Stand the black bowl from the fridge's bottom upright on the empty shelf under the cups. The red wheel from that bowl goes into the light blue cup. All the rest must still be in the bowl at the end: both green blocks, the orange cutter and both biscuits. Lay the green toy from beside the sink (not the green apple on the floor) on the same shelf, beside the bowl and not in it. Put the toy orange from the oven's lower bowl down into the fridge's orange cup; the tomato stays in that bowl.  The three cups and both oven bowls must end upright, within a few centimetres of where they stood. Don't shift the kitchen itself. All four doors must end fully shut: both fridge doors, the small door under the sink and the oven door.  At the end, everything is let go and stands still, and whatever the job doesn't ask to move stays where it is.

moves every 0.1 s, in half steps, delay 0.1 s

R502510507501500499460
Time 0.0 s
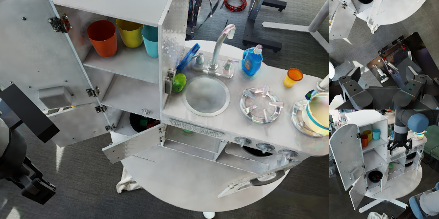C563 R440614278498600500574501433085

R505518512504498496460
R510544531509496492460
R515562543514494491460
R521592564519492485460
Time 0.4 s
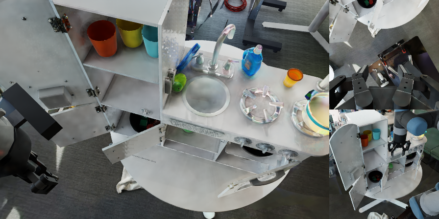C563 R441616281500600503575502434056

R526606573522490482460
R529620582524490479469
R529622582524490481483
R528622580526490480495
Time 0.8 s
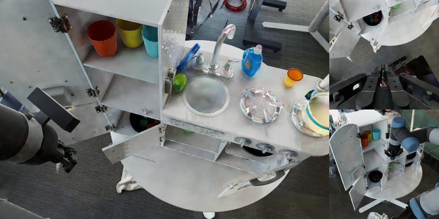C563 R446634294511598517578502438005

R526620579523488480500
R526612573523490480500
R524606569520490483500
R519590554518492486499
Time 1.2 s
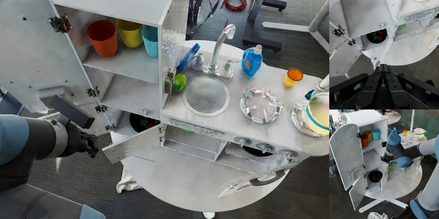C563 R452656312523590536583502444001

R514576544513492488499
R509550526508496491499
R505536515504498496499
R500518503
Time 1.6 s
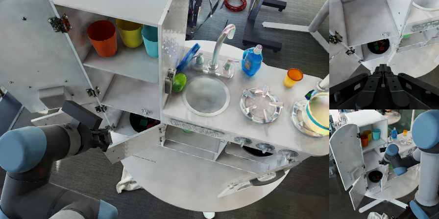C563 R455668320528585545585500447001

R499510499
R498504496
R498504496
R498504496
R500504497
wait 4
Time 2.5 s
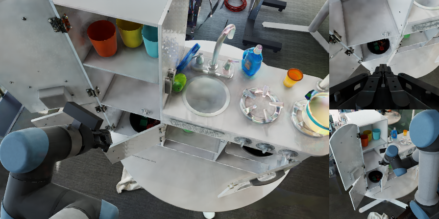C563 R455670321528585545585500448001

R499510507496500502499
R498518514493500505499
R498544536485500508499
R499562550481500513499
R497590572471500517499
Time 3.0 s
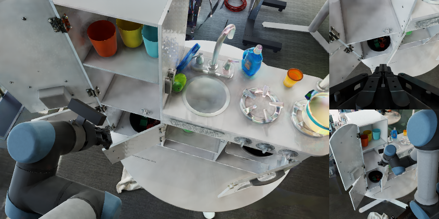C563 R455673323525587541585500448001

R497602582467502522499
R499614571470502519499
R502616549477502514499
R504610517488500508499
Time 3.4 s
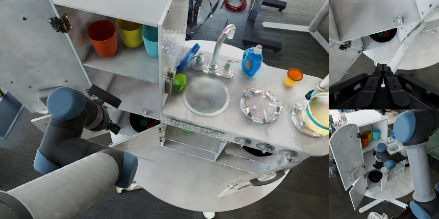C563 R454691336514596523585500447001

R506600502
R514572478
R519550466503500500499
R531520444505502497499
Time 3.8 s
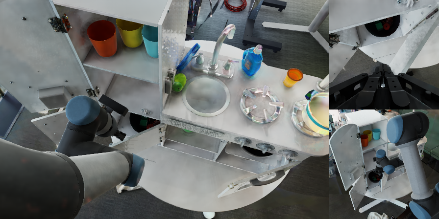C563 R456711335511598518585500447001

R537508431507502495499
R554500414508502494499
R565498411510502495499
R583498415511504494499
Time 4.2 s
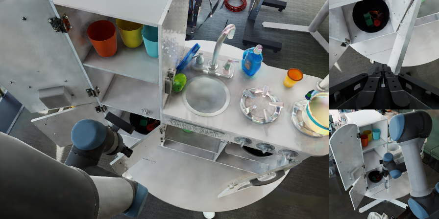C563 R462713324513597521584500446001

R590496425512504492499
R603498441512502492499
R609498449512502492499
R615500466512502492499
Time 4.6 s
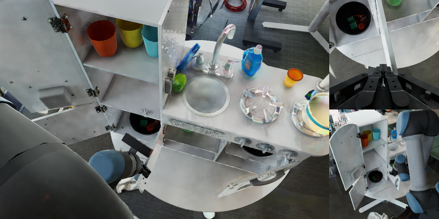C563 R480713309519594529583500445001

R616500477511504491499
R619500498511504491499
R620500512512504492499
R618500532512502492499
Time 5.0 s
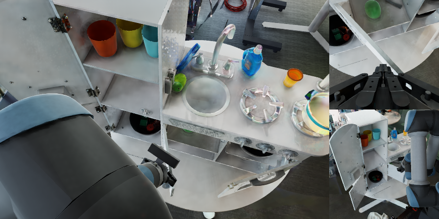C563 R501713305524591535582500443001

R615500542512502492499
R604500557511502491499
R595500565509504492499
R575500569509504492499
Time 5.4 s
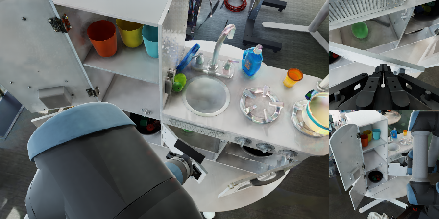C563 R519713312528587540581500442001

R564500567508502494499
R545500558507502495499
R536500553505502497499
R522500538505502497499
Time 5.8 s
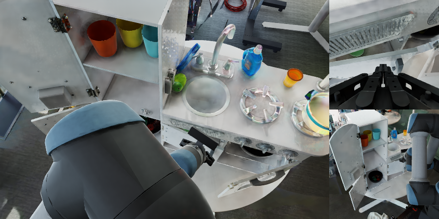C563 R532713325533584544580500440001

R516500530
R508498515
R503498508
hold
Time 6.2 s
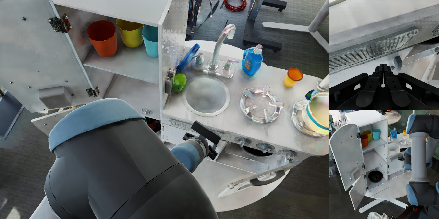C563 R534713329534582545580500440001

hold
R505498491
R507496480501502499499
R520492456501506499499
R530486439501508499499
R561488434500512500499
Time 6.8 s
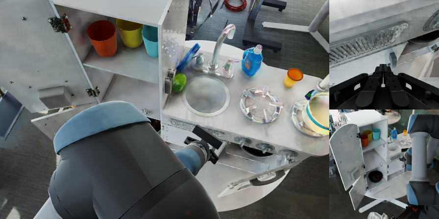C563 R535713326535582545579500439001

R583494440499512501499
R603498450499514501499
R607500451499514501499
R605500451497516500499
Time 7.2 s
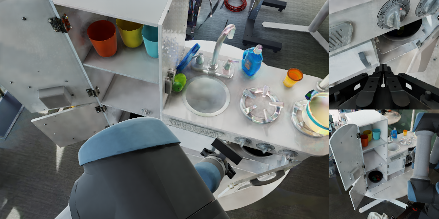C563 R548713314537583542574501433001

R597502447497516500499
R574500443499514501499
R554500439500512500499
R539500438500512500499
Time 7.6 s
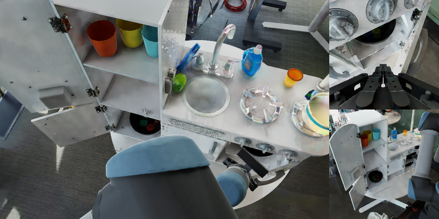C563 R565713304540584537567500426001

R534498440500514500499
R535498445500516500499
R537498450500518500499
R538496457501518499499
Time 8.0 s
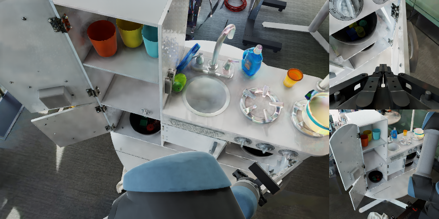C563 R572713293543584533560500420001

R539498462500518500499
R536498468500516500499
R536498471499516499499
R534498477501514499499
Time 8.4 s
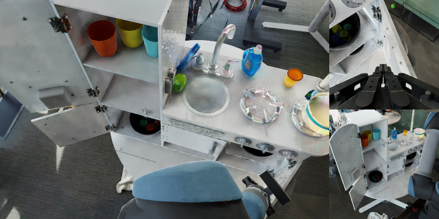C563 R578713287546584528552500415001

R533500478500514500499
R529500483500512500499
R526500486500510500499
R523500489501508499499
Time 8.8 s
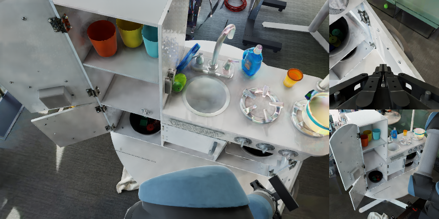C563 R584713282548584524544500410001

R522500490500508500499
R519500490500506500499
R518498492500506500499
R511498494
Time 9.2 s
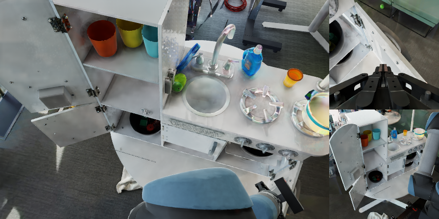C563 R586713281549584522540500409001

R507500498
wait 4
R492498506
R482496511
R461500529501498496530
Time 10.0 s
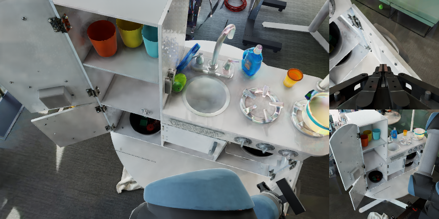C563 R588713280550584521539500408001

R445502542504498493530
R432526562510496482530
R431548570517496475518
R436578579523492465506
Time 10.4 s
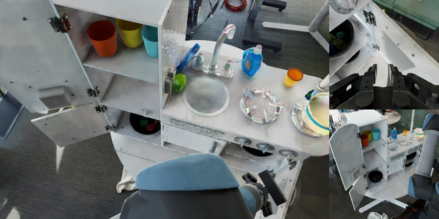C563 R578715289555579526540501409028

R439588582524492460500
R465602576527492457500
R486604567529494459500
R523612552530494460500
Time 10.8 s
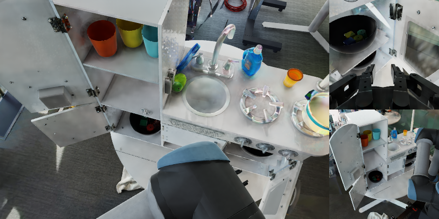C563 R569729302570561538545504411031

R541616547530494463500
R558602549526494467500
R560586553524494473500
R556558552517494481500
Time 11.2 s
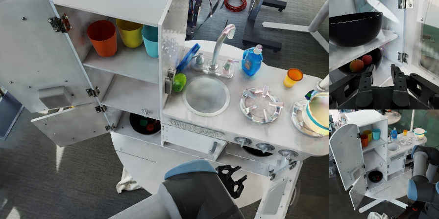C563 R577751312580532550550510414031

R548544545513494485500
R533524532507496493500
R520516523504498496500
R506506511
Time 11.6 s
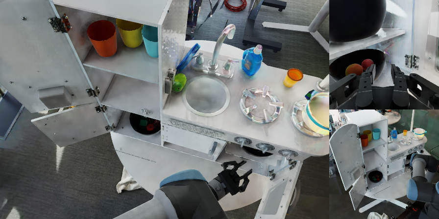C563 R585759319581521555554512416031

R502502507
hold
hold
R509500505
R518498510
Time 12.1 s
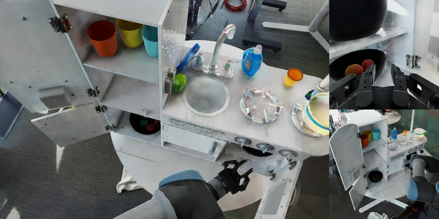C563 R586759320581520555554512416031

R538498523
R550498531
R556498533
R550500531
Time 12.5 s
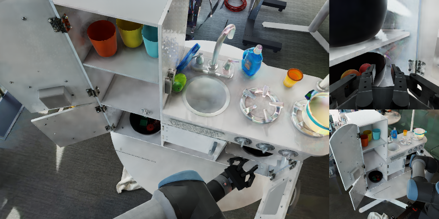C563 R593759324581520555554512417031

R541506526499502504500
R535510523498502506500
R528514517494504510500
R525516514494504510500
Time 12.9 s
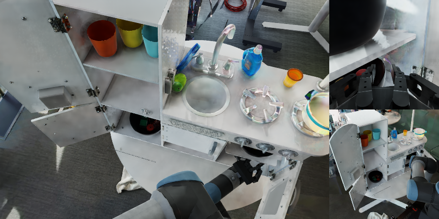C563 R601760329581523554553512416031

R520516510492504512500
R518510510495502509500
R510502506498500506469
R504496504499500501469
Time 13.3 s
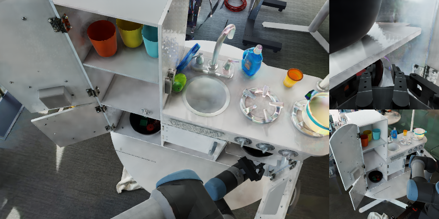C563 R604763330580531551550512414031

R503492503500500500469
R503494503501500499484
R503494503501500499494
R503494503501500499494
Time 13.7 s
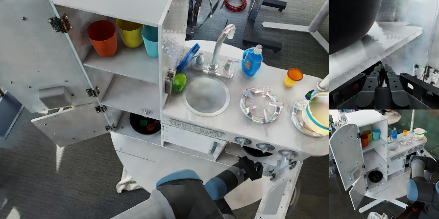C563 R604763330580531551550512414006

R501496501500500500494
R501498501
hold
hold
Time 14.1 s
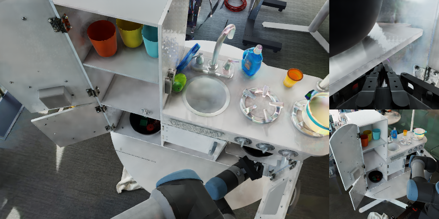C563 R604763331580531551550513414006

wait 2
R498498493
R496496486
R488490468
R484488454500502500494
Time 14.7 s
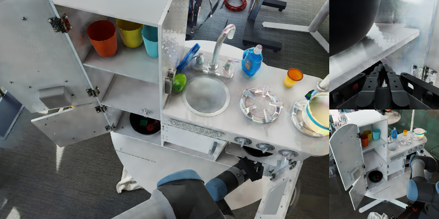C563 R604763329580531551550513414006

R478486438500506500494
R474488429500510500494
R464488423500518500494
R460488419500528500494
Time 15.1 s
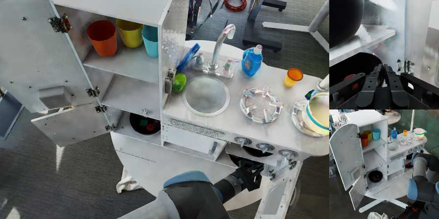C563 R599761318582531548546513412006

R450488418500542500494
R441490419501550499494
R435490432501556499494
R436490443500556497494
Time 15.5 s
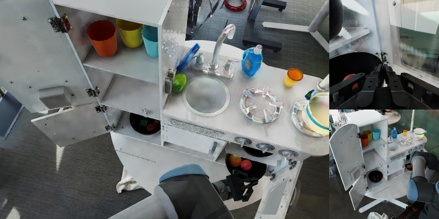C563 R590760303592531525522512403006

R435490453500556500494
R433492455500556500494
R426492456500556500494
R419492455500556500494
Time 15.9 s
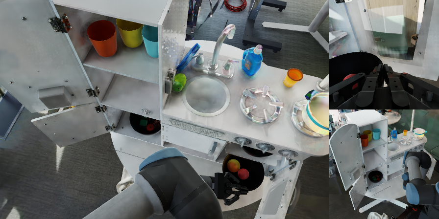C563 R578758294595531490486512402006

R414494459500552500494
R414496461501548499494
R423510472501536499494
R432522480501528499494
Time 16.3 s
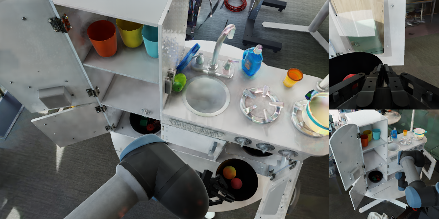C563 R565758287588531463458512410006

R444548494500518500494
R450562499500512500494
R459574504
R465574504500504500494
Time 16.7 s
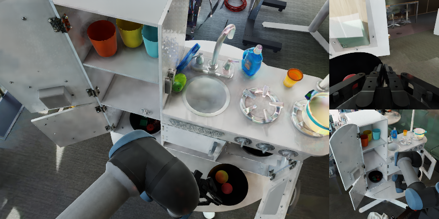C563 R553767285582531451446512417006

R475564504
R482554503
R492538501
R496528499
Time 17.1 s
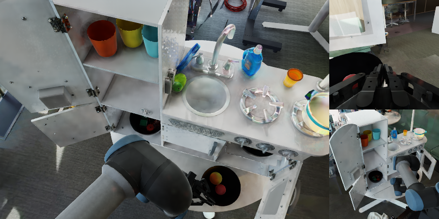C563 R549777286581531450444512418006

R497512497
R497506497
R497502497499500499520
R499502499499500499520
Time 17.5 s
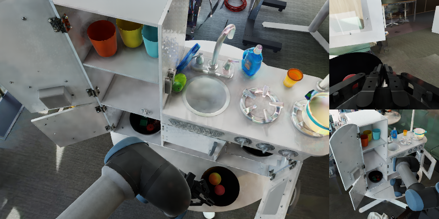C563 R549780286581531450444512418006

R497502497500500500520
R497504497499498501511
hold
hold
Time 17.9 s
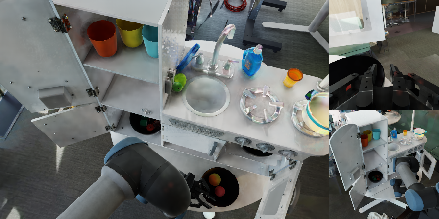C563 R548780285581531450445512418026

hold
hold
hold
R496490502
R493480505
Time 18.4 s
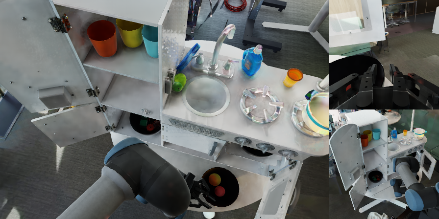C563 R548780285581530450445512417026

R489460509501500501500
R485446514502498504500
R492452515504492514500
R501468514506486521500
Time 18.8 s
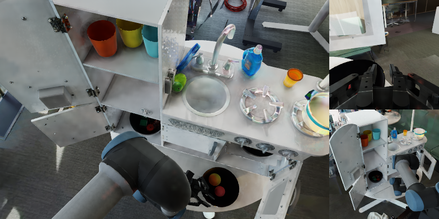C563 R546774287581532451445511417026

R512484513508476536500
R516488515510470546500
R522488517511462557500
R522486517512460562500
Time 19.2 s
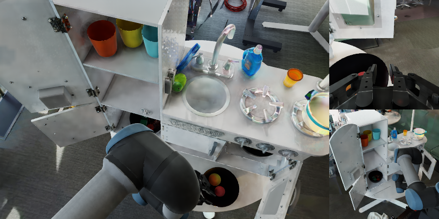C563 R547771289578550463455505411026

R522484520513456564500
R521484519513456564500
R522488520509450556540
R522492517507444549540
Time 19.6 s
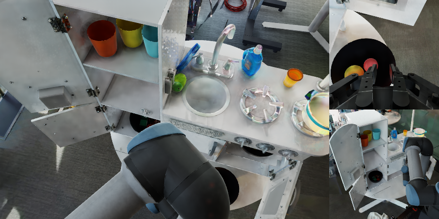C563 R551769292555583490483498401026

R520500520502432528539
R517506517501426514528
R515510519500420500516
R512512516500422500505
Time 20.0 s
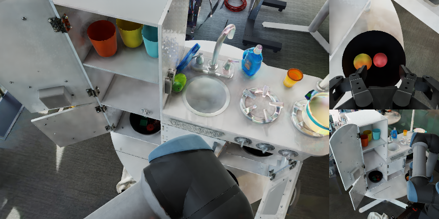C563 R554769296539591511526500404064

R511514518500420500500
R511514518500422500500
R512514516500426500500
R511512515500432500500
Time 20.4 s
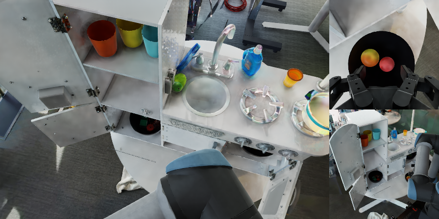C563 R556771299530592527565500424066

R509510511500446500500
R508508509500456500500
R507504507501472499500
R507502504500480500500
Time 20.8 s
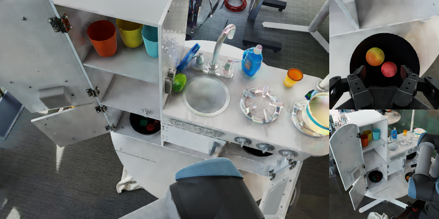C563 R557773301518592536589501455066

R506500502501490499500
hold
R504498501
hold
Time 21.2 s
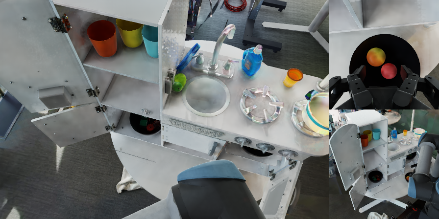C563 R558773302515591538592501461066

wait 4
R500502503499496501500
R500504506499490501500
R501510511499476504500
R501516517500466506500
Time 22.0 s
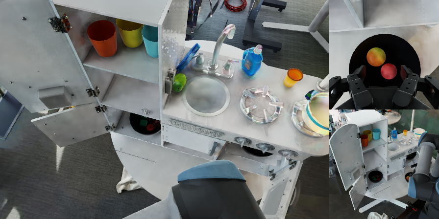C563 R558774302514592538593501463066

R501520520501456508500
R501522520501454508500
R501524520501452508500
R498526520501454508500
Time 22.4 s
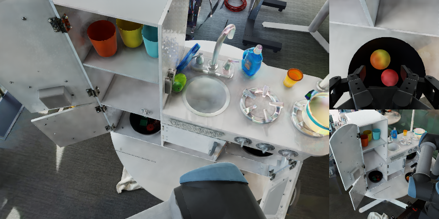C563 R558777306498592540599506491066

R497526519499460507500
R495528517499466507500
R491540519499478504500
R486552522500486503500
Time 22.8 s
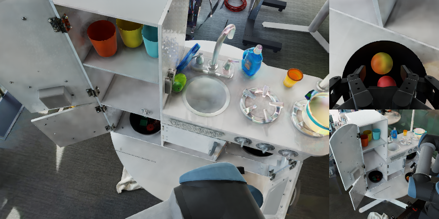C563 R559782309485592537598510515066

R484556521
R486550519
R488538513
R489528509
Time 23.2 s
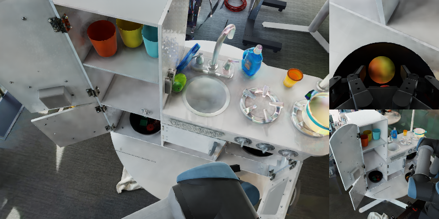C563 R557789312483591537598510519066

R492514503
R494504500
R496498499499500501460
R497496497499500501460
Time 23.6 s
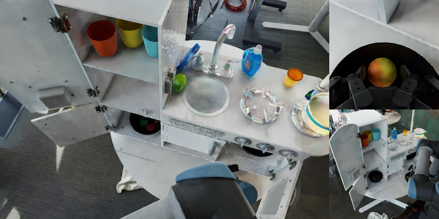C563 R557792313483591537598511520066

R497494497500500500460
R499492499500500500468
R499494499500500500471
R500496500500500500472
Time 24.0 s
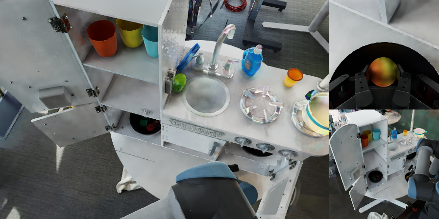C563 R556792313483591537597511519048

R500498500500500500472
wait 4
R501488496
R502478491
R509450481
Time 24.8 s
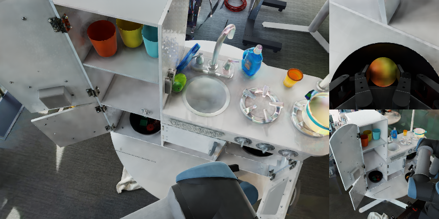C563 R557791313482591537597511519048

R512432471
R508406464500502500490
R499396462503504500490
R467386468507510498490
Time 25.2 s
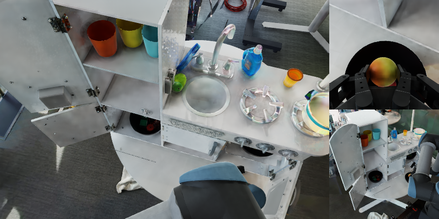C563 R558777308483591537598511519048

R443384474511516496490
R420382482512520495490
R415382484512522495490
R412380491512522495490
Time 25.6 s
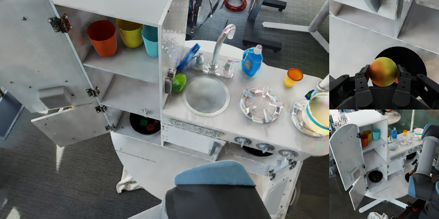C563 R548756303489589544599508510048

R412380494514522496490
R414376504514520496490
R414376510514520496490
R419374519512518495490
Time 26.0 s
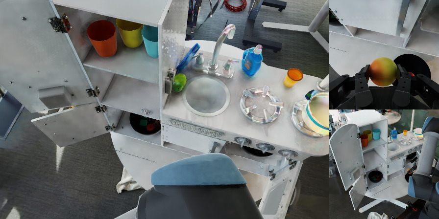C563 R532733302498585552600504497048

R421374523511518496490
R424372529511518496490
R424374532511518496490
R424374532511518496490
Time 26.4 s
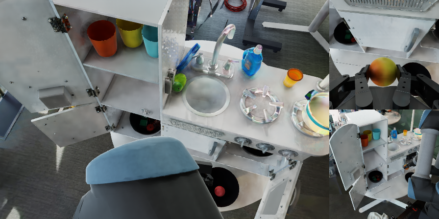C563 R520713306506582558599502487048

R424374532510516495490
R424372532511516496490
R426374533511516496490
R423376536513514498490
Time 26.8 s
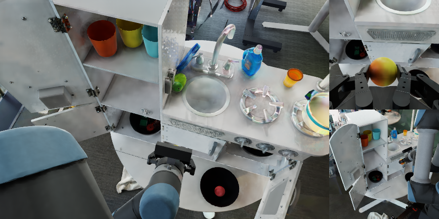C563 R505687313516576563597501475048

R422378537511510496490
R419380543514502496490
R421382547515496498490
R418386556518484497490
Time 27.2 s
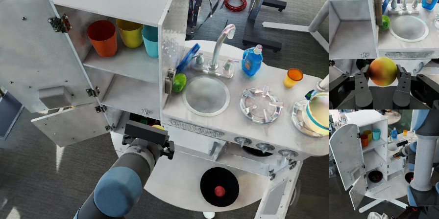C563 R491664320521571568595501470048

R417388560518478497490
R416392568521470497490
R415392572521466497490
R419400570521462497490
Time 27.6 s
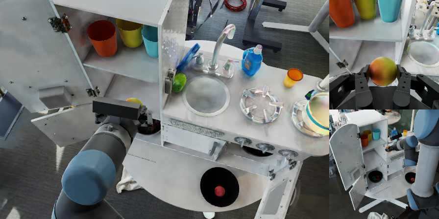C563 R476644331511561578599502485048

R423406566518464497490
R440424553517470499490
R449438546514476499490
R466460529508484499490
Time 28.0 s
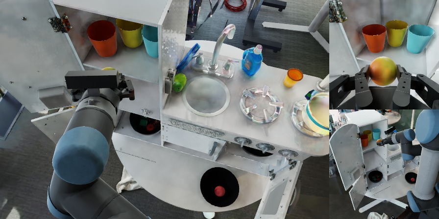C563 R463628342494551586600501506048

R476474521506488500490
R491490510
R498496506
hold
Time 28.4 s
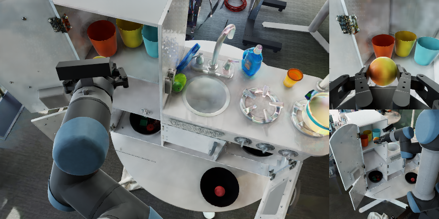C563 R459623345489548587599501512048

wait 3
R498496511
R496492520504500501490
R493482544511500502490
R492474560519500503490
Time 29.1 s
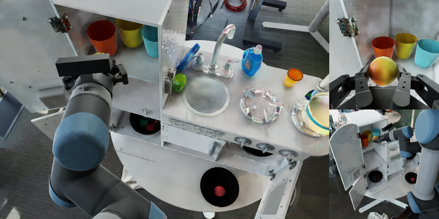C563 R459622348489547588599501513048

R489468581521500503490
R488468586524500503490
R489482589520500502490
R489494581517500502490
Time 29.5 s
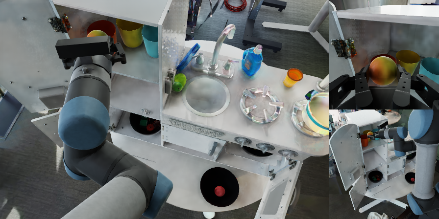C563 R457616362488534593599500513048

R492508573511500502490
R491514564510500504490
R494522546
R495526533
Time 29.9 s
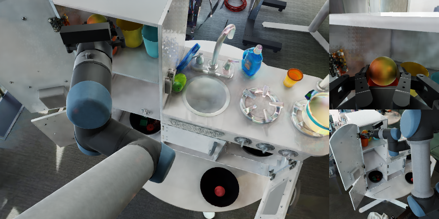C563 R455617375487526596599500513048

R497528521
R497526521
R498522517
R498518514
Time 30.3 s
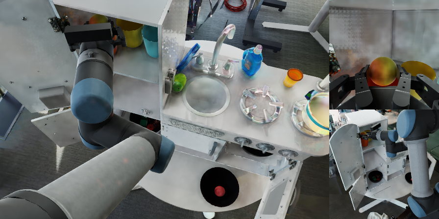C563 R455622379487526596599501513048

R498512509
R499506504
R499502501500502500514
R500502500500502500512
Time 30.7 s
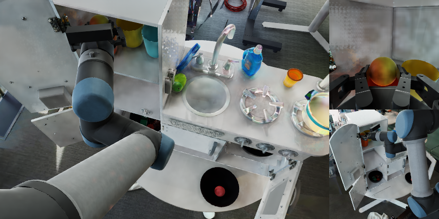C563 R455623380487526596599501513048

R500502500500500500512
R500502500500500500508
hold
hold
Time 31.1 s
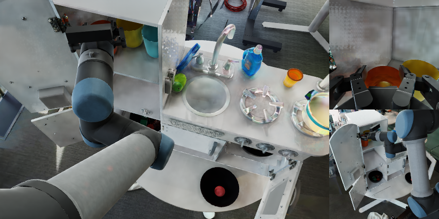C563 R454623380487526596599501513060

hold
hold
R502496489
R503492479
R507480450500500500466
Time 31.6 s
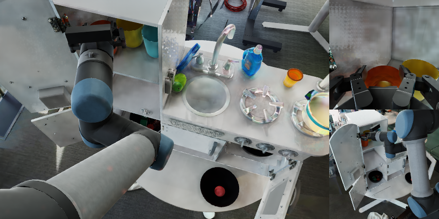C563 R455623380488526596599501512060

R510472429499500499466
R513478394491504498466
R515492377486508498481
R515516374480512498495
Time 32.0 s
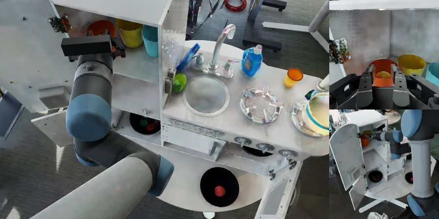C563 R456620365489529595599501511029

R514530384477514499500
R508566406470514498500
R505590419467516498500
R504620435466516499500
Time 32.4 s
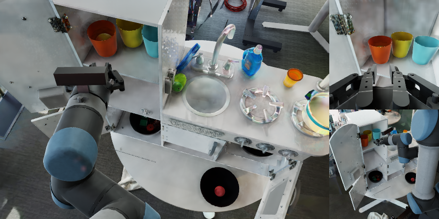C563 R459628346497545589600501502026

R503630439465516501500
R504642456470510500500
R505646467476506500500
R508650485486502501500
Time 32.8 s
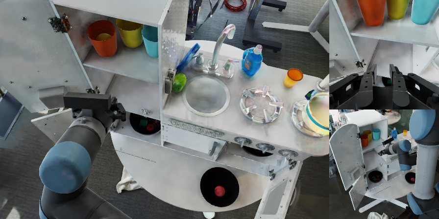C563 R460652336505562579600501494026

R509648492489500501500
R510648501494498500500
R513648503496496499500
R514648505496496499500
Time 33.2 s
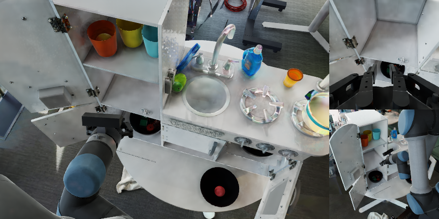C563 R461676335505567575600501493026

R514648505496496499500
R513646512496492499500
R513646519499488499500
R513642533500480497500
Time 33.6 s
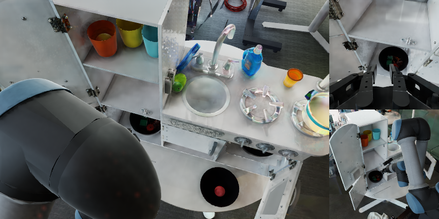C563 R464707336502569573600500498026

R512640540501474496500
R513634554502464491500
R512632562504458490500
R511620563505456491500
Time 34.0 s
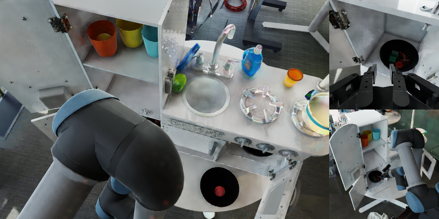C563 R466732344491568573599496516026

R508610560505456494500
R501580557511456496500
R494558556516456500500
R490530547517460502500
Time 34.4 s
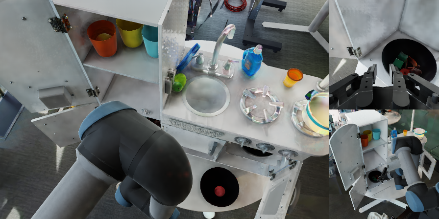C563 R466751355473565571590491542026

R490520542516462503500
R492508527511474502500
R494506522509482502500
R498502509504492501500
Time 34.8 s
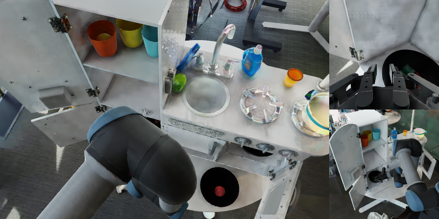C563 R464754362457558569579488560026

R500502506
hold
hold
hold
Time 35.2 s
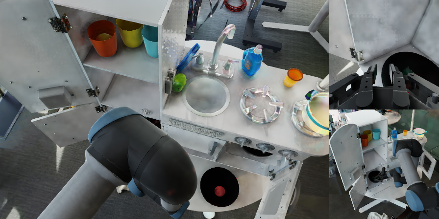C563 R464754363455557569578488562026

hold
R499508501
R498516506
R495528509
R492534512
R491536513
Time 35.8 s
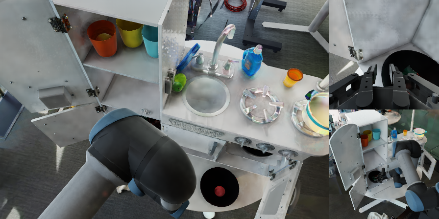C563 R464758364455557569578488562026

R491532513
R494526510
R493520507
R496510504500502500474
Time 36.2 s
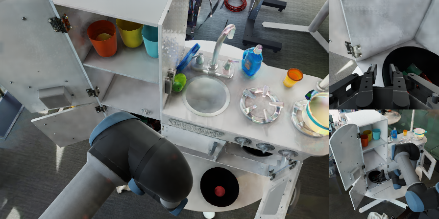C563 R463763366455557569578488562026

R497504503500502500474
R499500501500500500475
R499500501500500500489
R497500500500500500494
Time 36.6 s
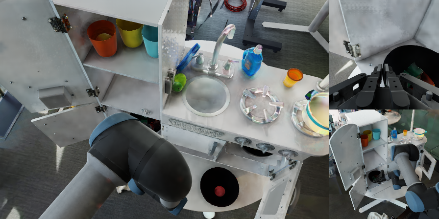C563 R462764366455557569578488561006

R499498501500500500494
R500500500500498500494
hold
hold
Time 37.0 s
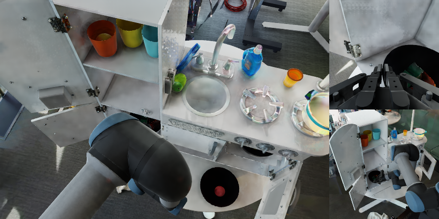C563 R462764366455557569578488561006

hold
hold
R500492497
R498484493
R494478479
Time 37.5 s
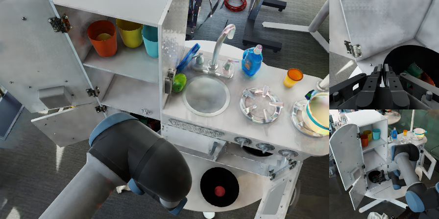C563 R462764366454557569578488562006

R491478468
R484480446501496499494
R477482432501494499494
R473484412500490500494
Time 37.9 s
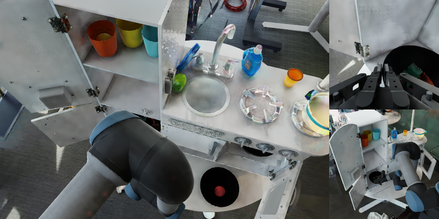C563 R460761361454557568578488562006

R473482401500490500494
R479484391500488500494
R483486389501486499494
R491490386501484499494
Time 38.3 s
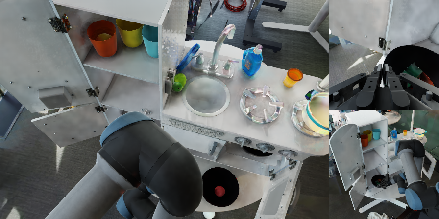C563 R455759343450557565574489567006

R496490384503482500494
R514492390501484501494
R528494399501486501494
R554496417500492500494
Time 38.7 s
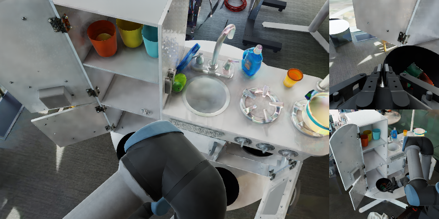C563 R455758320443557559565488575006

R572498427501494499494
R596500443
R604502448501496499494
R605504457
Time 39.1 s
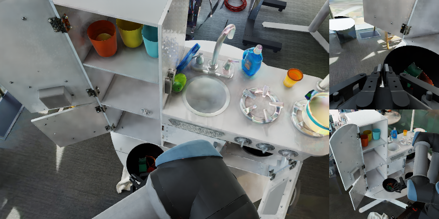C563 R466758308441557557563488577006

R600504460
R582512468
R571522474500498500494
R547544483
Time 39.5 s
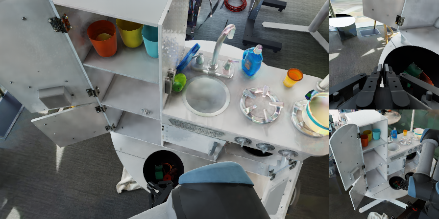C563 R485760300440557556562488578006

R535562488
R517576493
R510580495
R501572499
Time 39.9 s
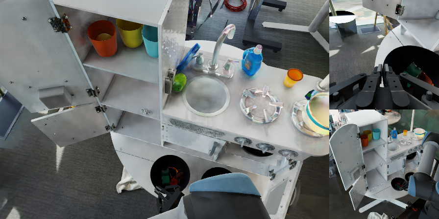C563 R491771298440557555561488578006

R501560499
R500538500
R500526500
R499512499
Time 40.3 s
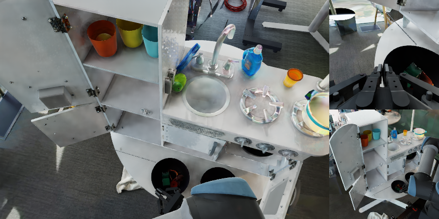C563 R492781298440557555561488578006

R500506500
R499502499500500500520
R497502500500500500520
R497500500500500500520
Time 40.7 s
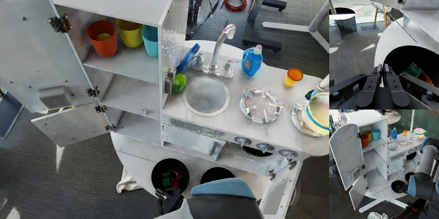C563 R492782297440557555561488578010

R497500500500500500511
hold
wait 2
R500488497
R503476497
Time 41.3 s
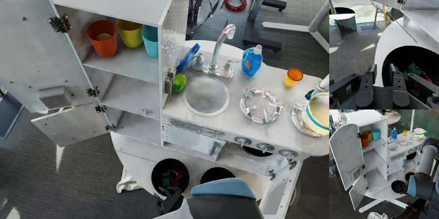C563 R492782298440558555561488578026

R508454494499502499515
R514442493497502497515
R517452496487510491515
R520470502477514487500
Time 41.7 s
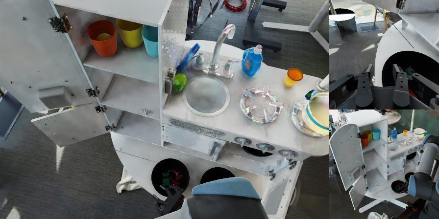C563 R493774296441559555562489578039

R525488508462526480500
R529492512453530475500
R535496515443538468500
R536494516437538466500
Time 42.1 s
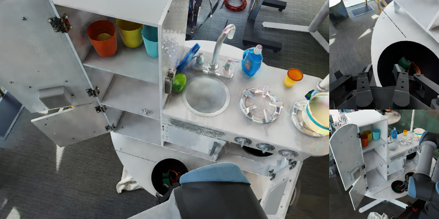C563 R496772297455575548571497571041

R538494515435540464500
R536492516435540464500
R536492516441540467500
R536490516444538467500
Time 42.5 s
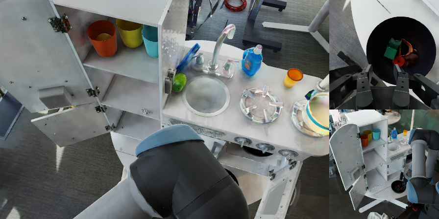C563 R502772299482596520586505550041

R531492514454530473500
R526492513462524477500
R518492510477516487500
R513492509485510490500
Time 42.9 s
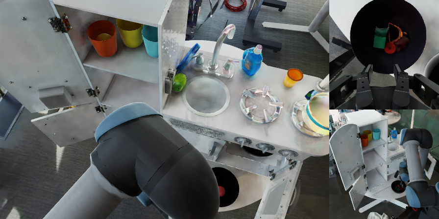C563 R507771301501600490595502530041

R509494508494504495500
R507494507
R504496504
R504496504
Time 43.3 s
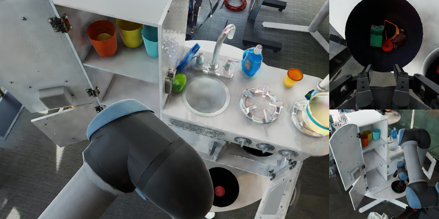C563 R508771301505598483597500526041

R504496504
R504496504
R503496503
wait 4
R501510501500502500500
R504522501500504500500
R509550502499510501500
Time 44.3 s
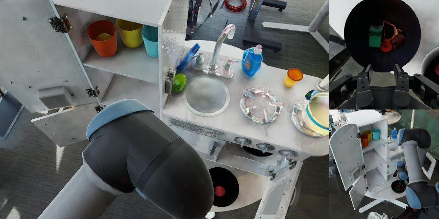C563 R509771302505598483597499525041

R511570502497514500500
R509580502497512500500
R503576500497508500500
R499566499
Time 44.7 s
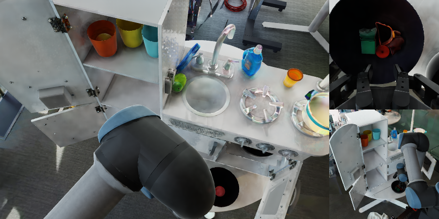C563 R511782303504598482598499519041

R497560497
R495540506
R492524515
R490510523
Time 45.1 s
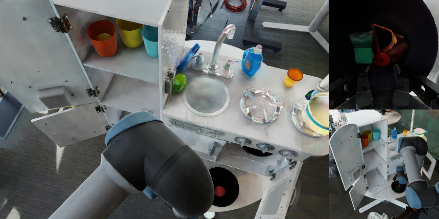C563 R511791304504598481598500518041

R490508523
R492514512
R494520498
R495522488
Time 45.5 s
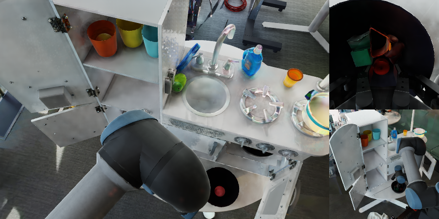C563 R510792308504598482598499518041

R495520488
R497514492
R497510495
R497502497500500500474
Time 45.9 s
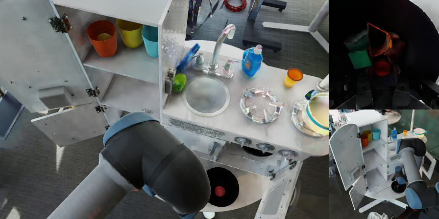C563 R510794307504598481598500518041

R497500497500500500474
R497496497500500500475
R499496499500500500484
R499496499500500500484
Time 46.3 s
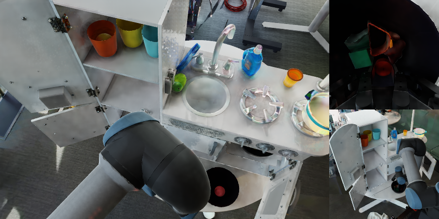C563 R510794307504598481598500518032

R500498500500500500484
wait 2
R499486501
R499476501
R500448500
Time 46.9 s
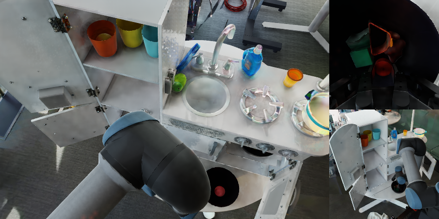C563 R510792307504598481598500518032

R499428499
R497404500
R496396499501502501490
R486384501510506501490
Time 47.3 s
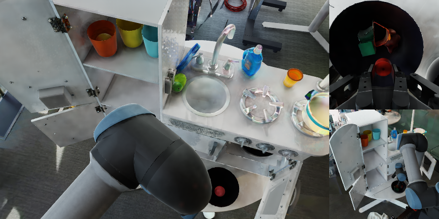C563 R510779307504598481598500518032

R476378503518512500490
R459370507530518500490
R451366510537522501490
R444364512541524502490
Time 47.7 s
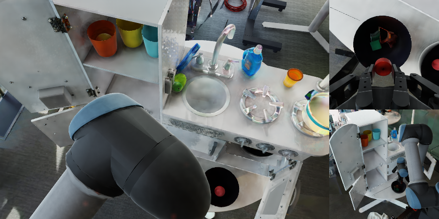C563 R506760307503600491599498511032

R444364512541526502490
R446364513541524499490
R447364515541524499490
R449364519540522498490
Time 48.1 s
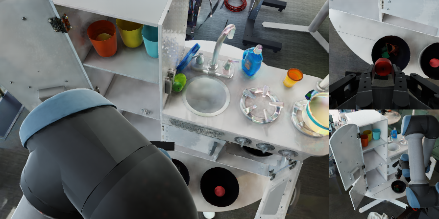C563 R495732310504598520600498493032

R452362521538524496490
R453362526535522494490
R454362528534522492490
R454362531532520491490
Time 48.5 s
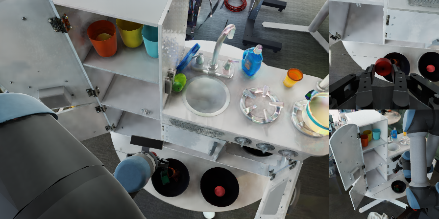C563 R487710314510591539598498480032

R455362533532520491490
R457362534532520491490
R457362534532520491490
R457362537531520490490
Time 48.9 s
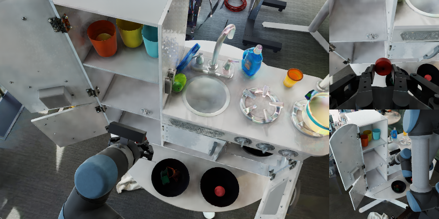C563 R478681320523579557594498466032

R460362537531518490490
R467364546529518488490
R473364551529518488490
R483366565528518487490
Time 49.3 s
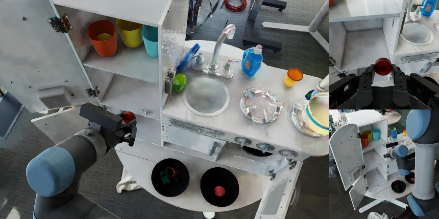C563 R472656328535565567589499455032

R490368569528518487490
R499380574525516487490
R503392572522514487490
R505414561518512489490
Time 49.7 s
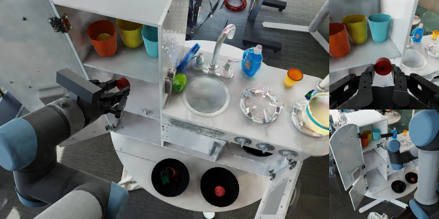C563 R470633340548550572584500445032

R505432552514510491490
R503458532510506495490
R500472524505504497490
R499490510
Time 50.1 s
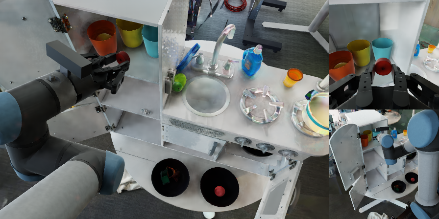C563 R471621349554541573580500440032

R499498507
R500504503
hold
hold
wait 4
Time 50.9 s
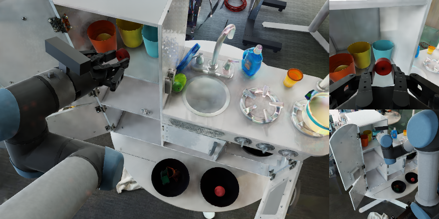C563 R471620350555540573580500440032

R508496509503500497490
R515494519507500495490
R534488543516500488490
R546484562522500484490
R557490574520500483490
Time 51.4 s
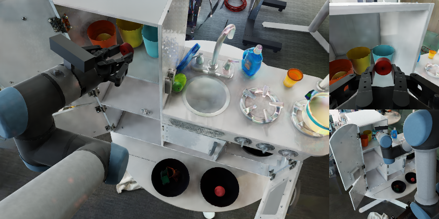C563 R473619353556536575580501440032

R557498574518500486490
R554510569511500491490
R549514562508500494490
R540518549
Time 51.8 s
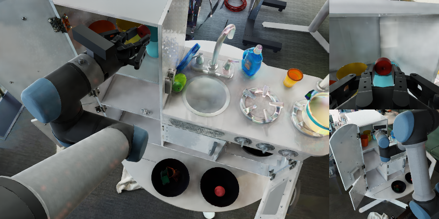C563 R484619368559521578580501440032

R532520539
R523518525
R520516520
R510508509
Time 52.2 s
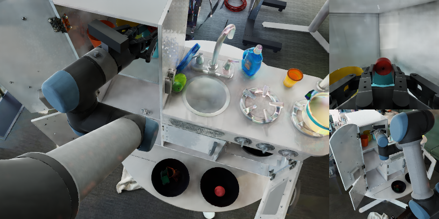C563 R490622375559519579580501440032

R506502505
R503500500501500499514
R503500500501500499511
R501500499501500499511
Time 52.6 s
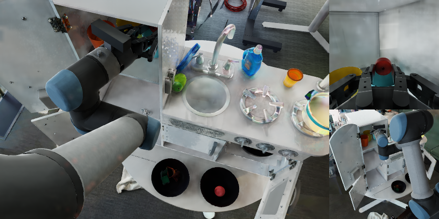C563 R490623376559519579580501440032

R501500499500500500505
hold
hold
hold
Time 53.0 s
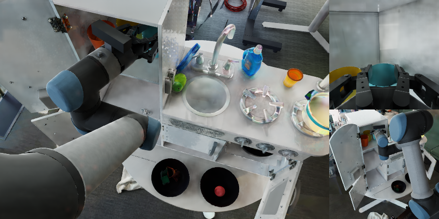C563 R491623376559519579580501440043

hold
R494496492
R488492484
R469484459500500500483
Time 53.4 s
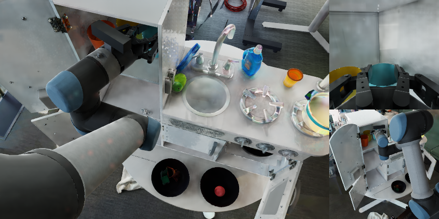C563 R490623375559519579580501440043

R455478442499498501483
R434480415493496505483
R423486400488494508500
R426504397482490511500
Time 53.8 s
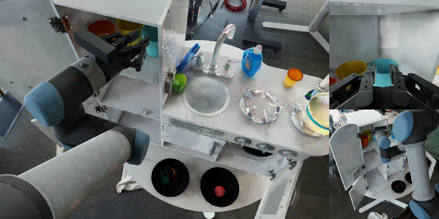C563 R482620364557522579581500441026

R436516403481486513500
R458552412474480514500
R471576415470474516500
R488606420466468518500
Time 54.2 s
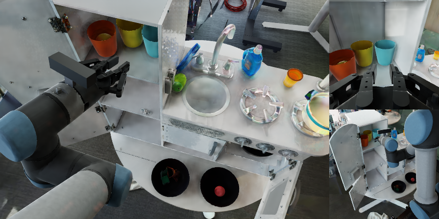C563 R471625346547537580586499450026

R494618420464466516500
R505630427467464513500
R510634437471460509500
R521638452478458504500
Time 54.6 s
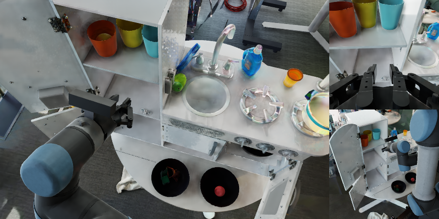C563 R471647332525558578595499470026

R526640459479456500500
R532642464482456500500
R530642466482456500500
R530644466483456501500
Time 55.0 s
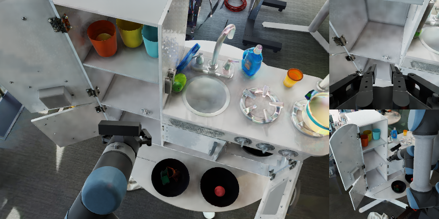C563 R475668326506567574600497494026

R530644466484456500500
R533640463489456501500
R532640461492456501500
R531638458499456501500
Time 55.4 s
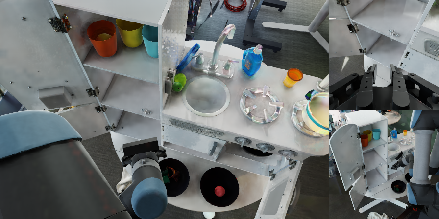C563 R480694319486574566597498522026

R531638458504458501500
R533636454512458505500
R531636453514458505500
R529634449520458507500
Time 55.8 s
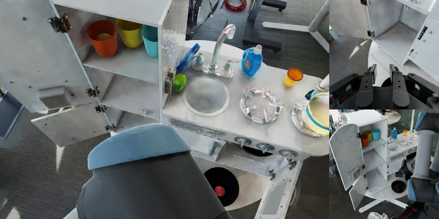C563 R487722310466572561586498551026

R528632447523460507500
R529630446526460510500
R528632447526460510500
R524626457522468509500
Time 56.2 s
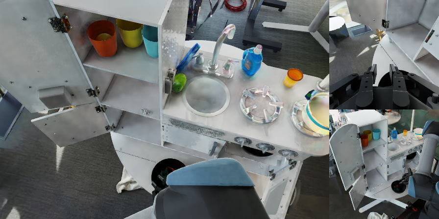C563 R492746300447561559570493571026

R518620468517476505500
R509598481509486502500
R505584488504492501500
R501556496
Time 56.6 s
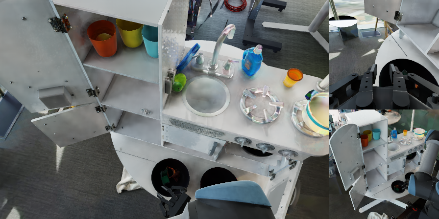C563 R495765295437553556560488579026

R499540499
R497518500
R499510499
hold
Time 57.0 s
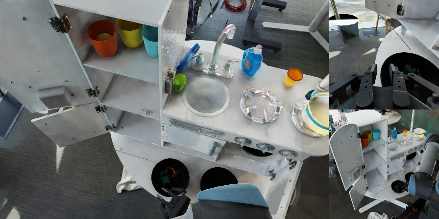C563 R496773295436553556559488580026

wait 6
R495508503
R491514508
R487526512
R485532514
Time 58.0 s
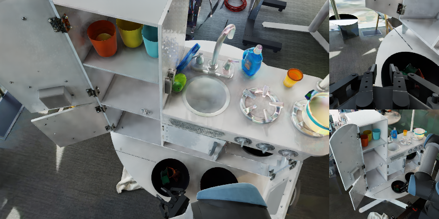C563 R495774295436553556559488580026

R487536512
R488532511
R491526510
R492520509
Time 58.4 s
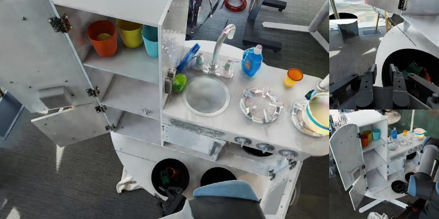C563 R492781297436553556559488580026

R496510504500500500474
R499504501500500500474
R500500500500500500475
R499500501500500500489
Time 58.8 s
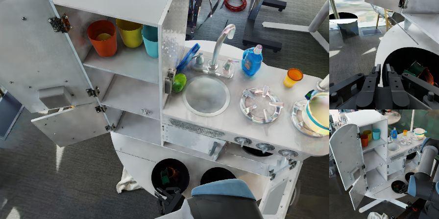C563 R491783298436553556559488580009

R499500501500500500494
R500500500500500500494
R500500500500500500494
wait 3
R500490500
R500482500
R500458500
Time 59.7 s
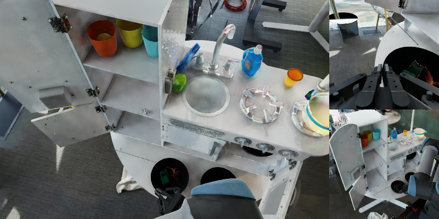C563 R491782298436553556559488580006

R501440501
R501406501
R501388501
R485366508500502500494
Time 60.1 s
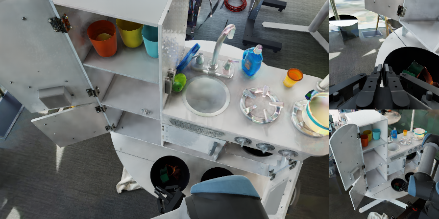C563 R491770298436553556559488580006

R471358515500504500494
R451358526500508500494
R438364534501510499494
R429370538501512499494
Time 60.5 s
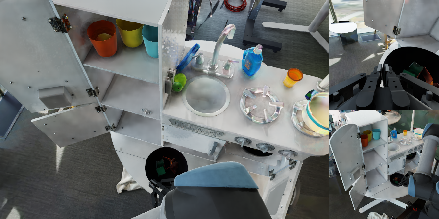C563 R485746301438553557562488578006

R427370540503512500494
R425372540501514501494
R422372540500514500494
R419374540500516500494
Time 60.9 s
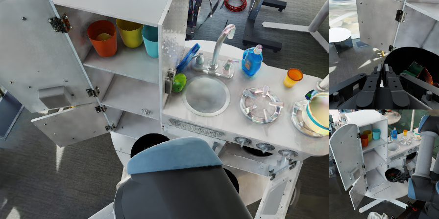C563 R473725307442552562567488573006

R416376543500518500494
R415384545501520501494
R412388545500522500494
R420402542500522500494
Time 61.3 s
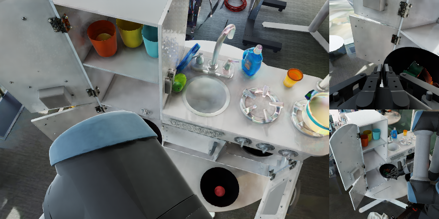C563 R457701316450553569576488564006

R427412540500520500494
R449436549500520500494
R463450558500520500494
R484474579501522501494
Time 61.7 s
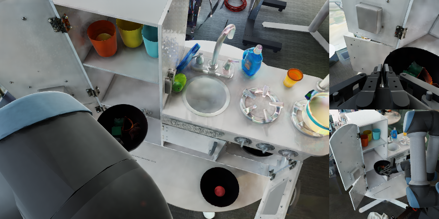C563 R445687324460553575584488553006

R497488594501522501494
R510500618503526500494
R515502631501530499494
R521504630500530500494
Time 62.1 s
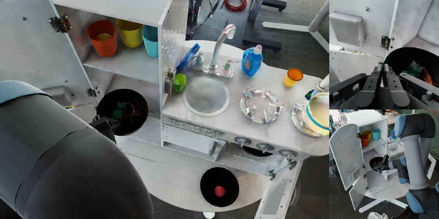C563 R445685342472552581591488540006

R523506622500528500494
R527506609500524500494
R526508603500520500494
R531510589500512500494
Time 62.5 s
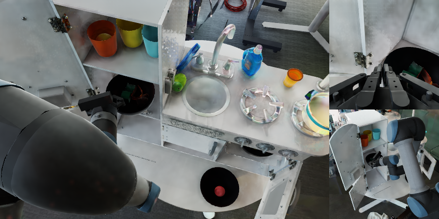C563 R449686364486552584596488523006

R532514582500506500494
R537514573
R537510573
R540506570
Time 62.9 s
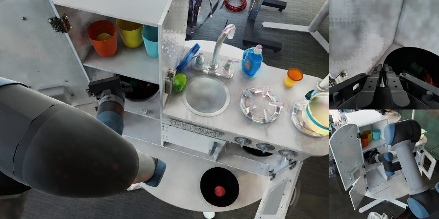C563 R455689379490552585597488519006

R540504570
R536504561
R530504553
R518506534
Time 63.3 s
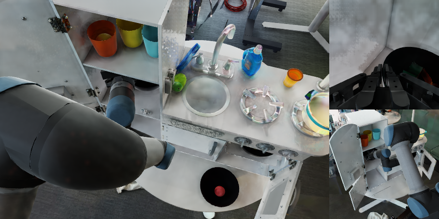C563 R462689391490552585597488519006

R511508523
R505506510
R503502505
R501498501500500500518
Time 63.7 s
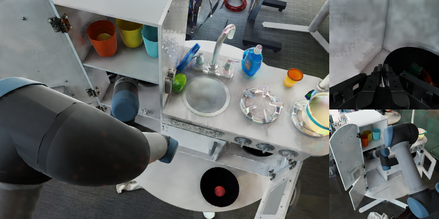C563 R464691395490552585597488519006

R501498501500500500518
R500498500500500500518
R500498500500500500509
hold
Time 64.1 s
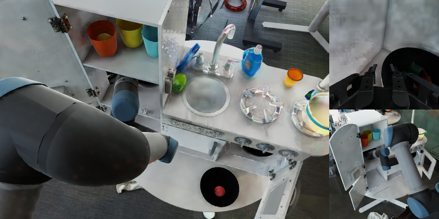C563 R464691395490553584597488519024

hold
R502492494507500501500
R502486489513500501500
R503480479521500503500
R503478473523500504500
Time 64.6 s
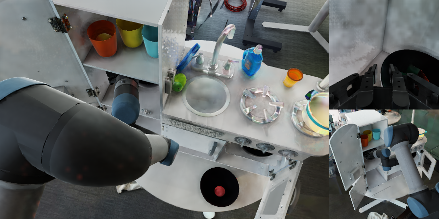C563 R464689394490549587597487519024

R505482449517500505500
R507486429509500502500
R511492403499500501500
R513490394494500500500
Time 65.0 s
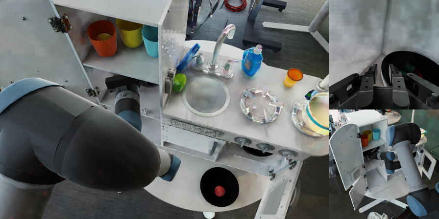C563 R465685386489539591598487518024

R520488381487498499500
R524484379482498500500
R536478372473494503500
R544474371465492506500
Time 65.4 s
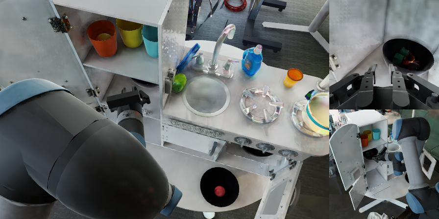C563 R468683366488545588597488519024

R559470382465486506500
R564470397468482503500
R576470426477476501540
R582470444482474500540
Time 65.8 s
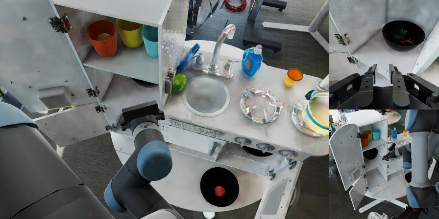C563 R478679345480562576596497528024

R596470467489470498540
R601470477493468496540
R610468490496462496537
R610468496496460496526
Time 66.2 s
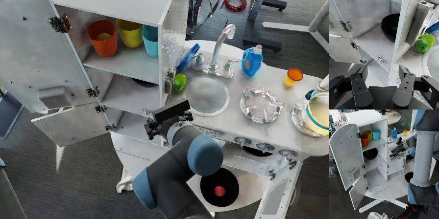C563 R497673336465569563588500548065

R602472521497456497515
R590482540497456497500
R568492574499454499500
R551500590500454500500
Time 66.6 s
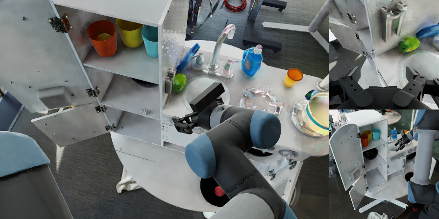C563 R515668341451571550571500570085

R533506604501454501500
R528508605501456501500
R520508592500464500500
R518508580500470500500
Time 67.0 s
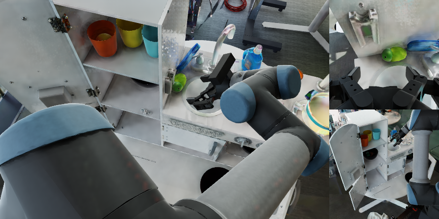C563 R521668357440571537552500586085

R512506550500480500500
R506508535499486501500
R499506513499494501500
R499506507
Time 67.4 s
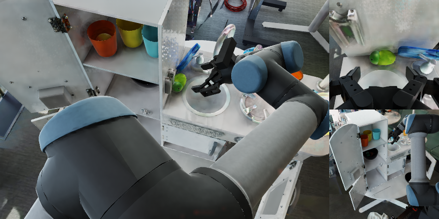C563 R524669368435571527538500592085

R497506500
R497504500
R499504499
R499504499
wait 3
R490510502500502500500
R482518505500506500500
R462534509500510500500
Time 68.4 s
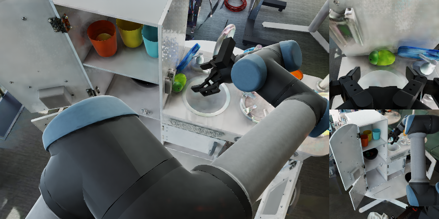C563 R523670369435571527538500593085

R451540513500514500500
R449544516500510500500
R454538518500506500500
R464530516
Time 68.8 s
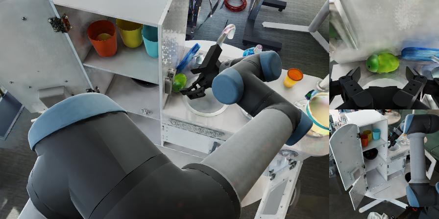C563 R515678371436571531544500590085

R468528515
R478522510
R482518508
R492510503
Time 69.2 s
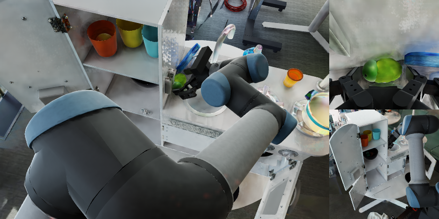C563 R510683374437571531544500590085

R496504502
R500500500500502500460
R501498499500502500460
R503496497500500500461
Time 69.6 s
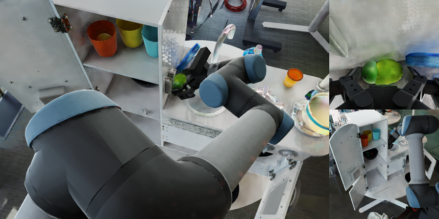C563 R510684374437571531545500589079

R504492498500500500472
R504492498500500500472
R504494501500500500472
R503494500
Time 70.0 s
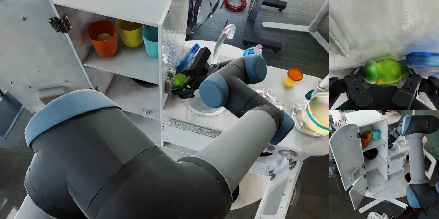C563 R510684373437571531545501589073

R504494501
R503496500
R501496501
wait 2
R510488498
R515478495
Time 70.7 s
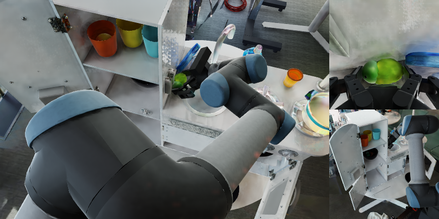C563 R510683373436571531544501590073

R531458490
R540444485
R539444468501508499490
R528454453501514499490
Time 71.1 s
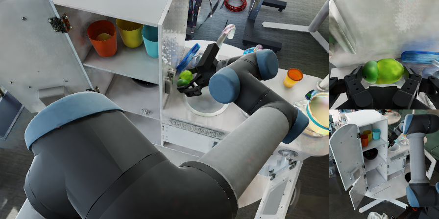C563 R514677372436571531544501590073

R508474419501528499490
R495484394500536500490
R481494371499544499490
R478496368499546499490
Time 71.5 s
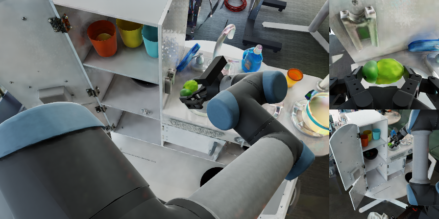C563 R517672356444571542560500580073

R456506389499550499490
R439512415500552500490
R412522454500550500490
R399528475500548500490
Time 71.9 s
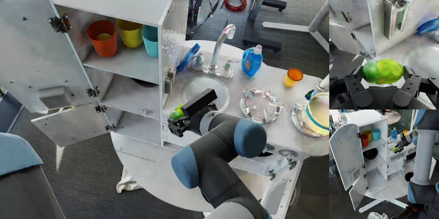C563 R508673337460572557582500558073

R388534494500548500490
R387536499501548501490
R383540512500548503490
R385544521500550503490
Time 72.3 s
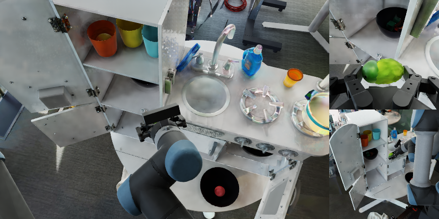C563 R489678336480572567595499530073

R391550545500556503490
R398554562501560501490
R409556585501562501490
R420556597501562501490
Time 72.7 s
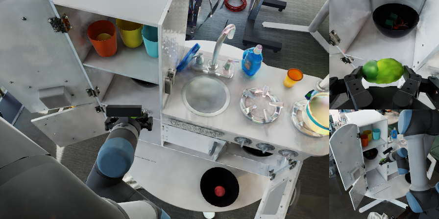C563 R472685343501571570600499499073

R450552605501548501490
R474548605501532501490
R502542595500514500490
R512540586
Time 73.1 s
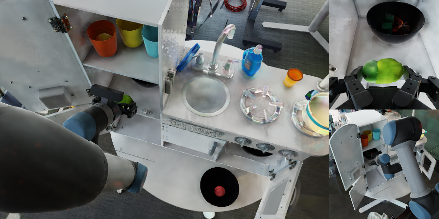C563 R462695363524570567594500467073

R516538560
R511540542
R504536520
R504530514
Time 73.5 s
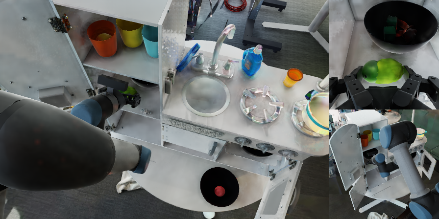C563 R465700374525570567594500466073

R499518504
R499510501
R499506499499500501514
R499508499499500501512
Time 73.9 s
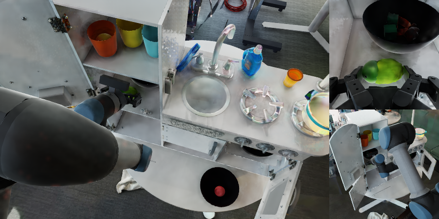C563 R465703376525570567594500466073

R499506499499500501512
R499504499500500500508
hold
hold
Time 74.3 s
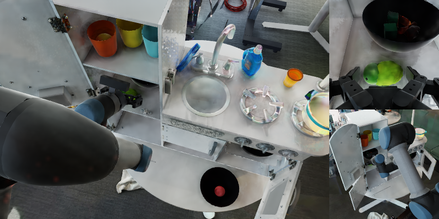C563 R465703376524570567594500466085

hold
hold
R497492492
R493484483
R483464461
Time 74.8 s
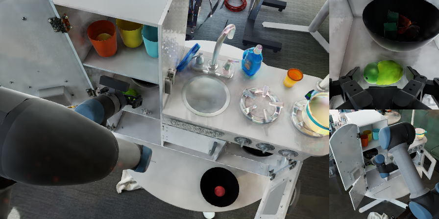C563 R465703375524570567594500466085

R475450443
R456450413499502501500
R442460396
R426468381496506502500
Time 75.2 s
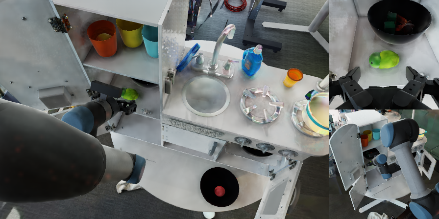C563 R459696363524571566594500465085

R420470379497506500500
R401482391497516500460
R385494407499522501460
R367510430499532501460
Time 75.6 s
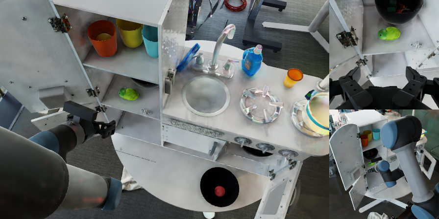C563 R443693342528573562591500459078

R360518444499534501460
R353524467500538500460
R353524479501538499460
R353522506504536498469
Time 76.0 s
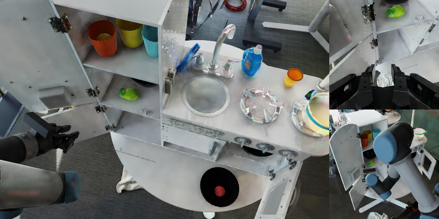C563 R418696332541574554580500440025

R354520523504534496483
R357516547505532494495
R361514558507530493500
R365514568508528491500
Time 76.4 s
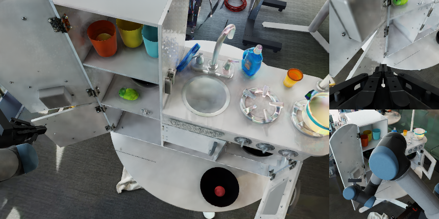C563 R394700336552572546567499425001

R370514569508528491500
R389514565507524493499
R406512561505522494499
R450516563504514496499
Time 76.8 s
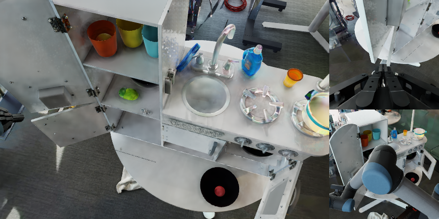C563 R371702348564567539552500415001

R480518568503510497499
R517520568
R532520566
R534514549
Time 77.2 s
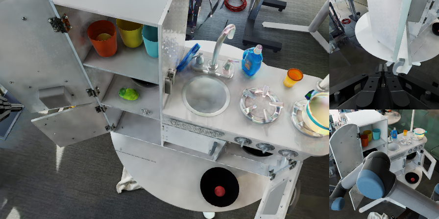C563 R366705362568565535546500411001

R525510535
R511504515
R506502508
hold
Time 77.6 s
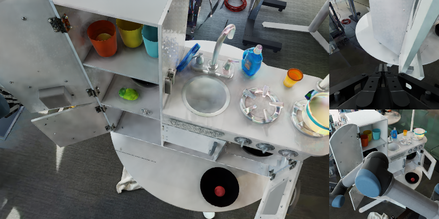C563 R370707367568565535546500411001

hold
R508500491
R516500482
R528500453
R537498434501502499499
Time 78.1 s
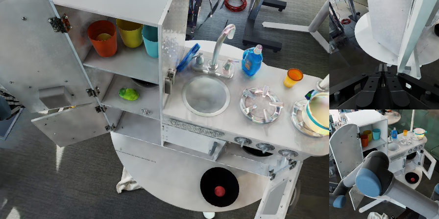C563 R372708365568565535546500411001

R543496400
R500500500500500500499
R500500500
R474502554
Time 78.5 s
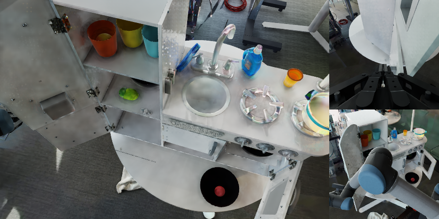C563 R374708358568564535546500411001

R508502485
R499496501
hold
hold
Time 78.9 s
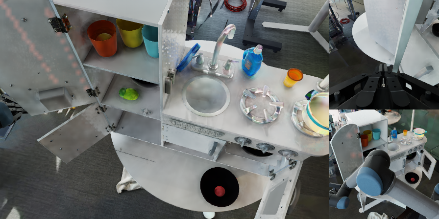C563 R373709360568565535546500411001

hold
hold
R504492501
R507488504501500499499
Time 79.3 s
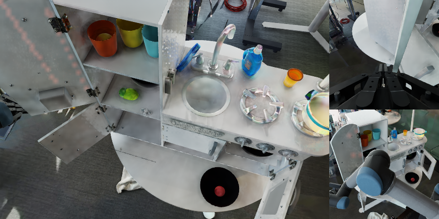C563 R373709360568565535546500411001

R510488498503498497499
R511490491504498496499
R510494477505496494499
R508496467505494494499
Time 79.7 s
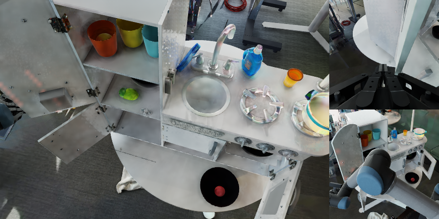C563 R375707359569563537547500412001

R508500454504492496499
R511498448504494496499
R518498441501496496499
R520498438
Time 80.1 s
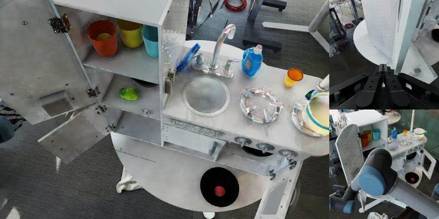C563 R377707351569559541550501414001

R527498433501498499499
R528498432
R535498433503498497499
R538498435501500496499
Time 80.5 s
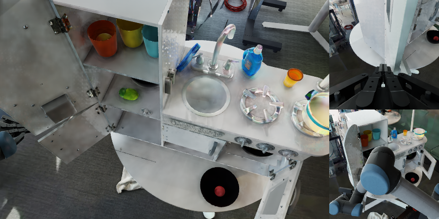C563 R382707339570558542551501414001

R548500433502504494499
R557500430504506493499
R573500426505512491499
R586498427506514490499
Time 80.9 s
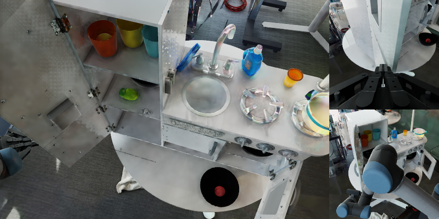C563 R391707327573555541549500413001

R603500431506522490499
R615500436508524488499
R624500450505528488499
R631500458505530488499
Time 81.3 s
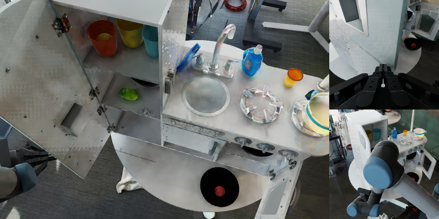C563 R410707315581548533537501407001

R635502477504532490499
R637500487504532490499
R635502504501524490499
R631502512501518490499
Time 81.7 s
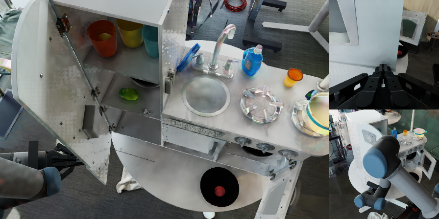C563 R434707311589542518519502402001

R615504521499510492499
R599504524499508492499
R588504533499500492499
R587504537501494493499
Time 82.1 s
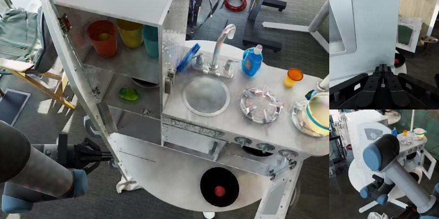C563 R453707315592537512512501401001

R581504542500484494499
R574504544500480494499
R564506546499472492499
R561506546502470489499
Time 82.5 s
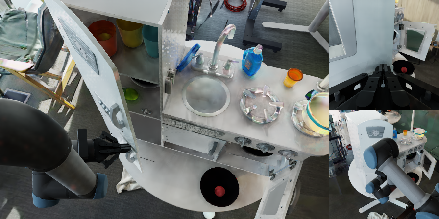C563 R469707323592533521522502402001

R554506548505462486499
R553504549506460484499
R544504544506462484499
R535506539506468484499
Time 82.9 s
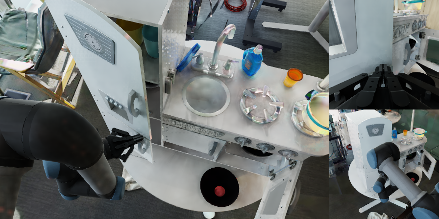C563 R478708331588525540541502409001

R526506531508472485499
R523506528509474484499
R522506527509476487499
R520506528509476487499
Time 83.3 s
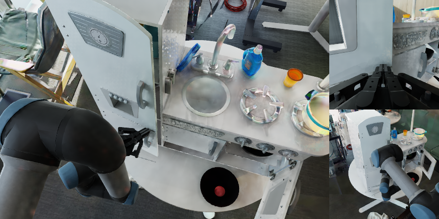C563 R483708338580514558558502419001

R519506527508480488499
R517504526509484487499
R513504522506490490499
R510504519505492494499
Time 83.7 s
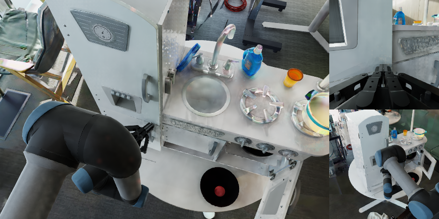C563 R487708344572503569569501428001

R505504510
R503504503
R501504499
R501504499
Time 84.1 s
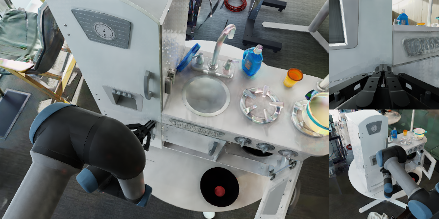C563 R488708346571500571571501429001

R501504499
R501504499
R501504499
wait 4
R498502487499506501499
R498502475496510504499
R502504446489526512525
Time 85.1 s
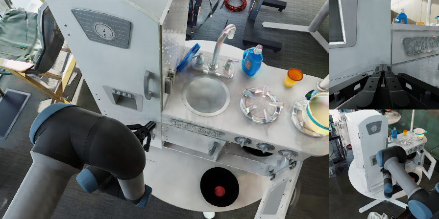C563 R488709345571501570570501429001

R508506427487536518525
R535516418489550522525
R558526426493556523513
R585540428496566526500
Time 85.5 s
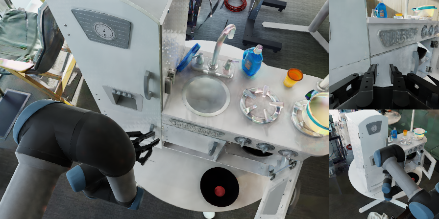C563 R492712332586515550550502413026

R597546426495572527500
R606552425496574526500
R603550428497572524500
R599562427501568517500
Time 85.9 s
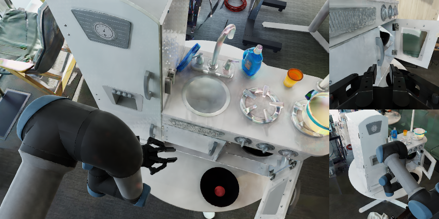C563 R509722318595531507507503400026

R597572426504564511500
R593590428506556502500
R586602429507550495500
R578612433506542490500
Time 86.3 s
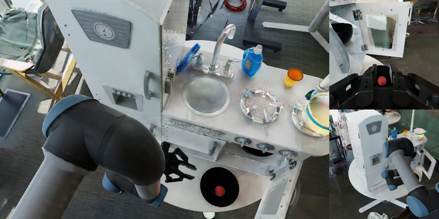C563 R525734306589538475471503404026

R574616434506538484500
R562614442505528486500
R552610450505522488500
R532596464502512494500
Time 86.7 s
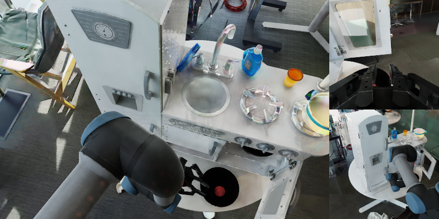C563 R540757294583532454448511415026

R522584472501508496500
R509556484
R506538490
R501514496
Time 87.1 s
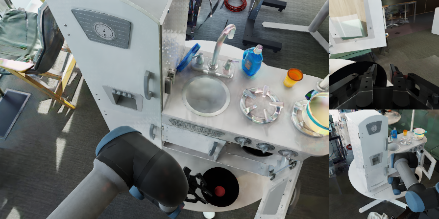C563 R544771289581530450445513418026

R501506499
hold
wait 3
R504510496
R507522493
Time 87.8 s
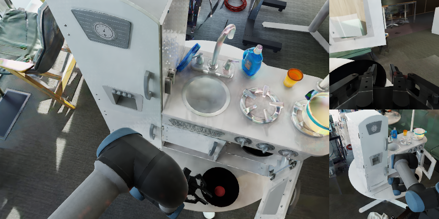C563 R544773289581530450445513418026

R512534489
R515538489
R515534489
R514528491
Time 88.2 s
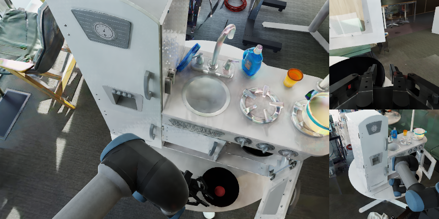C563 R546778287581530450445513418026

R507514495501500501474
R503506497501500501474
R500500500500500500475
R501500501500500500489
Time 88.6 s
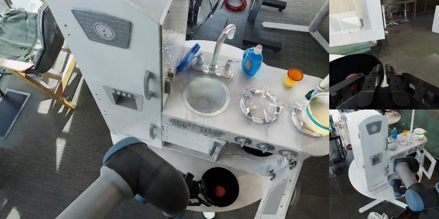C563 R547781286581531450444513418008

R500500500500500500495
R500500500500500500495
R500498500500500500495
hold
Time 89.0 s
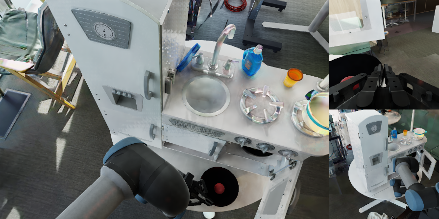C563 R547781286581530450444513418005

hold
hold
hold
hold
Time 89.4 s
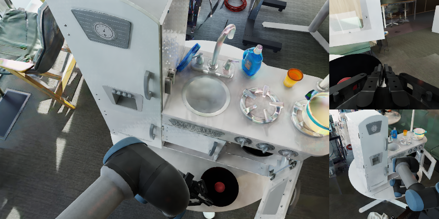C563 R547781286581531450444513418005

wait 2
R503492500
R504484501
R510462498
R514446496
R527424494500498500495
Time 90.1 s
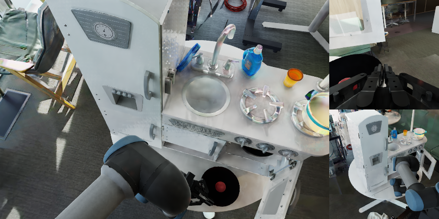C563 R548777285581531450444513418005

R537412495
R549414498500492500495
R555426501501488499495
R566452513500476500495
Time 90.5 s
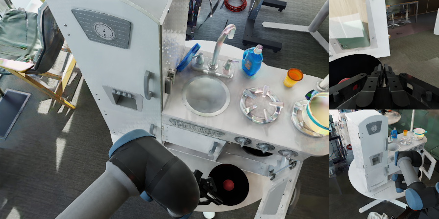C563 R554764285582531451446513417005

R574468522500470500495
R587486534500456500495
R593496540501448499495
R589504544499442499495
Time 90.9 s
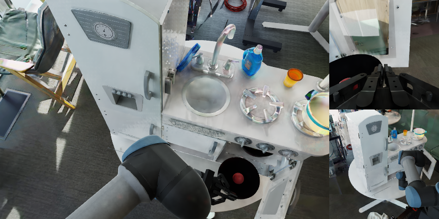C563 R567757288589531467462513408005

R579506546499442499495
R571508547499442499495
R568508547500440500495
R563508553500444500495
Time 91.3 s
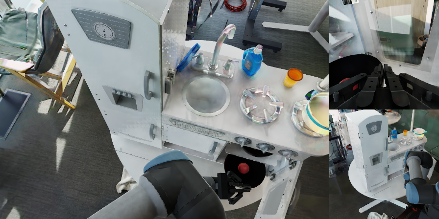C563 R584758298595530507503513401005

R559508557500446500496
R554508563500454500496
R549508565499458499496
R541508565499468499496
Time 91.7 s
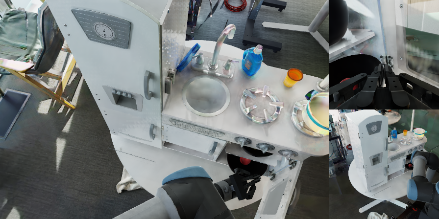C563 R595759309588530537535513407005

R537508564500476500496
R528508562500486500496
R525508559500490500496
R517510553
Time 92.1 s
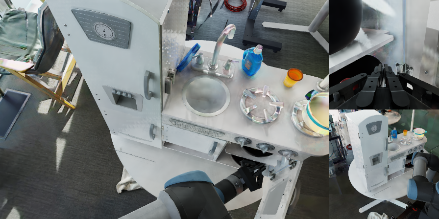C563 R602759321582530549548513413005

R513512546
R506512532
R503510524
R499508510
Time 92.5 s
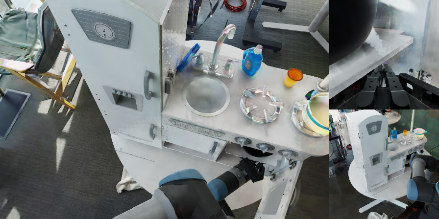C563 R605760328581530551549512414005

R498506506
R496506499500498500526
R496506499500498500526
R496504499500500500526
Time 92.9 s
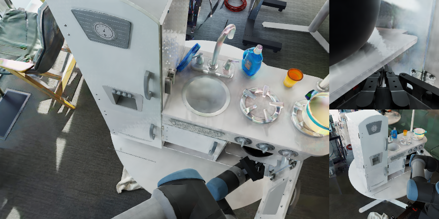C563 R605761329581530551550512414005

R497506500500500500515
R497504500
hold
hold
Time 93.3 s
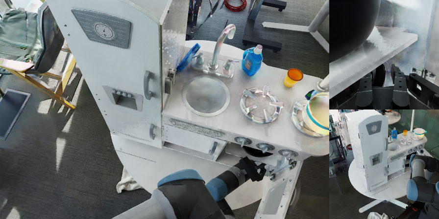C563 R605761329581530551550512414030

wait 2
R493494496503498497500
R483490493505498491500
R466486484509496487500
R456486477509494484500
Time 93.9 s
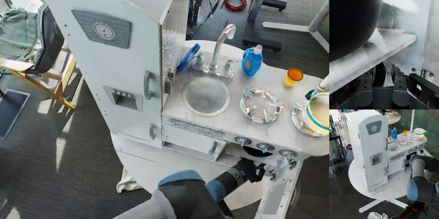C563 R603760329581526553551512415030

R434488463505496491500
R420492451
R407474442488506513500
R406448444479510521500
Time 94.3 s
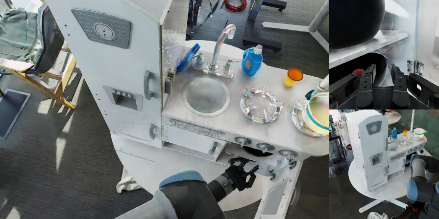C563 R590758321581521554553512416030

R414412440470514534470
R425394437467514540470
R455374433466510547470
R472368432468506552485
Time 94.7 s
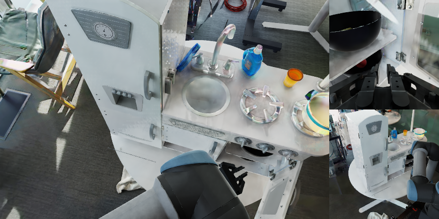C563 R575744310577548542544507411009

R489362431469504553500
R489364431469504553500
R504378426472502550500
R515392423475502547499
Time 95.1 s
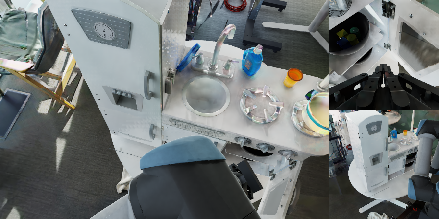C563 R572723299559575528540503408001

R541416411476500545499
R558430404479500545499
R581446396480500544499
R588454394481500542499
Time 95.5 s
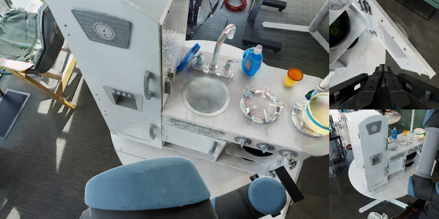C563 R579706281529595513539500408001

R586464403484500536499
R575468415487500533499
R558494437490500523499
R545516452493500517499
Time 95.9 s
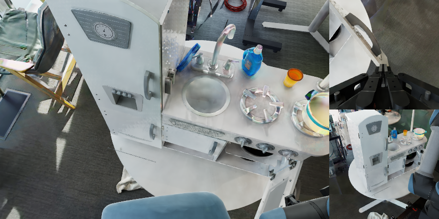C563 R592701265508600504539500408001

R527548473495500509499
R519560485
R508556494
R507538495
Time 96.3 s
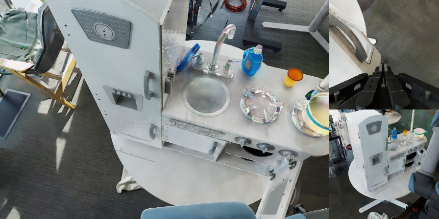C563 R598708259500600500539500408001

R504516498
R504508498
hold
hold
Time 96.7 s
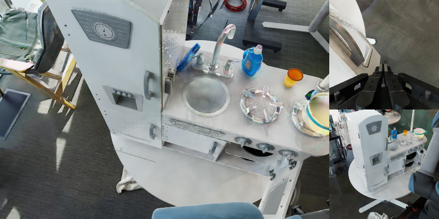C563 R598712258500600500539500408001

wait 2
R490500505
R479500511
R462500519
R451498526
R442496532
R441494533
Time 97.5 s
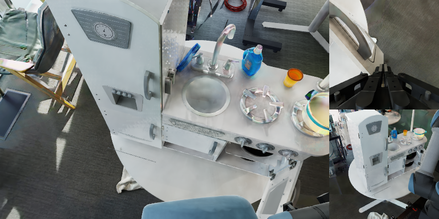C563 R592712262500600500539500408001

R433496542504498496499
R427496550504494493499
R420496563508490485499
R419494570509488481499
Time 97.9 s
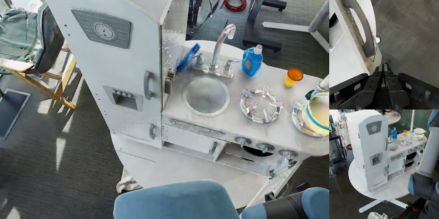C563 R580713270503600502541500409001

R423496581515484474499
R429496587516480469499
R439498590522474463499
R446500591527472460499
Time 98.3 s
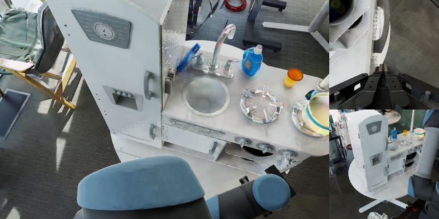C563 R567712284520597512551500414001

R456504586530472460499
R461506583530472463499
R472508574528472469499
R477508568527470473499
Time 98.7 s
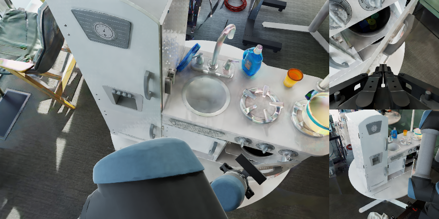C563 R561712298538587531564500423001

R484508558523474477499
R488508553520476480499
R495506549519478485499
R496506544518480486499
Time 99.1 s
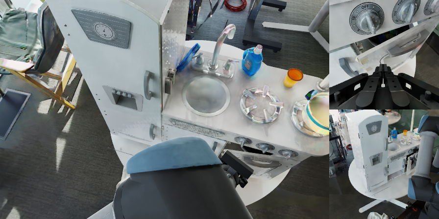C563 R558714310544573553577500436001

R500504540515482489499
R499504537515484489499
R501502535511488494499
R501502533508492494499
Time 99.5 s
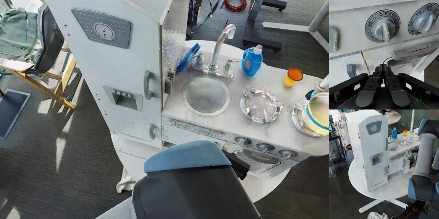C563 R558714318542564564584500445001

R502500528
R501502523
R499500513
R498500506
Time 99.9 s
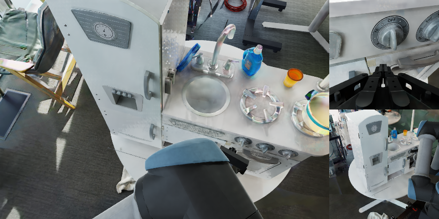C563 R559714322542561567585500447001

hold
hold
R494498492
R492496482
R483486459
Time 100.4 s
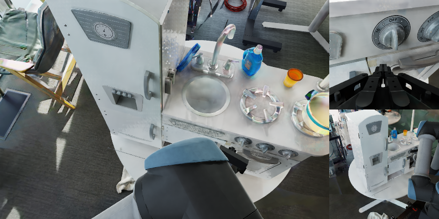C563 R559715322542561567585500447001

R478478440499500501499
R462454434495502503540
R452436439491502508540
R437412447486504509540
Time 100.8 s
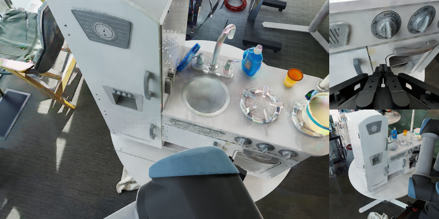C563 R554712313541563566585500447002

R430402449482504511540
R429402456482506511540
R434410460482504511540
R446428468486504509537
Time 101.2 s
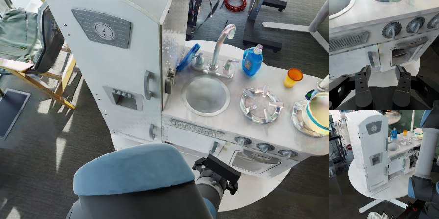C563 R542695304538572558583501445048

R456440474489502506525
R472462483493502505514
R479474487
R490488494
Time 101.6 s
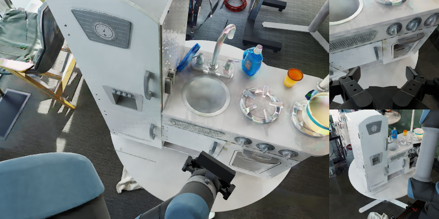C563 R534684299535578552582501443085

R494494498
hold
hold
hold
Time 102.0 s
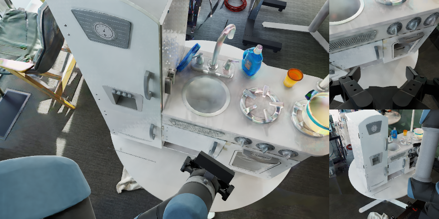C563 R533683298535578551582501443085

hold
hold
hold
hold
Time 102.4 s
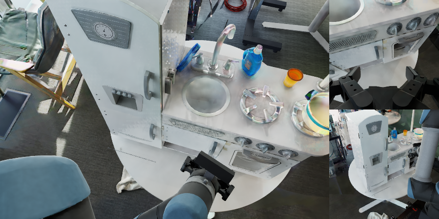C563 R533683298535578551582501443085

hold
hold
hold
hold
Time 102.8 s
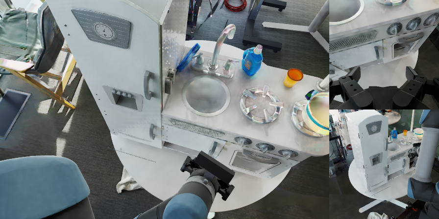C563 R533683298535578551582501443085

hold
hold
hold
hold
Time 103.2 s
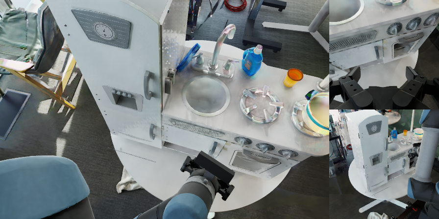C563 R533683298535578551582501443085

done
